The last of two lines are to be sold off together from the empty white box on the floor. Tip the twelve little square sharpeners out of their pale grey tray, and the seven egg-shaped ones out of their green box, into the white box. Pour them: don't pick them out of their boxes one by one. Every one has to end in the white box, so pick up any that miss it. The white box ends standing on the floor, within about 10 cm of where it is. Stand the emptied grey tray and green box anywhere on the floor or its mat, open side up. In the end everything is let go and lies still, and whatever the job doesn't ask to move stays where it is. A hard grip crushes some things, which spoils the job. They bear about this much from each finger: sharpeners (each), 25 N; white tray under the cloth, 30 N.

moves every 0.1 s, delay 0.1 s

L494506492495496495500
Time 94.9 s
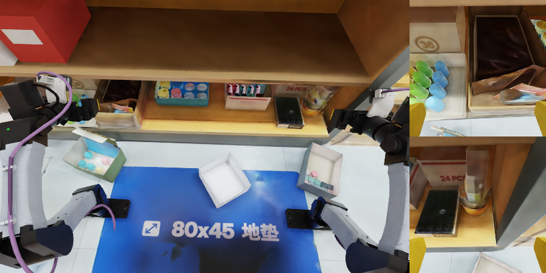C560 R620631348503553584600501496093 L397633360504558582600501494093

L488512483491491490500
L485517476487487486500
L488518473485487483500
L492516473485488482500
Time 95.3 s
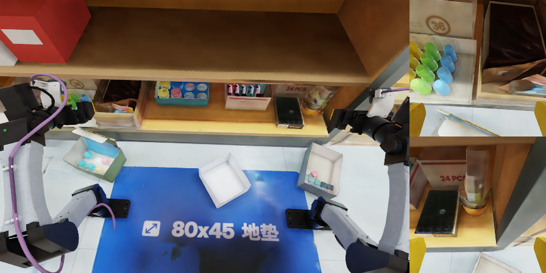C560 R620631348503553584600501496093 L391638356499565576600495505093

L493513473486487481500
L495512474486487481500
L497513473486487481500
L498513474486487482500
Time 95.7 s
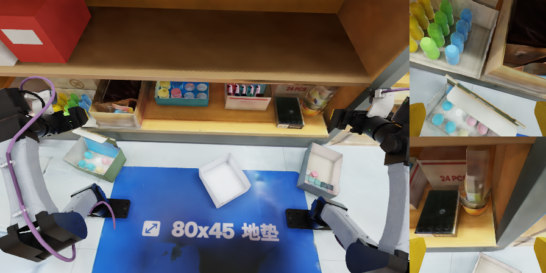C560 R620631348503553584600501496093 L385645348498577564596483524093

L498512475486486482500
L498512476485486483500
L498512477486485483500
L502506483490489488500
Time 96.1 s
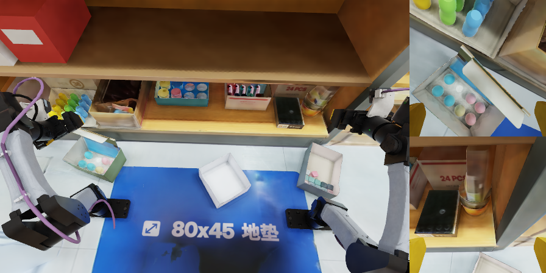C560 R620631348503553584600501496093 L382652341501587550587474542093

L502506484490490489500
L501505485490490490500
L498506485490489491500
L499503487492491493500
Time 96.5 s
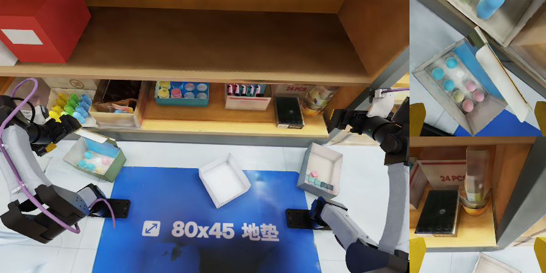C560 R620631348503553584600501496093 L381656337506591541579471553093

L500501488493493494500
L500501489493493495500
L499502489493493495500
L499502490493493495500
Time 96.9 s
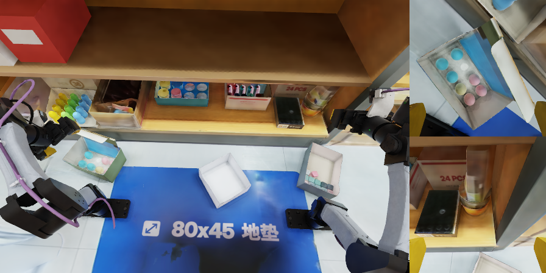C560 R620631348503553584600501496093 L380658335507593536575471560093

L499502489493493494500
L500501490493493494500
L501499491494495496500
L502496493496496497500
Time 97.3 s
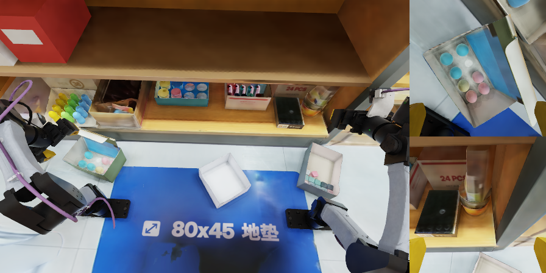C560 R620631348503553584600501496093 L378660334508595531570473566093

L503495494497497498500
L503495495498498498500
L503495495498498498500
L504495495
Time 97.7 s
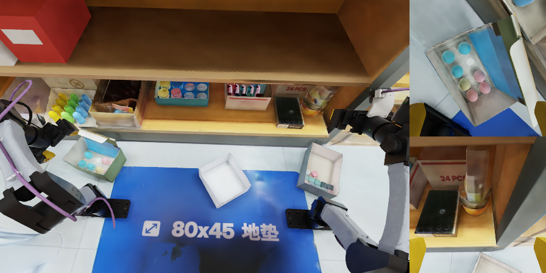C560 R620631348503553584600501496093 L378660333508595529569473567093

L503496496
L502498497
L501499498
hold
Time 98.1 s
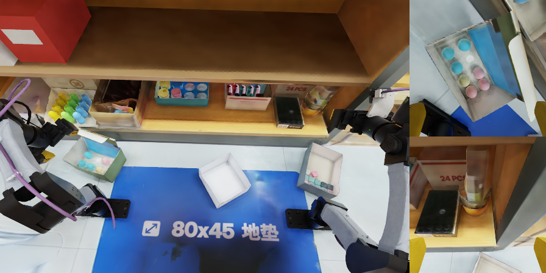C560 R620631348503553584600501496093 L379659332509595528568473568093

hold
hold
hold
L498507498495495498460
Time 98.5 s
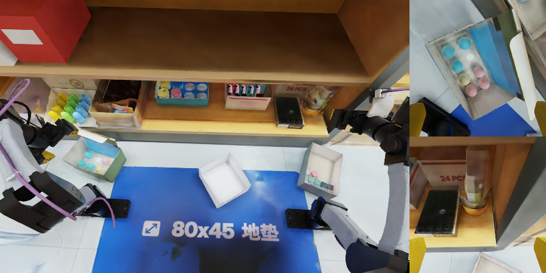C560 R620631348503553584600501496093 L379659332510596528567473569093

L497514495490490496460
L496519491485487493478
L497522489482485492500
L498523486481485490500
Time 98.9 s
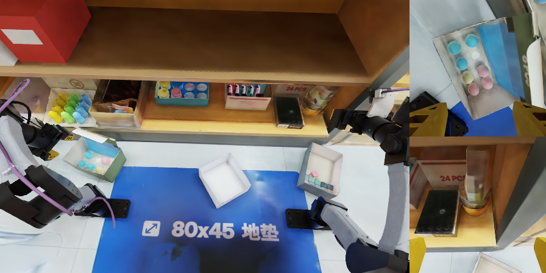C560 R620631348503553584600501496093 L377662331511597520560477577053

L499522484480485490500
L499526482480487488500
L499531482479488487500
L500539484482491487500
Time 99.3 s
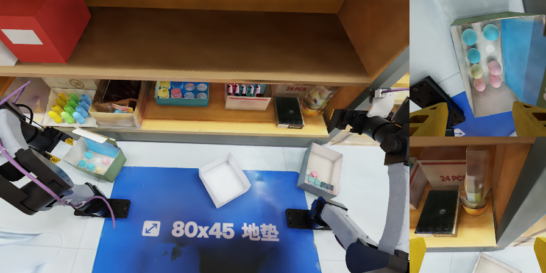C560 R620631348503553584600501496093 L375669328519598504546488588053

L503544487484494487500
L504544489487496489500
L500535495492498494500
L500530498495499496500
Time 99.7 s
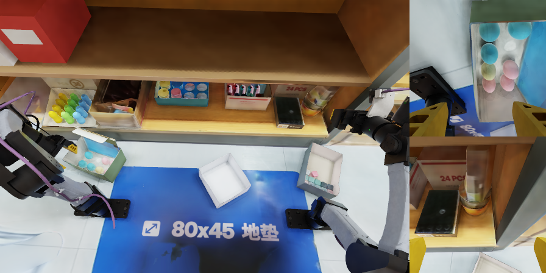C560 R620631348503553584600501496093 L375679325531594491539496592053

L500527498496499497500
L502526497496499497500
L503525496496500497500
L503521496497500498500
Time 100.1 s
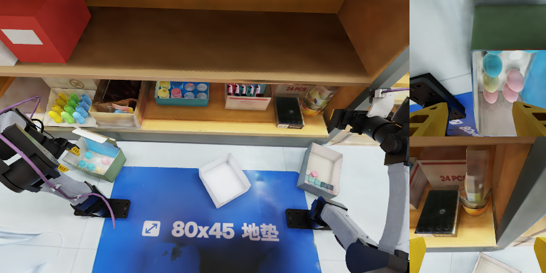C560 R620631348503553584600501496093 L374687325535593487538499592053

L503519496497500498500
L504518495497500497500
L505518495497500497500
L506518494497500497500
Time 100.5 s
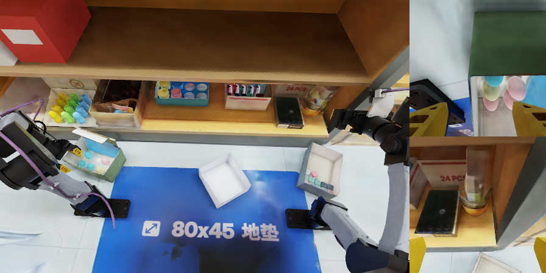C560 R620631348503553584600501496093 L374690326535593487538499593053

L506515494497500497500
L506512494497500497500
L506510494497500498500
L506509494497500498500
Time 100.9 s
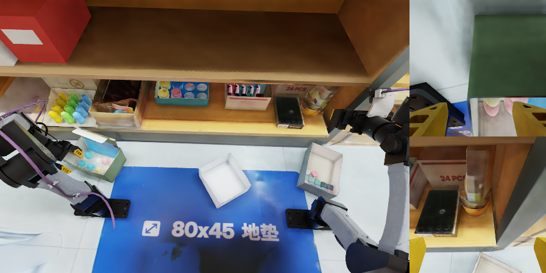C560 R620631348503553584600501496093 L373692326536592486538499593053

L506509493497500498500
L507508493497501497500
L506507494497501497500
L503504497
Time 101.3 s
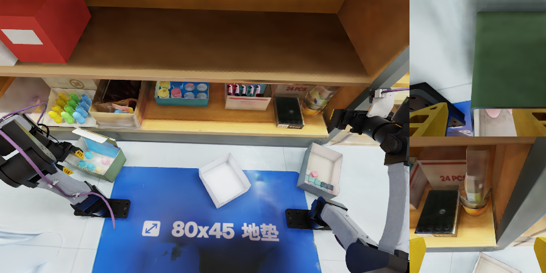C560 R620631348503553584600501496093 L375694325537592485538500593053

L502502498
L501500499
hold
hold
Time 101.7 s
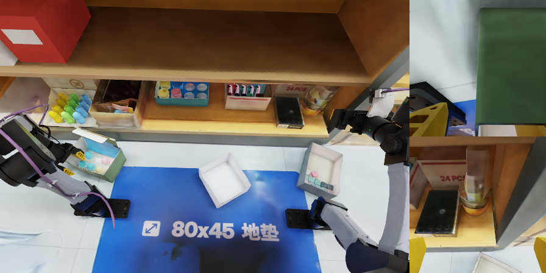C560 R620631348503553584600501496093 L375694324538591483538501593053

hold
L500499500500500500460
L500499500501500500460
L500499500501500500467
L500499500500500500486
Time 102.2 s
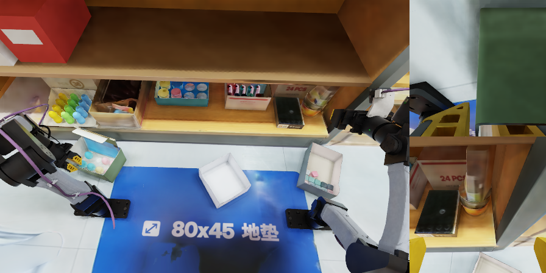C560 R620631348503553584600501496093 L375694324538591483538501593014

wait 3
L512491498501503500498
L523483496501506500498
L537474491501509500498
L548467488500511498498
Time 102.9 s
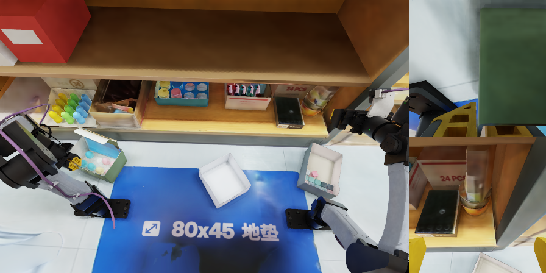C560 R620631348503553584600501496093 L376694324537592484539501592003

L554468484499511495498
L555472481497510493498
L556476480497509492498
L544481484497504492498
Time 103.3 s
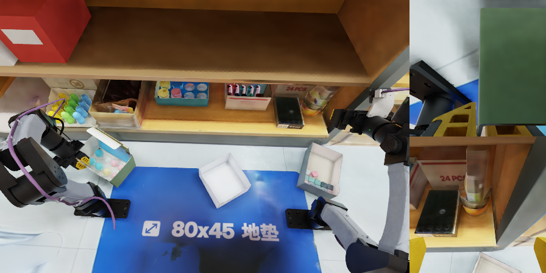C560 R620631348503553584600501496093 L389685322529594481555500583003

L544485485498505492498
L547488485498507493498
L554490483499511493498
L557487485500513493498
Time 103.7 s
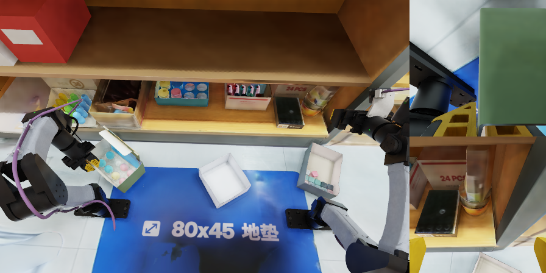C560 R620631348503553584600501496093 L400683319527593477566499575003

L555485487501514493498
L543486491500509494498
L540483495500509495498
L541479500502511497498
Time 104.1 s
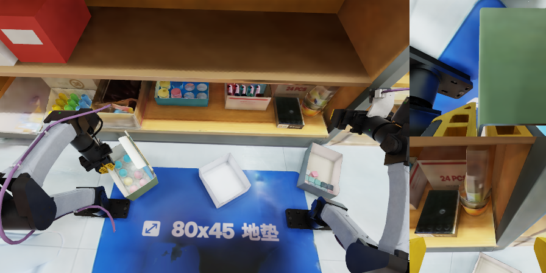C560 R620631348503553584600501496093 L413681317524594475580496559003

L534479502503509497498
L536476507505509497498
L537476509505509498498
L533478508504509498498
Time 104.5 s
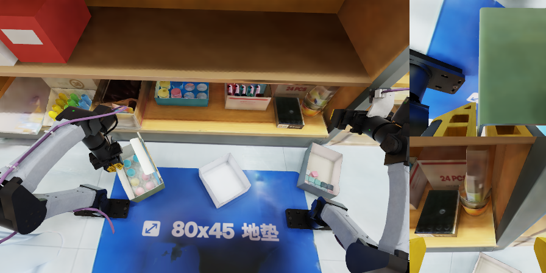C560 R620631348503553584600501496093 L422677317519595475588495547003

L534477511506510499498
L534477513508510500498
L532478512508510500498
L535477513509511499498
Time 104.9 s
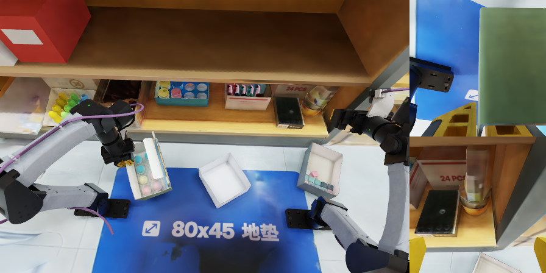C560 R620631348503553584600501496093 L432672319514596476595494532003

L535477515510511500498
L534478514510511500498
L536477514511512499498
L537477514512512499498
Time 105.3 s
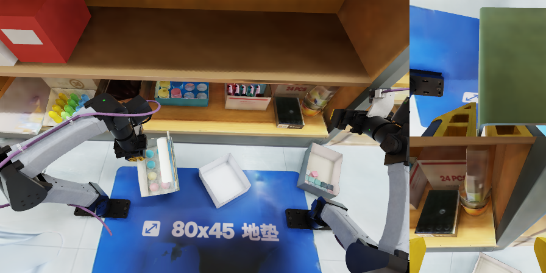C560 R620631348503553584600501496093 L444667323508598483599494514003

L536477514511511499498
L538477513511512498498
L538477513512512498498
L535478512511512498498
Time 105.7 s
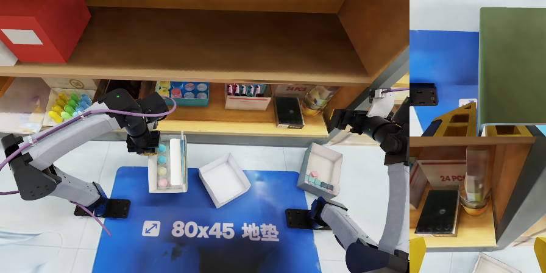C560 R620631348503553584600501496093 L454662326507599491600493501003

L538477512512513497498
L539477512513514497498
L538479511512514497498
L540479511513515496498
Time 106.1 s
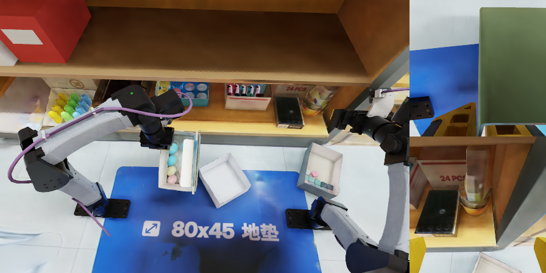C560 R620631348503553584600501496093 L467657330507600502599493486003

L541478512513516496498
L539479512513515495498
L543479511514516494498
L545479511514517493498
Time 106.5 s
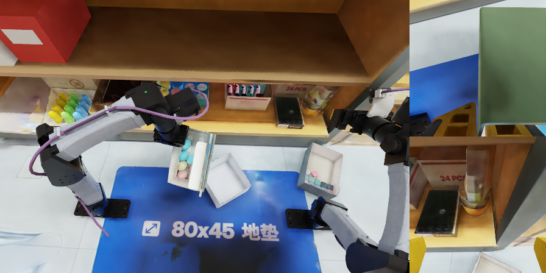C560 R620631348503553584600501496093 L478653332510599511595494471003

L544480511513515492498
L546480511514516491498
L550479512515517490498
L549479512515515488498
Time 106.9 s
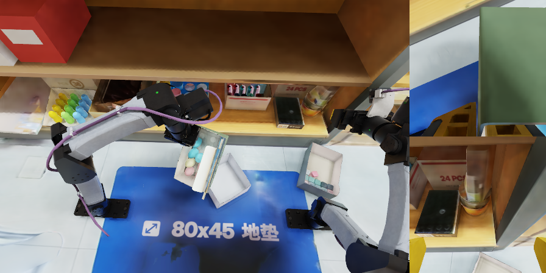C560 R620631348503553584600501496093 L488650334512598517590496456003

L555479512516517486498
L558479512516518485498
L554479512515515485498
L559479511516517484498
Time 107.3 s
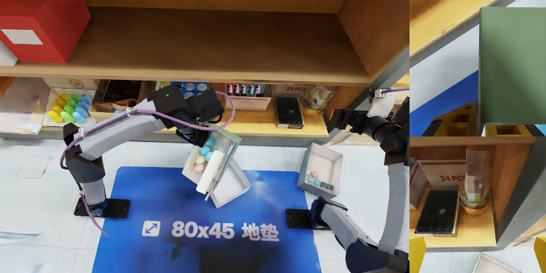C560 R620631348503553584600501496093 L498649335520595523582497442003

L560479510517518483498
L554478509515515484498
L554477508515515483498
L553475507515515483498
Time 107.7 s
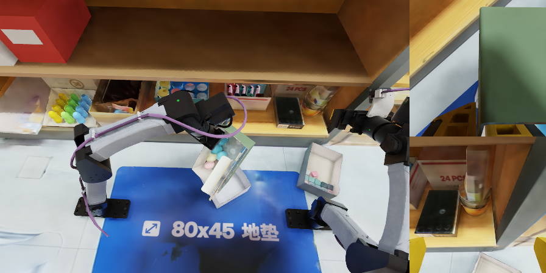C560 R620631348503553584600501496093 L508650336527592527573499431003

L552474507515515482498
L546474506513512483498
L543475505512510484498
L540477504511509485498
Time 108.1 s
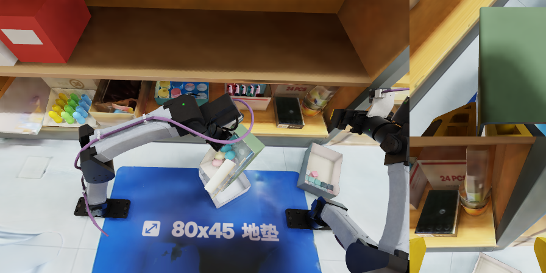C560 R620631348503553584600501496093 L516649336536588530562501422003

L539478504510509485498
L537478503510508485498
L536479503509508485498
L535480502508507486498
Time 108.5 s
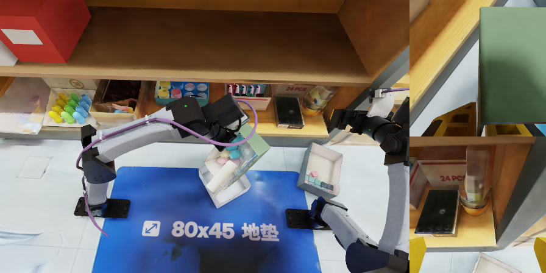C560 R620631348503553584600501496093 L521648337541585532556503418003

L534482501508507487498
L532484500507506488498
L530484500506505488498
L527483501505504488498
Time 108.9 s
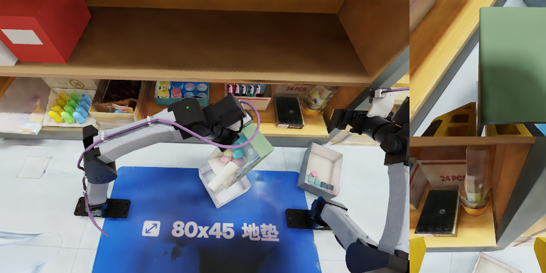C560 R620631348503553584600501496093 L524647337544583533552505415003

L525482502504503488498
L524482502504502488498
L524482501504502488498
L524482501504502488498
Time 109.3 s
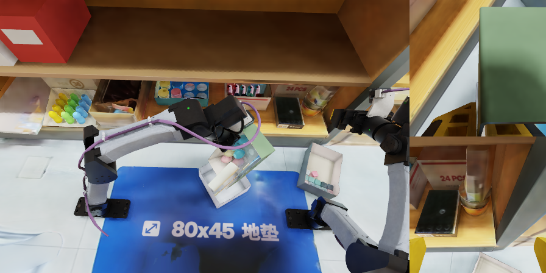C560 R620631348503553584600501496093 L525647337545583533551506414003

L522483501503502488498
L519484501503501490498
L515486502502501492498
L510489502502500494498
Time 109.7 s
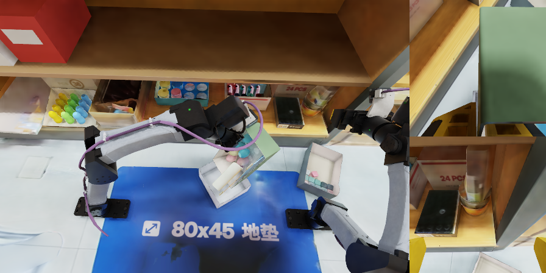C560 R620631348503553584600501496093 L528646336549580534551505414003

L507490502501500495498
L503491501501500496498
L501493500
L500495500
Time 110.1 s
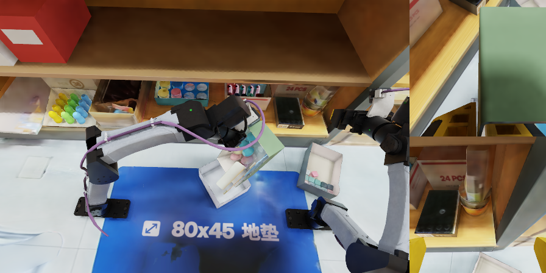C560 R620631348503553584600501496093 L530645337553578535551504414003

L498496499
L498496499
L498497499
L498497499
L498497499
L498497499
L498497499
L498497500
L498497499
L498497499
L498497499
L498497500
L498499500502500496498
L498499500505500492498
L500502501508500488498
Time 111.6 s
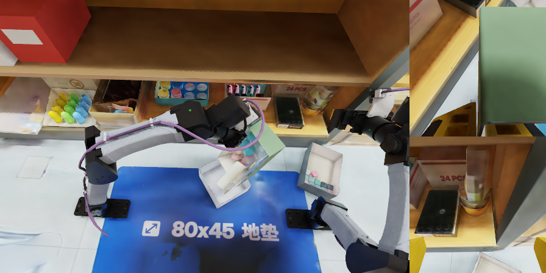C560 R620631348503553584600501496093 L530644337555576535551503414003

L506502503510500484498
L512501506512500482498
L514500509513499481498
L514497510514498480498
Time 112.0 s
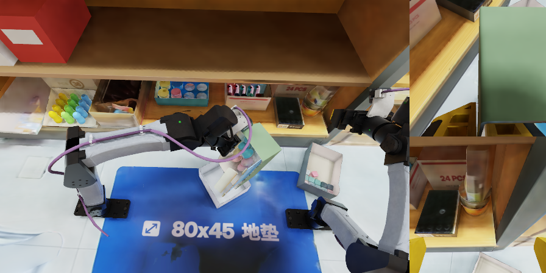C560 R620631348503553584600501496093 L528647335562569537550502413003

L511494509514498479498
L506490506515498478498
L502486504515498477498
L498481502515497476498
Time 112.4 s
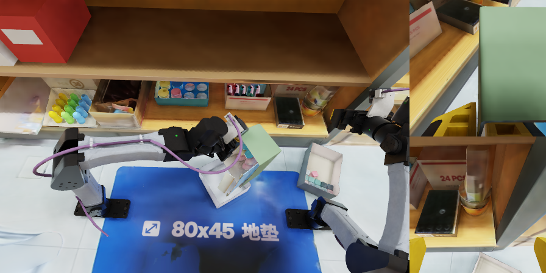C560 R620631348503553584600501496093 L529651336572556542549502413003

L495477500515497476498
L492475498515497476498
L489474497515497476498
L487474497515497476498
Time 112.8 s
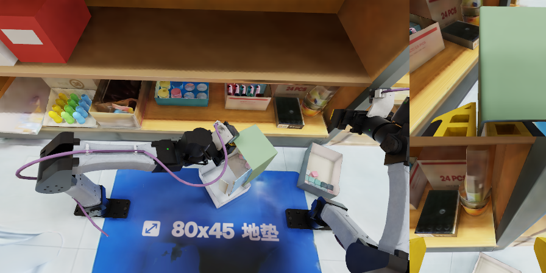C560 R620631348503553584600501496093 L526650333580538546549503413003

L485475496514496476498
L483477495514496476498
L483478495513496477498
L486480498510496481498
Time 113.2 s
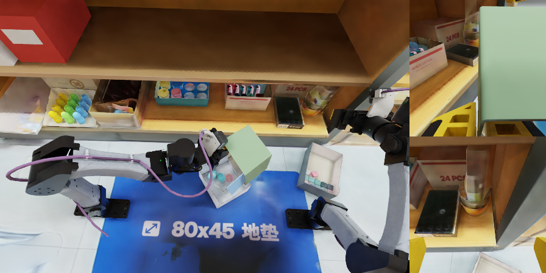C560 R620631348503553584600501496093 L522647330586514549549503413003

L487482499509496483498
L487486499509497484498
L486493498508497487498
L489499499506497491498
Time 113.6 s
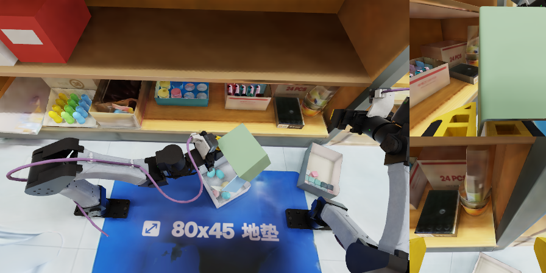C560 R620631348503553584600501496093 L518642328587496550550502413003

L491503499505497492498
L492508499504497493498
L491514499504497494498
L493518499504497496498
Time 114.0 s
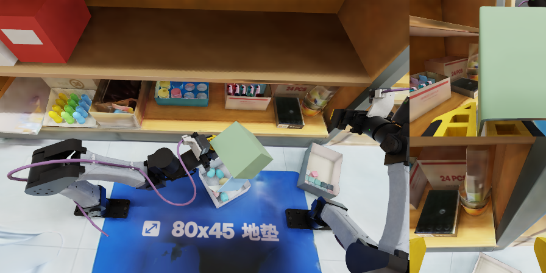C560 R620631348503553584600501496093 L515637327585483549550501413003

L495521501503497499498
L498520502501497501498
L499521503500497503498
L500523503499497504498
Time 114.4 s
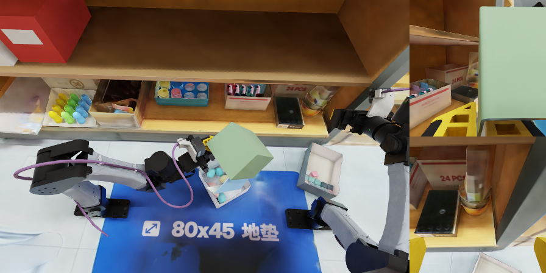C560 R620631348503553584600501496093 L513636326584475549550501414003

L501526504499497506498
L501527504499497506498
L502525503499498506498
L501516502499498504498
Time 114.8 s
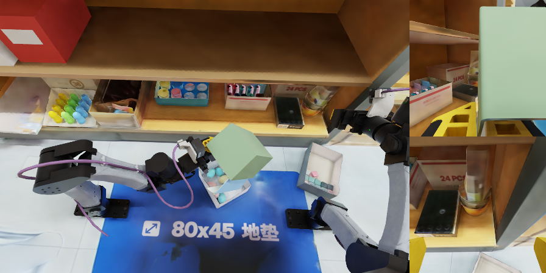C560 R620631348503553584600501496093 L513639326584477550552502414003

L500505501
hold
hold
hold
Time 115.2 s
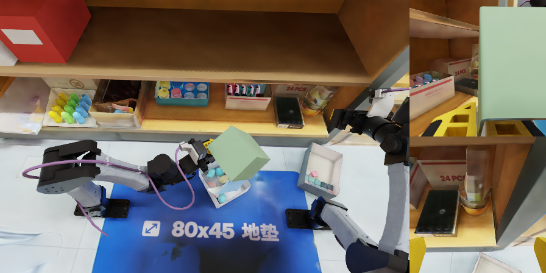C560 R620631348503553584600501496093 L513642327583480551553502415003

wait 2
L509498505496501505498
L517496510492501511498
L525495514489501517498
L526491516486500519498
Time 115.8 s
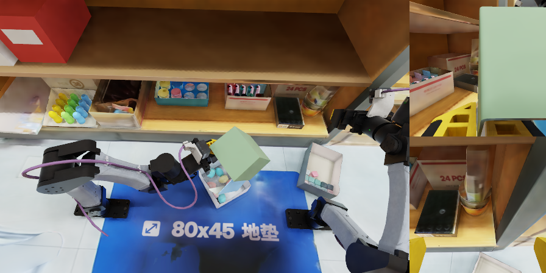C560 R620631348503553584600501496093 L515643327584484552553503415003

L523493516484500521498
L520502518483500524498
L516509518482500526498
L513512516481501527498
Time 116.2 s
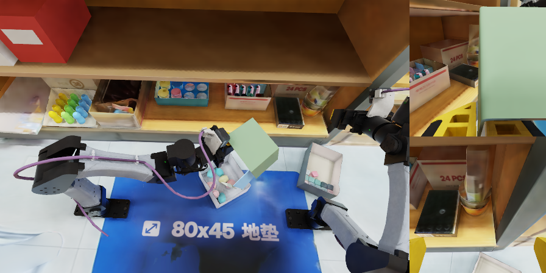C560 R620631348503553584600501496093 L526638331585505553553503415003

L510514512480501528498
L508519509479501530498
L503525507479501531498
L497528505478501532498
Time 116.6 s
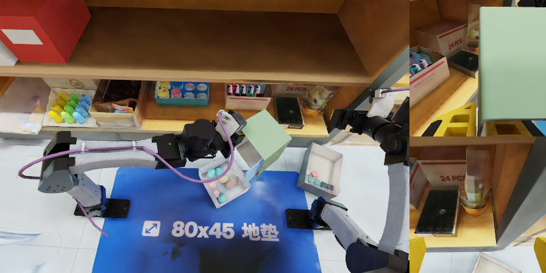C560 R620631348503553584600501496093 L532634335582528551552503415003

L489528503478500532498
L483524501478499531498
L475523497477499531498
L468522494477499530498
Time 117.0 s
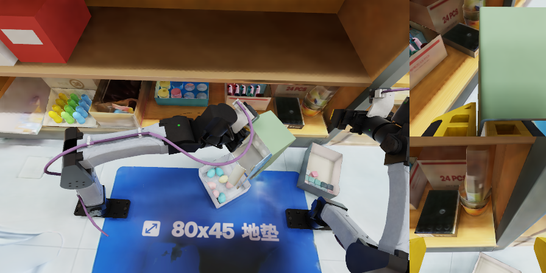C560 R620631348503553584600501496093 L534636337573551545551504414003

L458525491476499531498
L450527489476498531498
L442529486476498531498
L436529483476498531498
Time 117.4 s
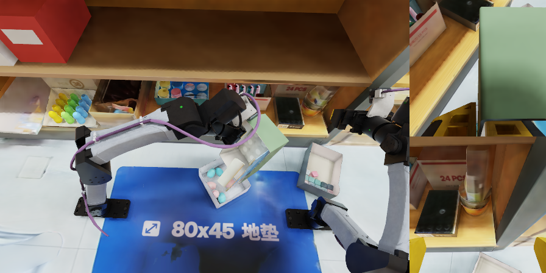C560 R620631348503553584600501496093 L529637337557574535550502414003

L445525484480499525498
L445524483482499523498
L443524482482499522499
L442522483483499521498
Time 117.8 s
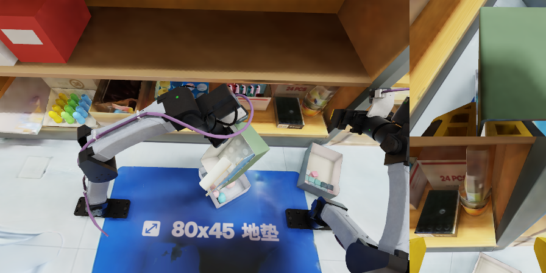C560 R620631348503553584600501496093 L518641335543587526550501414003

L438521482483499520498
L434518481484499519498
L431512478485500518498
L444501481489501512498
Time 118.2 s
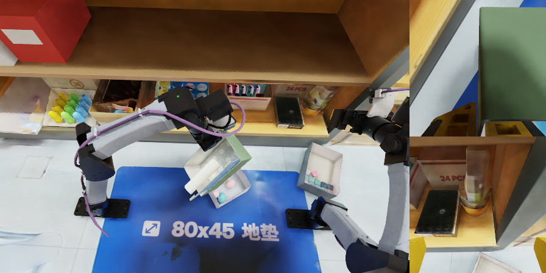C560 R620631348503553584600501496093 L505652333525596515552500414003

L446503481489501512498
L445508481488502513498
L438515479487502516498
L448509482488501513498
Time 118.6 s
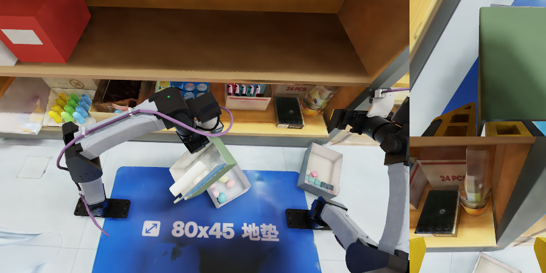C560 R620631348503553584600501496093 L496654331518598510551500414003

R504510496495502501500 L449509481489501513498
R509520492490504502500 L448511481488501513498
R513529488485506503500 L441517480487502516498
R511526489487505502500 L452510483489501512498
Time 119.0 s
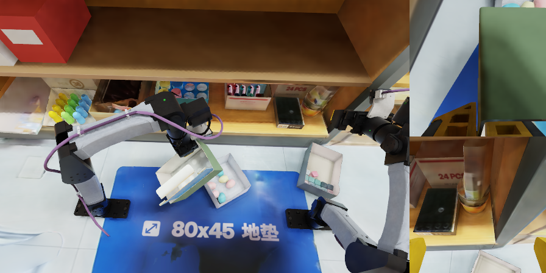C560 R621632347504556583600502494093 L484662329506600504550500413003

R510528487486505502500 L456512484489501513498
R511531486484505502500 L455516483488501515498
R514536484481506502500 L450522483487501517498
R515538481480506502500 L454527486486501518498
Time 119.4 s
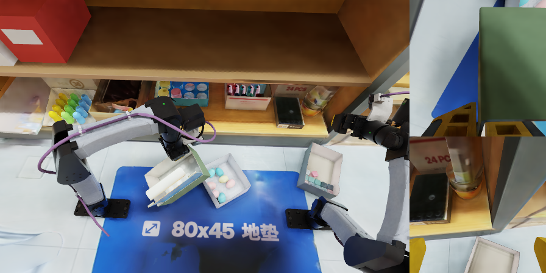C560 R624639345505565575599505489093 L475670328495600498549501413003

R514539479479506502500 L460529489487501518498
R514539478479506503500 L466532492488501519498
R514544476476507503500 L471536493488500519498
R516548473474508504500 L473537493488500520498
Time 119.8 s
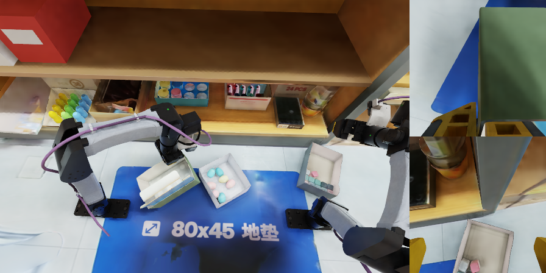C560 R629648341508577563598505481093 L469680327483598491548500412003

R511539476478505503500 L476523493490499516498
R510536475479505504500 L477513493492499513498
R508533476480504503500 L477507492492499512498
R508533476480505504500 L476507491492499512498
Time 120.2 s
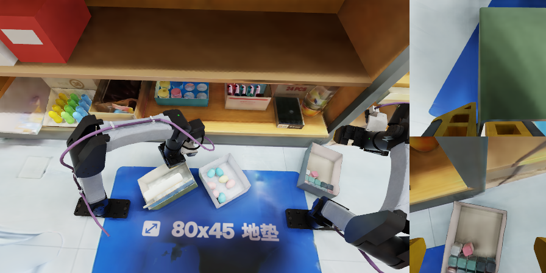C560 R633657336509586550596505474093 L468689328476596488548501412003

R505528479483503503500 L476507491492499512498
R504524480484503503500 L476507491492499513498
R503521481485502503500 L476508490492500513498
R502521481485502503500 L476509490492500513498
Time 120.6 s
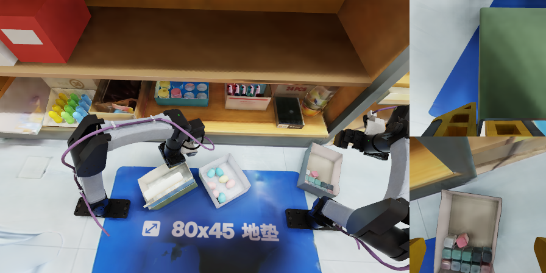C560 R635663333508592539595504469093 L468690328475596487548501412003

R502519481486502503500 L476509490492500513498
R501517482488502503500 L475509490492500514498
R501517482488502503500 L475509489492500514498
R500518482487501503500 L474509489492500514498
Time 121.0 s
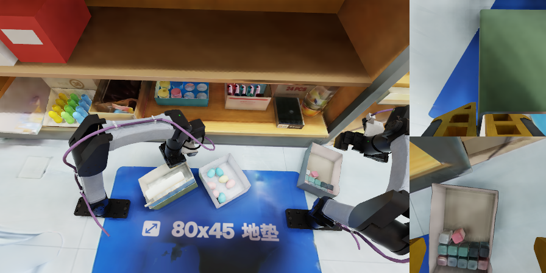C560 R637666331508595531594503466093 L468691329476596487548501412003

R499518482487501504500 L473509489492500514498
R498516483489501503500 L473507488492500514498
R497513484490501503500 L472506488492500514498
R496510485492500503500 L472506487491500515498
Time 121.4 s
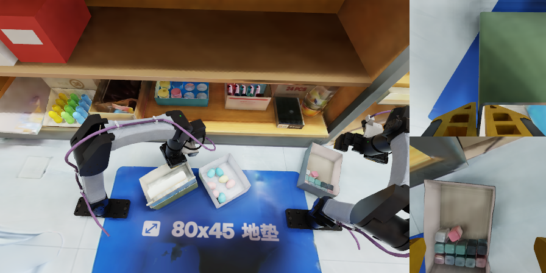C560 R638669330507596527594503465093 L469692329476596487548501412003

R496509486492500503500 L472505487491500515498
R496509486492500503500 L471505487492500515498
R496509486492500503500 L473501488492499513498
R496508488493500502500 L475497489493499511498
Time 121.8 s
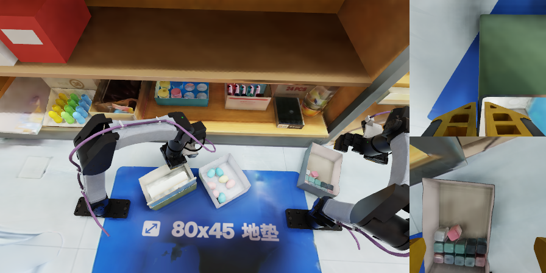C560 R638669330507597525594503465093 L468694329473595486548501412003

R497506491495500501500 L475497489493499511498
R498503494 L475497489493499511498
R499501498 L475497488493499511498
L476497489493499511498
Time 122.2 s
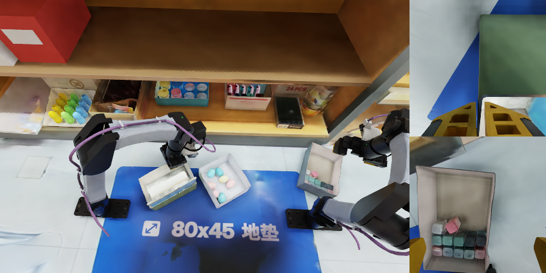C560 R637671327505598520593502464093 L468694329473595486548501412003

L476497489493499511498
L475497489493499511498
L475497489493499511498
L475497489493499511498
L476497489493499511498
R500500500 L500500500500500500498
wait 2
L498500499
L498500499
R500499500500500500460 L498500499499500501540
R500499500500500500460 L498500499499500501540
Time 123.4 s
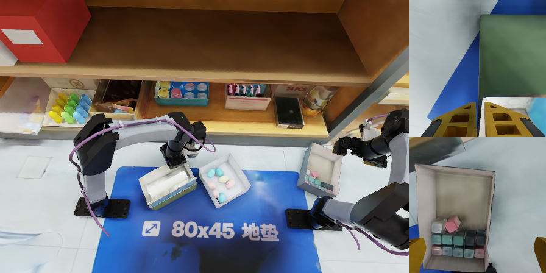C560 R637671327505598520593502464093 L468694329473595486548501412003

R500499501500500500479 L496498498499500502529
L493496496498500503505
L493495495498500503500
L493495495498500503500
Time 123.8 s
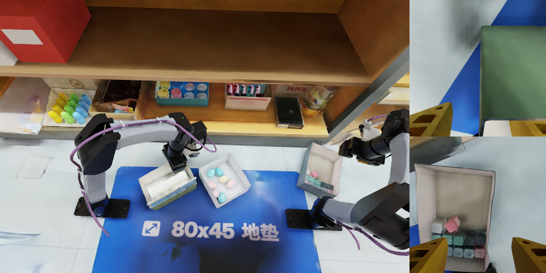C560 R637671327505598520593502464053 L470695330475596488548501412045

L493495495498500503500
L494496495498500503500
L497481498499499498500
L501467501501499494500
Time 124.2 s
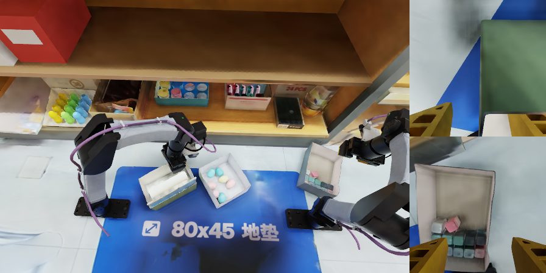C560 R637671327505598520593502464053 L468695329473595487548501412045

L505454504503499489500
L508455506504499488500
L508451506505498485500
L505450503505498484500
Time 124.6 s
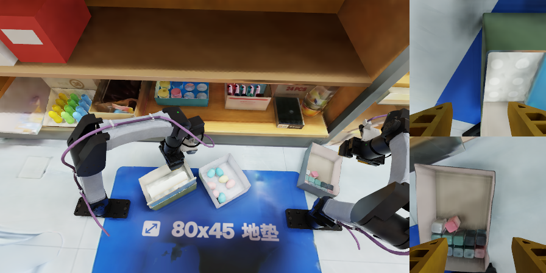C560 R637671327505598519593502464053 L468688330476596488548501412045

L504446502505498481500
L505455502504499484500
L504454501505500481500
L502453500505500479500
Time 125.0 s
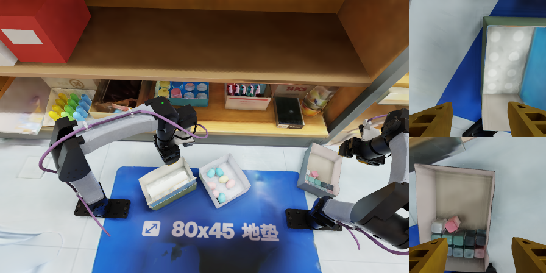C560 R637671327505598519593502464053 L467675331488599493549499413045

L501457500505500479500
R504510493493502502500 L498455499507501476500
R507521487485504504500 L497457498509502474500
R508530482479505506500 L495460498510503472500
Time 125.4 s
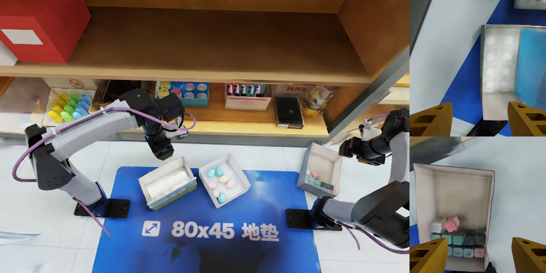C560 R637672326504599516593502464053 L464663331504600498549496413045

R508532478476506506500 L497462500513503470500
R506532479476506506500 L502465503515504468500
R503533481475505507500 L506467505516505467500
R503534488477505507500 L510468507517506468500
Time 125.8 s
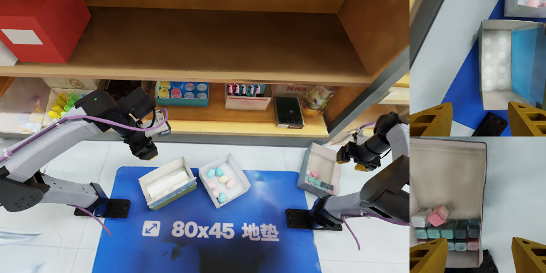C560 R640683322496600493592501461053 L456655328524597505547493412045

R503532494480504507500 L513469509517506471500
R503526498484503505500 L515471509516506474500
R502517499489503503500 L517474510514505478500
R502513501492502502500 L517475510513505480500
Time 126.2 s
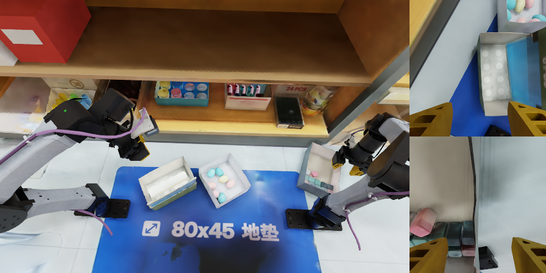C560 R641694321487596473591500458053 L453651327541590513544493411045

R501511502493501501500 L516475510513504481500
R501511503493501501500 L515475510513504481500
R500510502494501501500 L514475509513503482500
R500509501495501501500 L514474509513504482500
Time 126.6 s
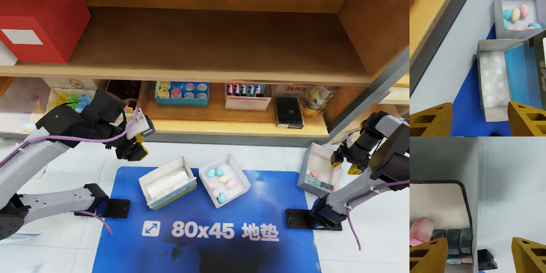C560 R642697323486594468591499458053 L453650327548586516542493410045

R501508500495501501500 L514475509512504483500
R501509501495501501500 L514475510512503484500
R500509501495501501500 L514475509512503484500
R499507499495501501500 L514476509512503485500
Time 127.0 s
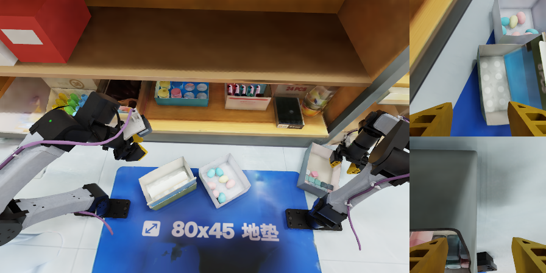C560 R643700325485593466590499457053 L453649327553583518541494409045

R498505497496501501500 L514476509511503486500
R498503496497501500500 L514477510510503487500
R497502495497501500500 L514478510510503488500
R497502495497501500500 L514478510509502488500
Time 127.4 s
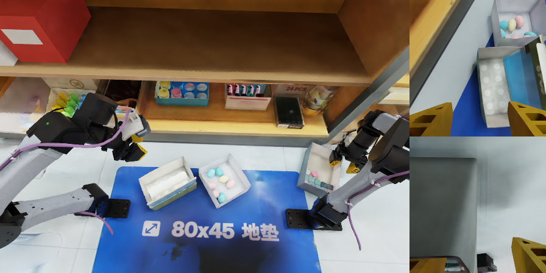C560 R644701325485592465590499457053 L453648327555581519541494409045

R497502495497501501500 L514478509509502489500
R497502496 L513480509509502490500
R497502496 L510483509508501492500
R497501496 L508487508506501494500
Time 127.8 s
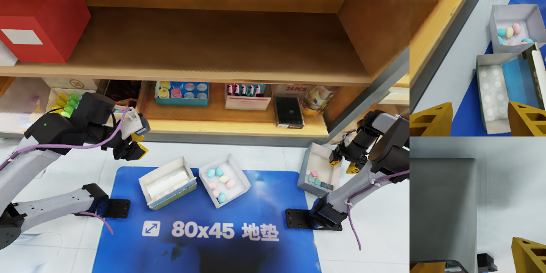C560 R644701325485592464590498457053 L454645328560577521539495408045

R498500496 L506491507504500496500
R498500496 L504495505503500498500
R498500496 L502497503
R498500496 L500499502
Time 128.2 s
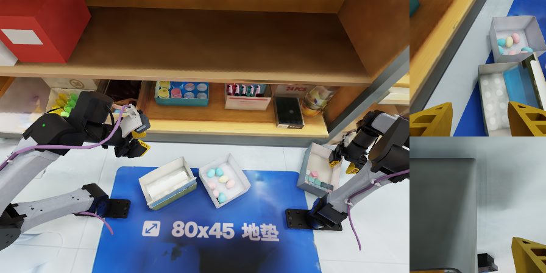C560 R644701325484592464590498457053 L456643329563574524538497408045

R498500496
R498500497
R498500497
R498500497
R499500498
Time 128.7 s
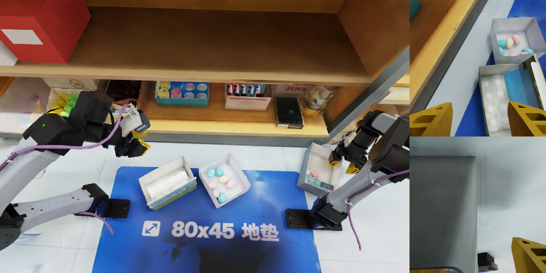C560 R643701325484592463590498457053 L456642329564573524538497408045

hold
hold
hold
hold
R500500500500500500460
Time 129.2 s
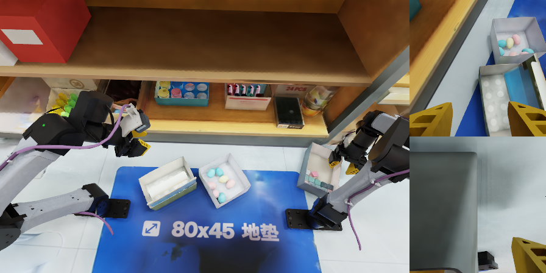C560 R643701324484591463590498457053 L456642329564573524538497408045

R500500500500500500460
R500500500500500500467
R500500500500500500486
hold
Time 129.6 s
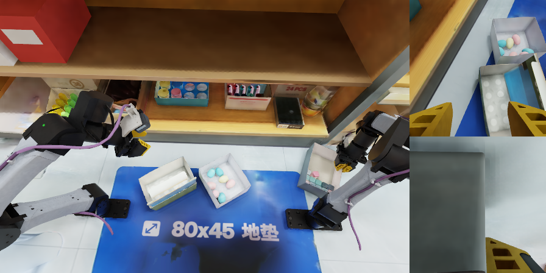C560 R643701324483591462590498456004 L456642329564573524538497408045

hold
hold
R502492498505499499497
R505484495509498498497
R506475493514496496497
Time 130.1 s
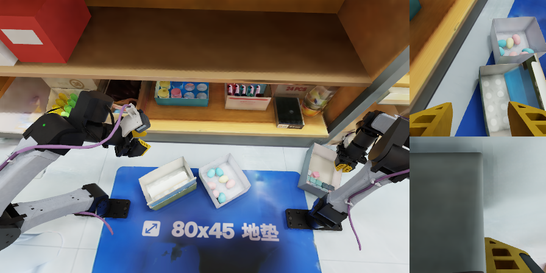C560 R643701323483591462590498457003 L456643329564573524538497408045

R509467494520495495498
R510462497524494493498
R508461499525494493498
R504460503526493492498
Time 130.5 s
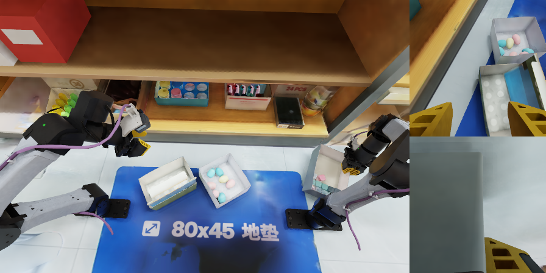C560 R644692318489596474591499459003 L456643329564573524538497408045

R500458507527492492498
R492455512529491491498
R485452516529491490498
R471450519528489491498
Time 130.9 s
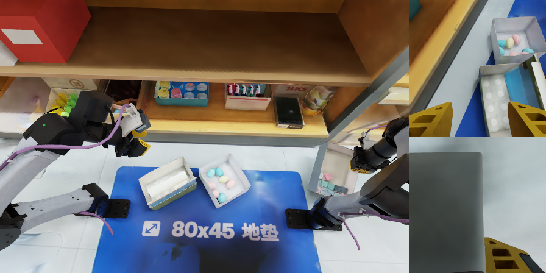C560 R644680318500600495593498464003 L456643329564573524538497408045

R459449521526488492498
R453456520520488495498
R456462519517491498498
R460465520515493499498
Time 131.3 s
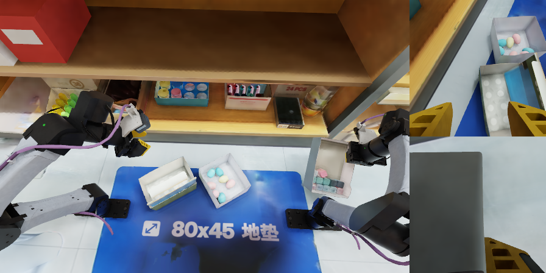C560 R632668322508599514598495479003 L456643329563574524538497408045

R475470518514498499498
R474469519515498499498
R471469519515497500498
R463467522516493500498
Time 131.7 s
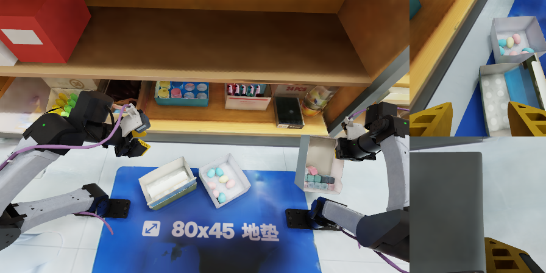C560 R621664325506598517599496488003 L456643329563574524538497408045

R473470518516497501498
R473471516516497502498
R469470514515496503498
R459468516516493503498
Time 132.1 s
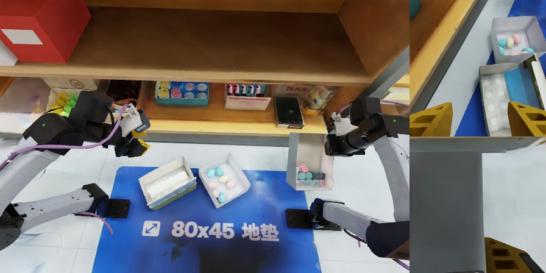C560 R611661328503598521600497498003 L456643329563574524538497408045

R470470515515496504498
R470472514514497505498
R467473514513496506498
R456471515514492507498
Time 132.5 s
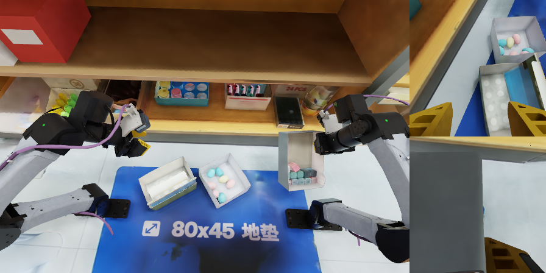C560 R600658329500597525600498508003 L456643329563574524538497408045

R467474515512496506498
R467475516511497507498
R463474516511496507498
R454473516511493508498
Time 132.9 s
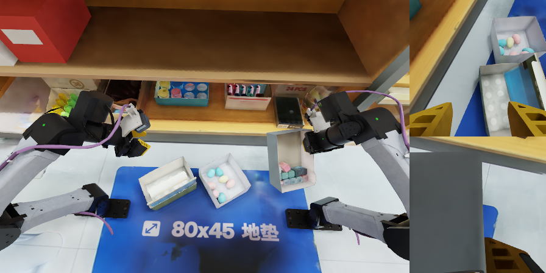C560 R591655330496597526599500517003 L456643329563574524538497408045

R463475515511495508498
R463475516510497508498
R459475516510496508498
R450473517510493509498
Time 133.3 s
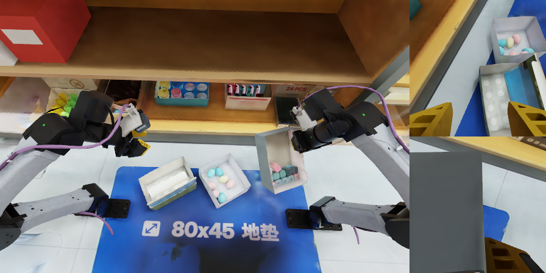C560 R581654330493597525596500526003 L456643329563574524538497408045

R461476515510496509498
R461476516510496509498
R456476517510495509498
R446475518510493509498
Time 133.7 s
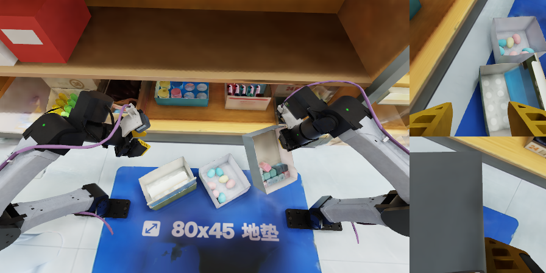C560 R570652332491597523594500535003 L456643329563574524538497408045

R457478516510496509498
R457479516511496510498
R454478517513496511498
R443477519514493512498
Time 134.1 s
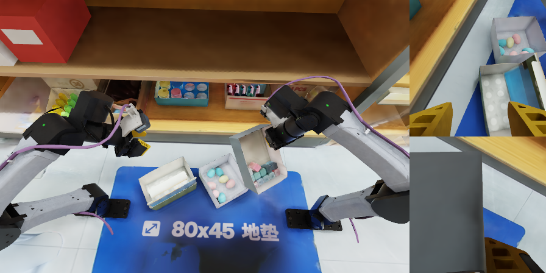C560 R558652333490597523590499544003 L456643329563574524538497408045

R451478519513495512498
R450478521515496514498
R447477521516495515498
R441476521518493515498
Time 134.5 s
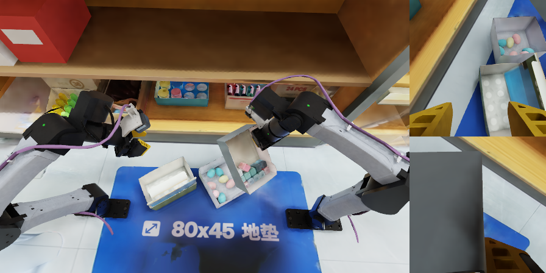C560 R548653334489596525586496551003 L456643329563574524538497408045

R446476521516495516498
R451475521516496516498
R455473521515496516498
R455472520515496516498
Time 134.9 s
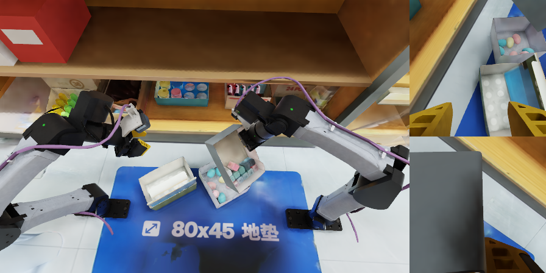C560 R538654336487595529582494556003 L456643329563574524538497408045

R457472519515496516498
R461473517514496515498
R464472517513496515498
R465472516513497515498
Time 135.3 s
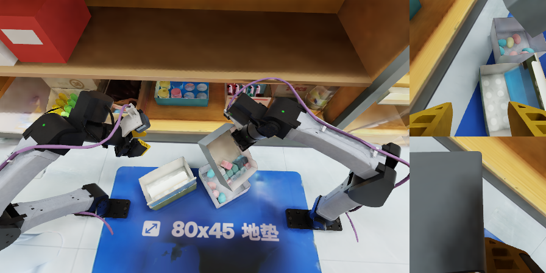C560 R532655337484593533580493559003 L456643329563574524538497408045

R466471516512497515498
R466471516512497515498
R466471516512497515498
R469471515512498515498
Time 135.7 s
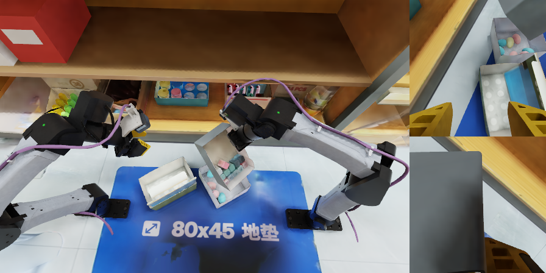C560 R529655338483592534579492561003 L456643329563574524538497408045

R471470514511498515498
R473470514510498515498
R475470514510499515498
R475470514510499515498
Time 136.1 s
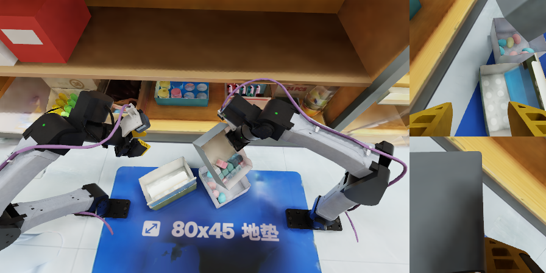C560 R528655338482592535578491562003 L456643329563574524538497408045

R475471514510499515498
R477473512509499514498
R482479510507499511498
R487484507505500508498
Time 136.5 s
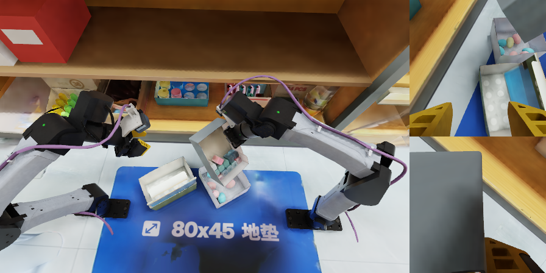C560 R525652340477589539578493562003 L456643329563574524538497408045

R491488505504500506498
R494492503503500504498
R497496501
R500497500
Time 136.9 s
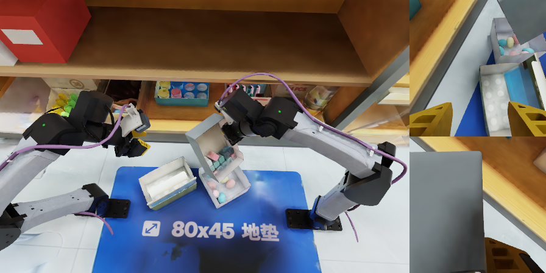C560 R521648342472586543578495562003 L456643329563574524538497408045

R501498499
R502499499
R502499499
R502499499
R502499499
R502499499
R502499499
R502499499
hold
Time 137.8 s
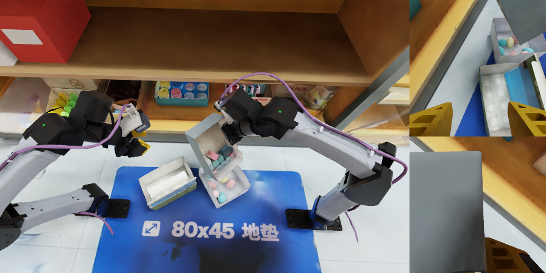C560 R521648342471585544578495562003 L456643329563574524538497408045

hold
R501502500
R501503500
R501502500
R502501500503500504498
R503500500507500508498
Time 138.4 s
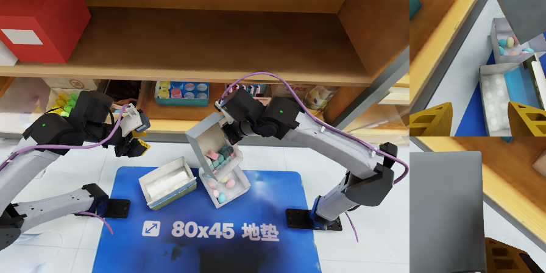C560 R521647342470585544578495562003 L456643329563574524538497408045

R503499501511500511498
R497495504514500514498
R491493507516500516498
R490494509516500517498
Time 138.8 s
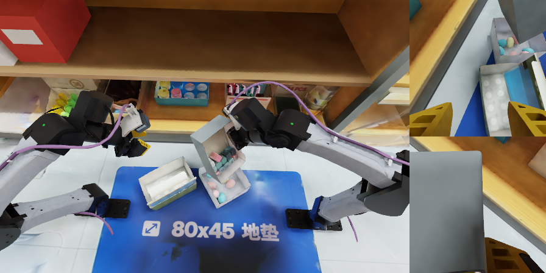C560 R525649340466580549579496562003 L456643329563574524538497408045

R490494509516500517498
R490493509517500518498
R489490508518500519498
R489489507518500519498
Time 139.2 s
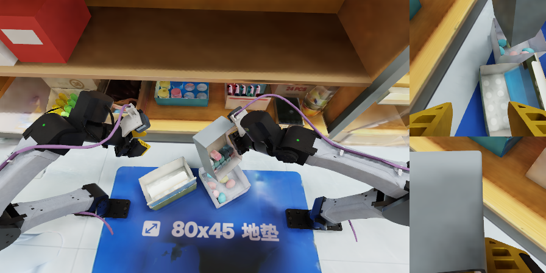C560 R526652340456567560579496562003 L456643329563574524538497408045

R490486505518500520498
R491484504518501520498
R495482501518501521498
R497480499518501521498
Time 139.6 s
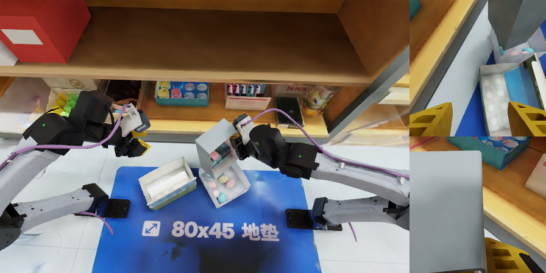C560 R527654339449553568579497562003 L456643329563574524538497408045

R500480497518501521498
R502478495519501522498
R504478494518501522498
R505477493518501522498
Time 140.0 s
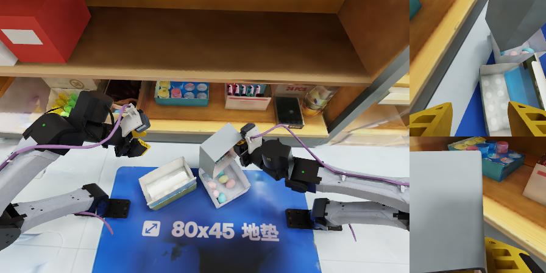C560 R529655336443535574578498562003 L456643329563574524538497408045

R506475493518501522498
R507475492518501522498
R507476492517501522498
R508476492516501521498
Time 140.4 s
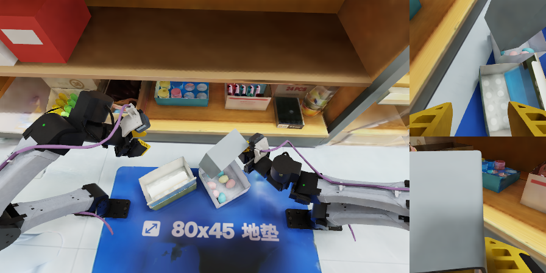C560 R532656333439518577578498562003 L456643329563574524538497408045

R508476492515501521498
R507478493513500519498
R504482495510500515498
R504484495509500514498
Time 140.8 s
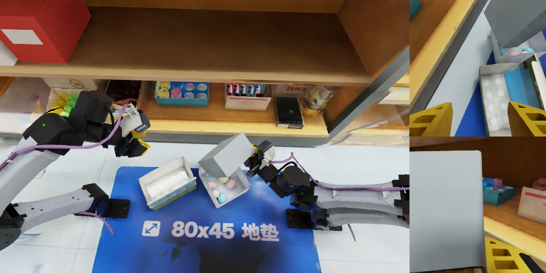C560 R534654330438500578578500562003 L456643329563574524538497408045

R504487494509500513498
R505493494508500510498
R506496494507500509498
R507494493508500510498
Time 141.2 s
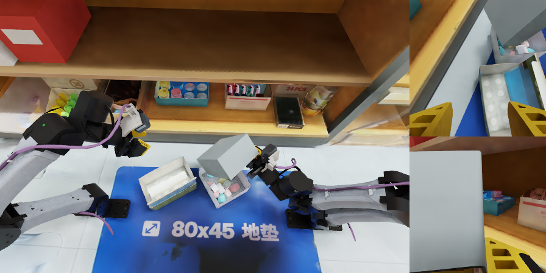C560 R535652329439490578578502562003 L456643329563574524538497408045

R505495494507499508498
R503497496505499505498
R503495497503499504498
R501500498
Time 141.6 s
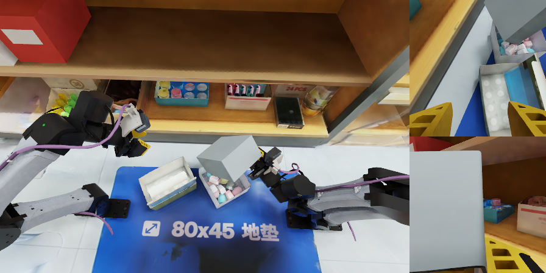C560 R537650327440480578579505562003 L456643329563574524538497408045

R499505498
R499507498
R498508499
R499506499
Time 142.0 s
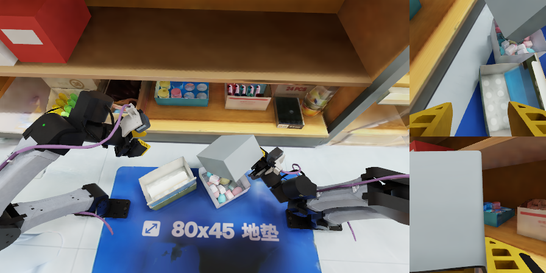C560 R537650327441478577578506562003 L456643329563574524538497408045

R499502499
hold
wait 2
R493499503497499496498
R488498508494499492498
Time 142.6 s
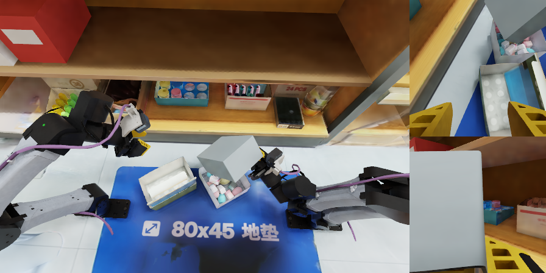C560 R537651327440479578579505562003 L456643329563574524538497408045

R484495511491499489498
R481493513489498488498
R483500513486498484498
R485508512484498480498
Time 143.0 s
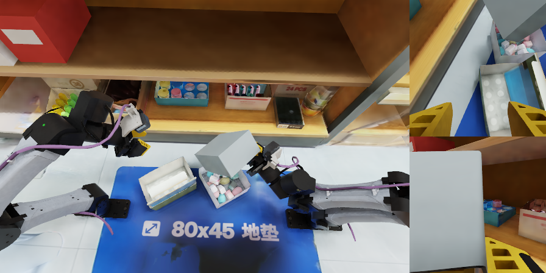C560 R535646329439484578579504562003 L456643329563574524538497408045

R488510509482498478498
R492510507481497477498
R498510504480497477498
R503510501479497476498
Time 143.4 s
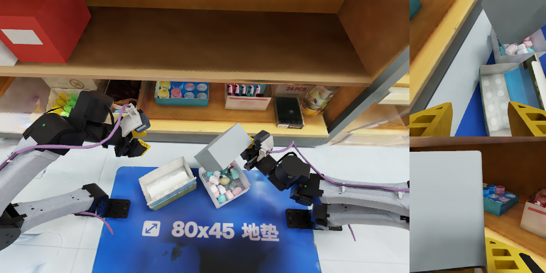C560 R530644333437507577577498563003 L456643329563574524538497408045

R508510495478498476498
R511509492478498475498
R516510487477498475498
R518512485477498475498
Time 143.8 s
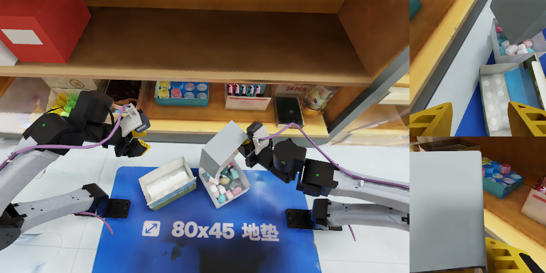C560 R529643332438532572574494567003 L456643329563574524538497408045

R520517480476498474498
R522520476476498473498
R524520471476498474498
R525518467476498474498
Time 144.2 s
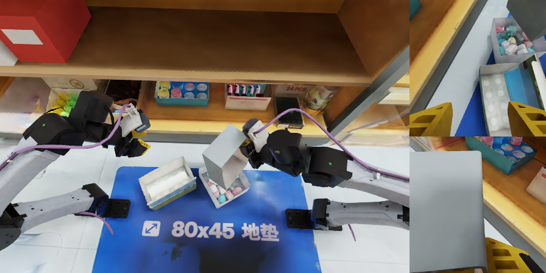C560 R531643327445557561570492571003 L456643329563574524538497408045

R526518462476498475498
R528519459477499475498
R531522457478500474498
R532523455478500474498
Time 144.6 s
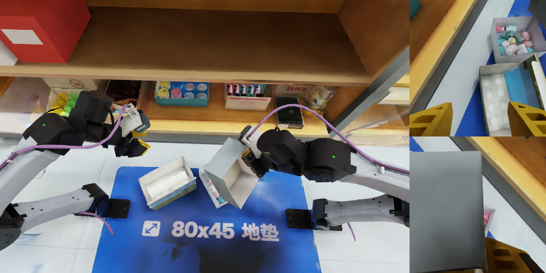C560 R533646319454576546565493576003 L456643329563574524538497408045

R533524455479501474498
R534524456480501474498
R531517467484502479498
R530517468486503480498
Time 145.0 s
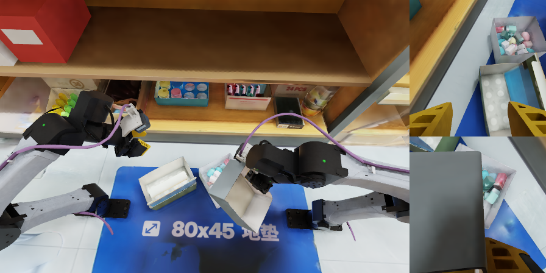C560 R537654304472592527559495580003 L456643329563574524538497408045

R530517466486503480498
R527515467487503482498
R528518466487503480498
R531520466488504478498
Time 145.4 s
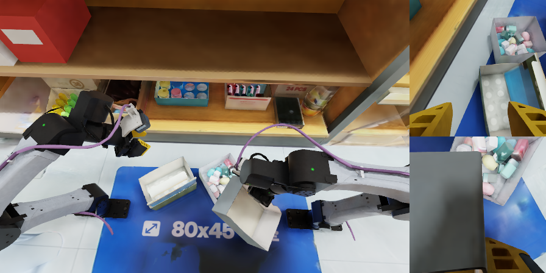C560 R540660294483597515557497582003 L456643329563574524538497408045

R532520468489503478498
R535525468489504476498
R538528468489504474498
R538527470490504474498
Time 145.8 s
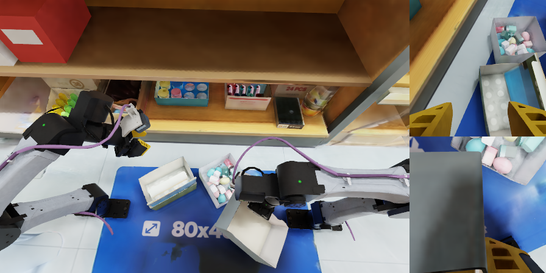C560 R542666284495600505555499583003 L456643329563574524538497408045

R538528470490504473498
R538528471491504473498
R538528472492504473498
R535531475493505474498
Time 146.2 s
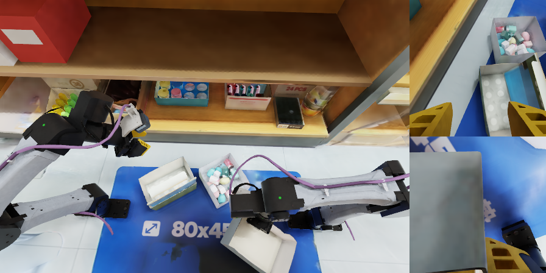C560 R547676275512599495554497584003 L456643329563574524538497408045

R530533478494505476498
R526534481495505479498
R521524486496505483498
R517519490497505486498
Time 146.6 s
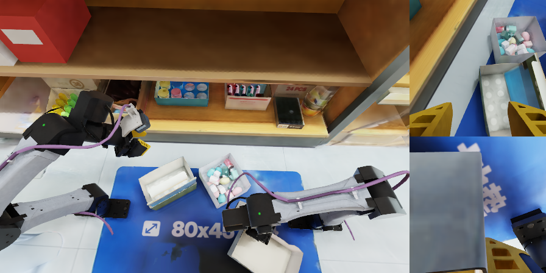C560 R552688268530595489553493584003 L456643329563574524538497408045

R515516493498505488498
R516512495499504488498
R518511496500504487498
R517509496500504488498
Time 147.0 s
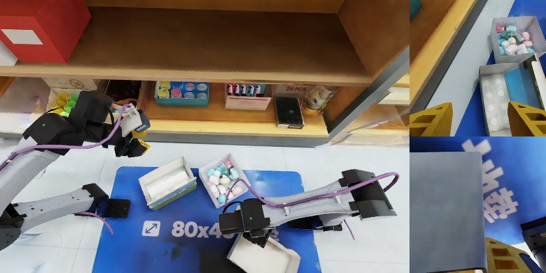C560 R552695266532594486554494584003 L456643329563574524538497408045

R519507498500504488498
R517505498500503489498
R515503499500503491498
R513503498500503491498
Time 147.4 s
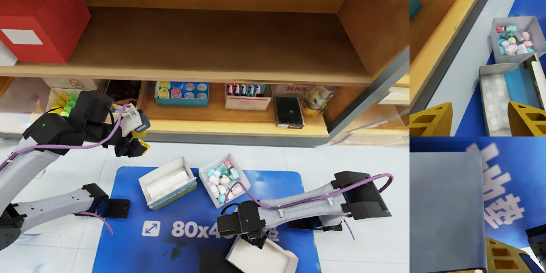C560 R551698265533593485555494584003 L456643329563574524538497408045

R514504498500503491498
R514505498500503491498
R512506499500503492498
R512505499500503492498
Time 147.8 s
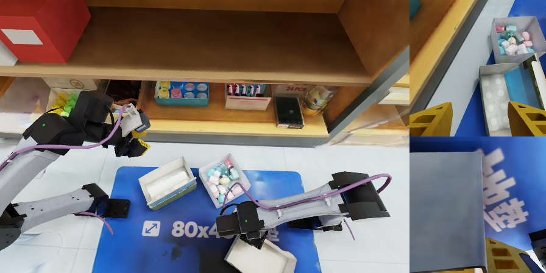C560 R550699264532593484555495584003 L456643329563574524538497408045

R512505499500503492498
R512504499501503493498
R512504499501503493498
R512504500501503493498
R512504500501503493498
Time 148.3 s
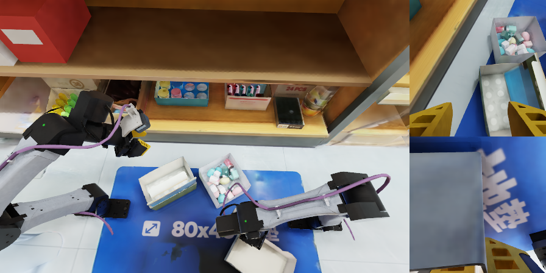C560 R550699264532593484555495583003 L456643329563574524538497408045

R512503500501503493498
R511500500501502494498
R508498501501501496498
R508497501501500496498
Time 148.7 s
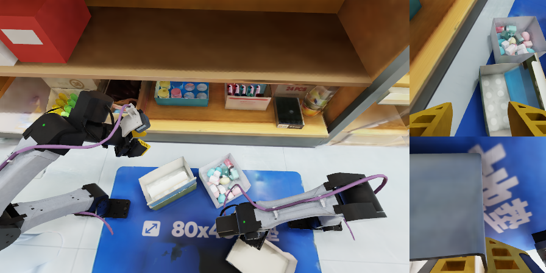C560 R551701264534592483556494582003 L456643329563574524538497408045

R508497501501500496498
R508497501501500496498
R507497501501500496498
R507497501500500496498
R506497502500500497498
R506497502500499497498
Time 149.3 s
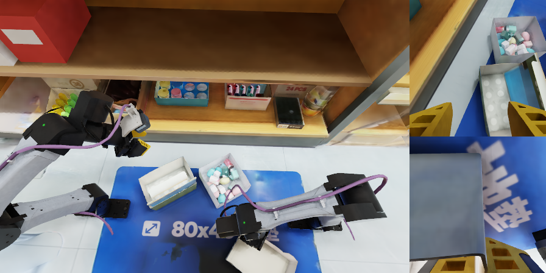C560 R552701264535592483557493582003 L456643329563574524538497408045

R503498501
R502498501
R501499501
hold
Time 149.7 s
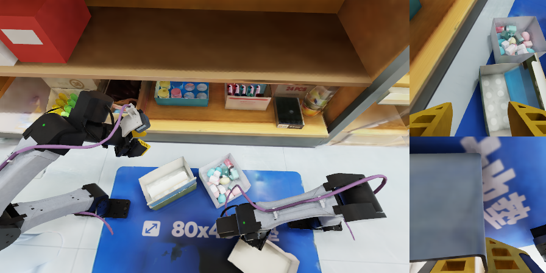C560 R553701264537591483557492582003 L456643329563574524538497408045

hold
hold
hold
R499499501500499501540
R498500501500500501540
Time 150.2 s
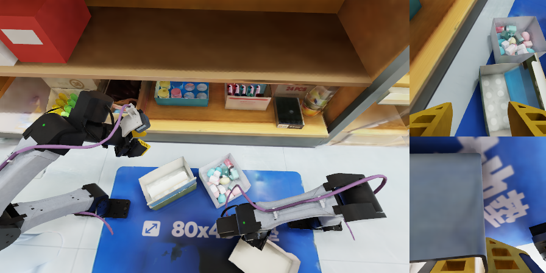C560 R554700264539591483557491582010 L456643329563574524538497408045

R497500500500500502528
R495501500
R495501500
R495501500
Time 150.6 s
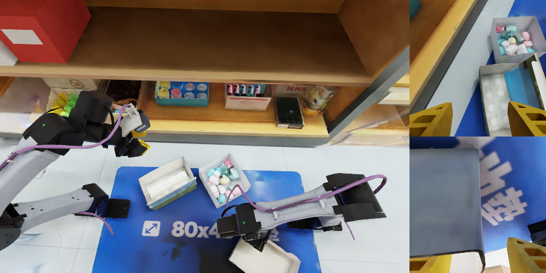C560 R555700264540590484556490582045 L456643329563574524538497408045

R495501500
R495501499
R486487504504499509500
R477472508508499515500
R468459512511498522500
R465448515513498526500
R472448520513498525500
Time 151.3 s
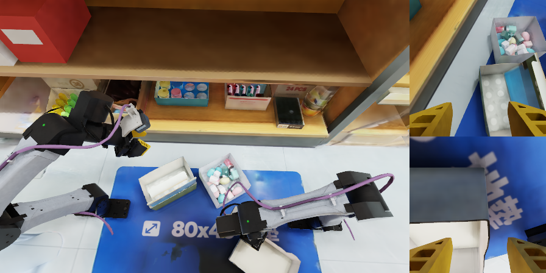C560 R548694266527596489555494583045 L456643329563574524538497408045

R479451525513498523500
R484455533512498523500
R485455538511497524500
R485455543511496526500
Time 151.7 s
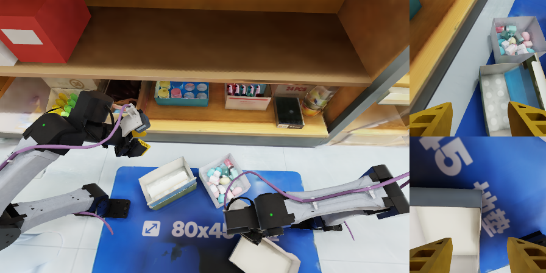C560 R542681272505600500554498584045 L456643329563574524538497408045

R485455544511494527500
R484456543511492528500
R483458544511492529500
R483459543512492529500
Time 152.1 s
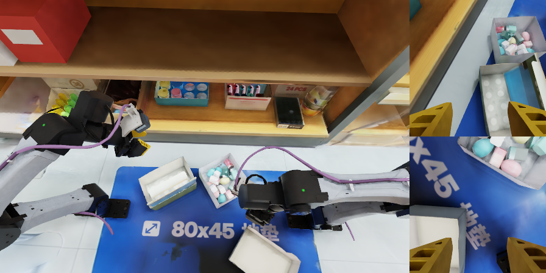C560 R541669285483598508552502585045 L456643329563574524538497408045

R483459542513491530500
R482457540514491530500
R481455539514491531500
R480464525511492525500
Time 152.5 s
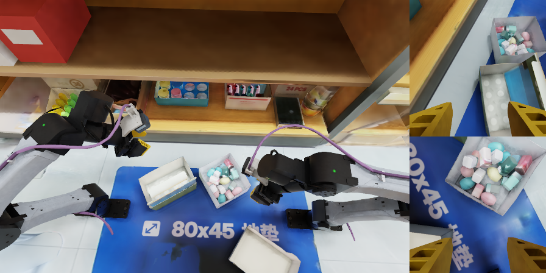C560 R542660297465592516548504587045 L456643329563574524538497408045

R480474512508492519500
R480482502505493513500
R482485501503495511500
R484485501503497511500
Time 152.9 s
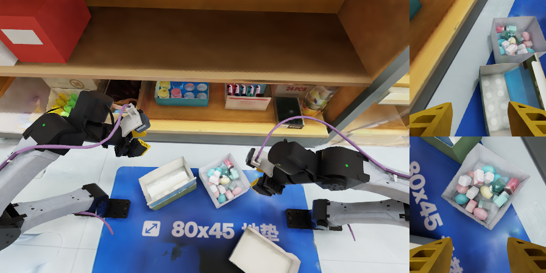C560 R541655303453586520543502590045 L456643329563574524538497408045

R484485502502498511500
R485486502502499510500
R489488502502500509500
R492490501502500507500
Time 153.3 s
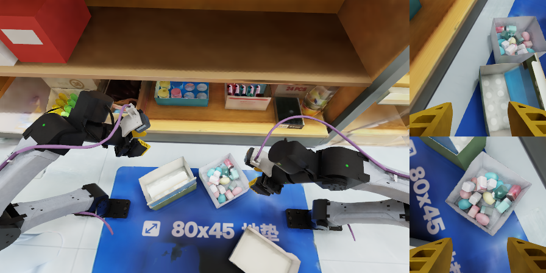C560 R539654303449583520541503591045 L456643329563574524538497408045

R495494501501500504500
R497497501
hold
hold
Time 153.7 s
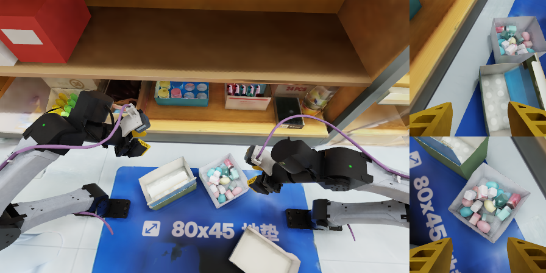C560 R537651304445580522541504591045 L456643329563574524538497408045

hold
hold
hold
hold
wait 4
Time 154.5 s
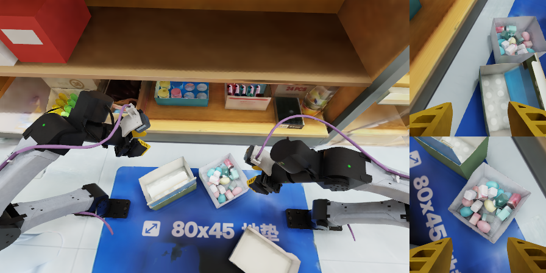C560 R537652304445581521541504591045 L456643329563574524538497408045

hold
hold
hold
hold
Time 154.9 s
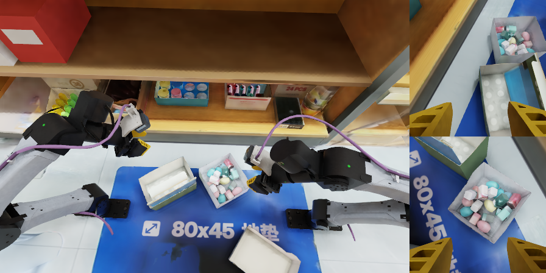C560 R537652304445581521541504591045 L456643329563574524538497408045

done
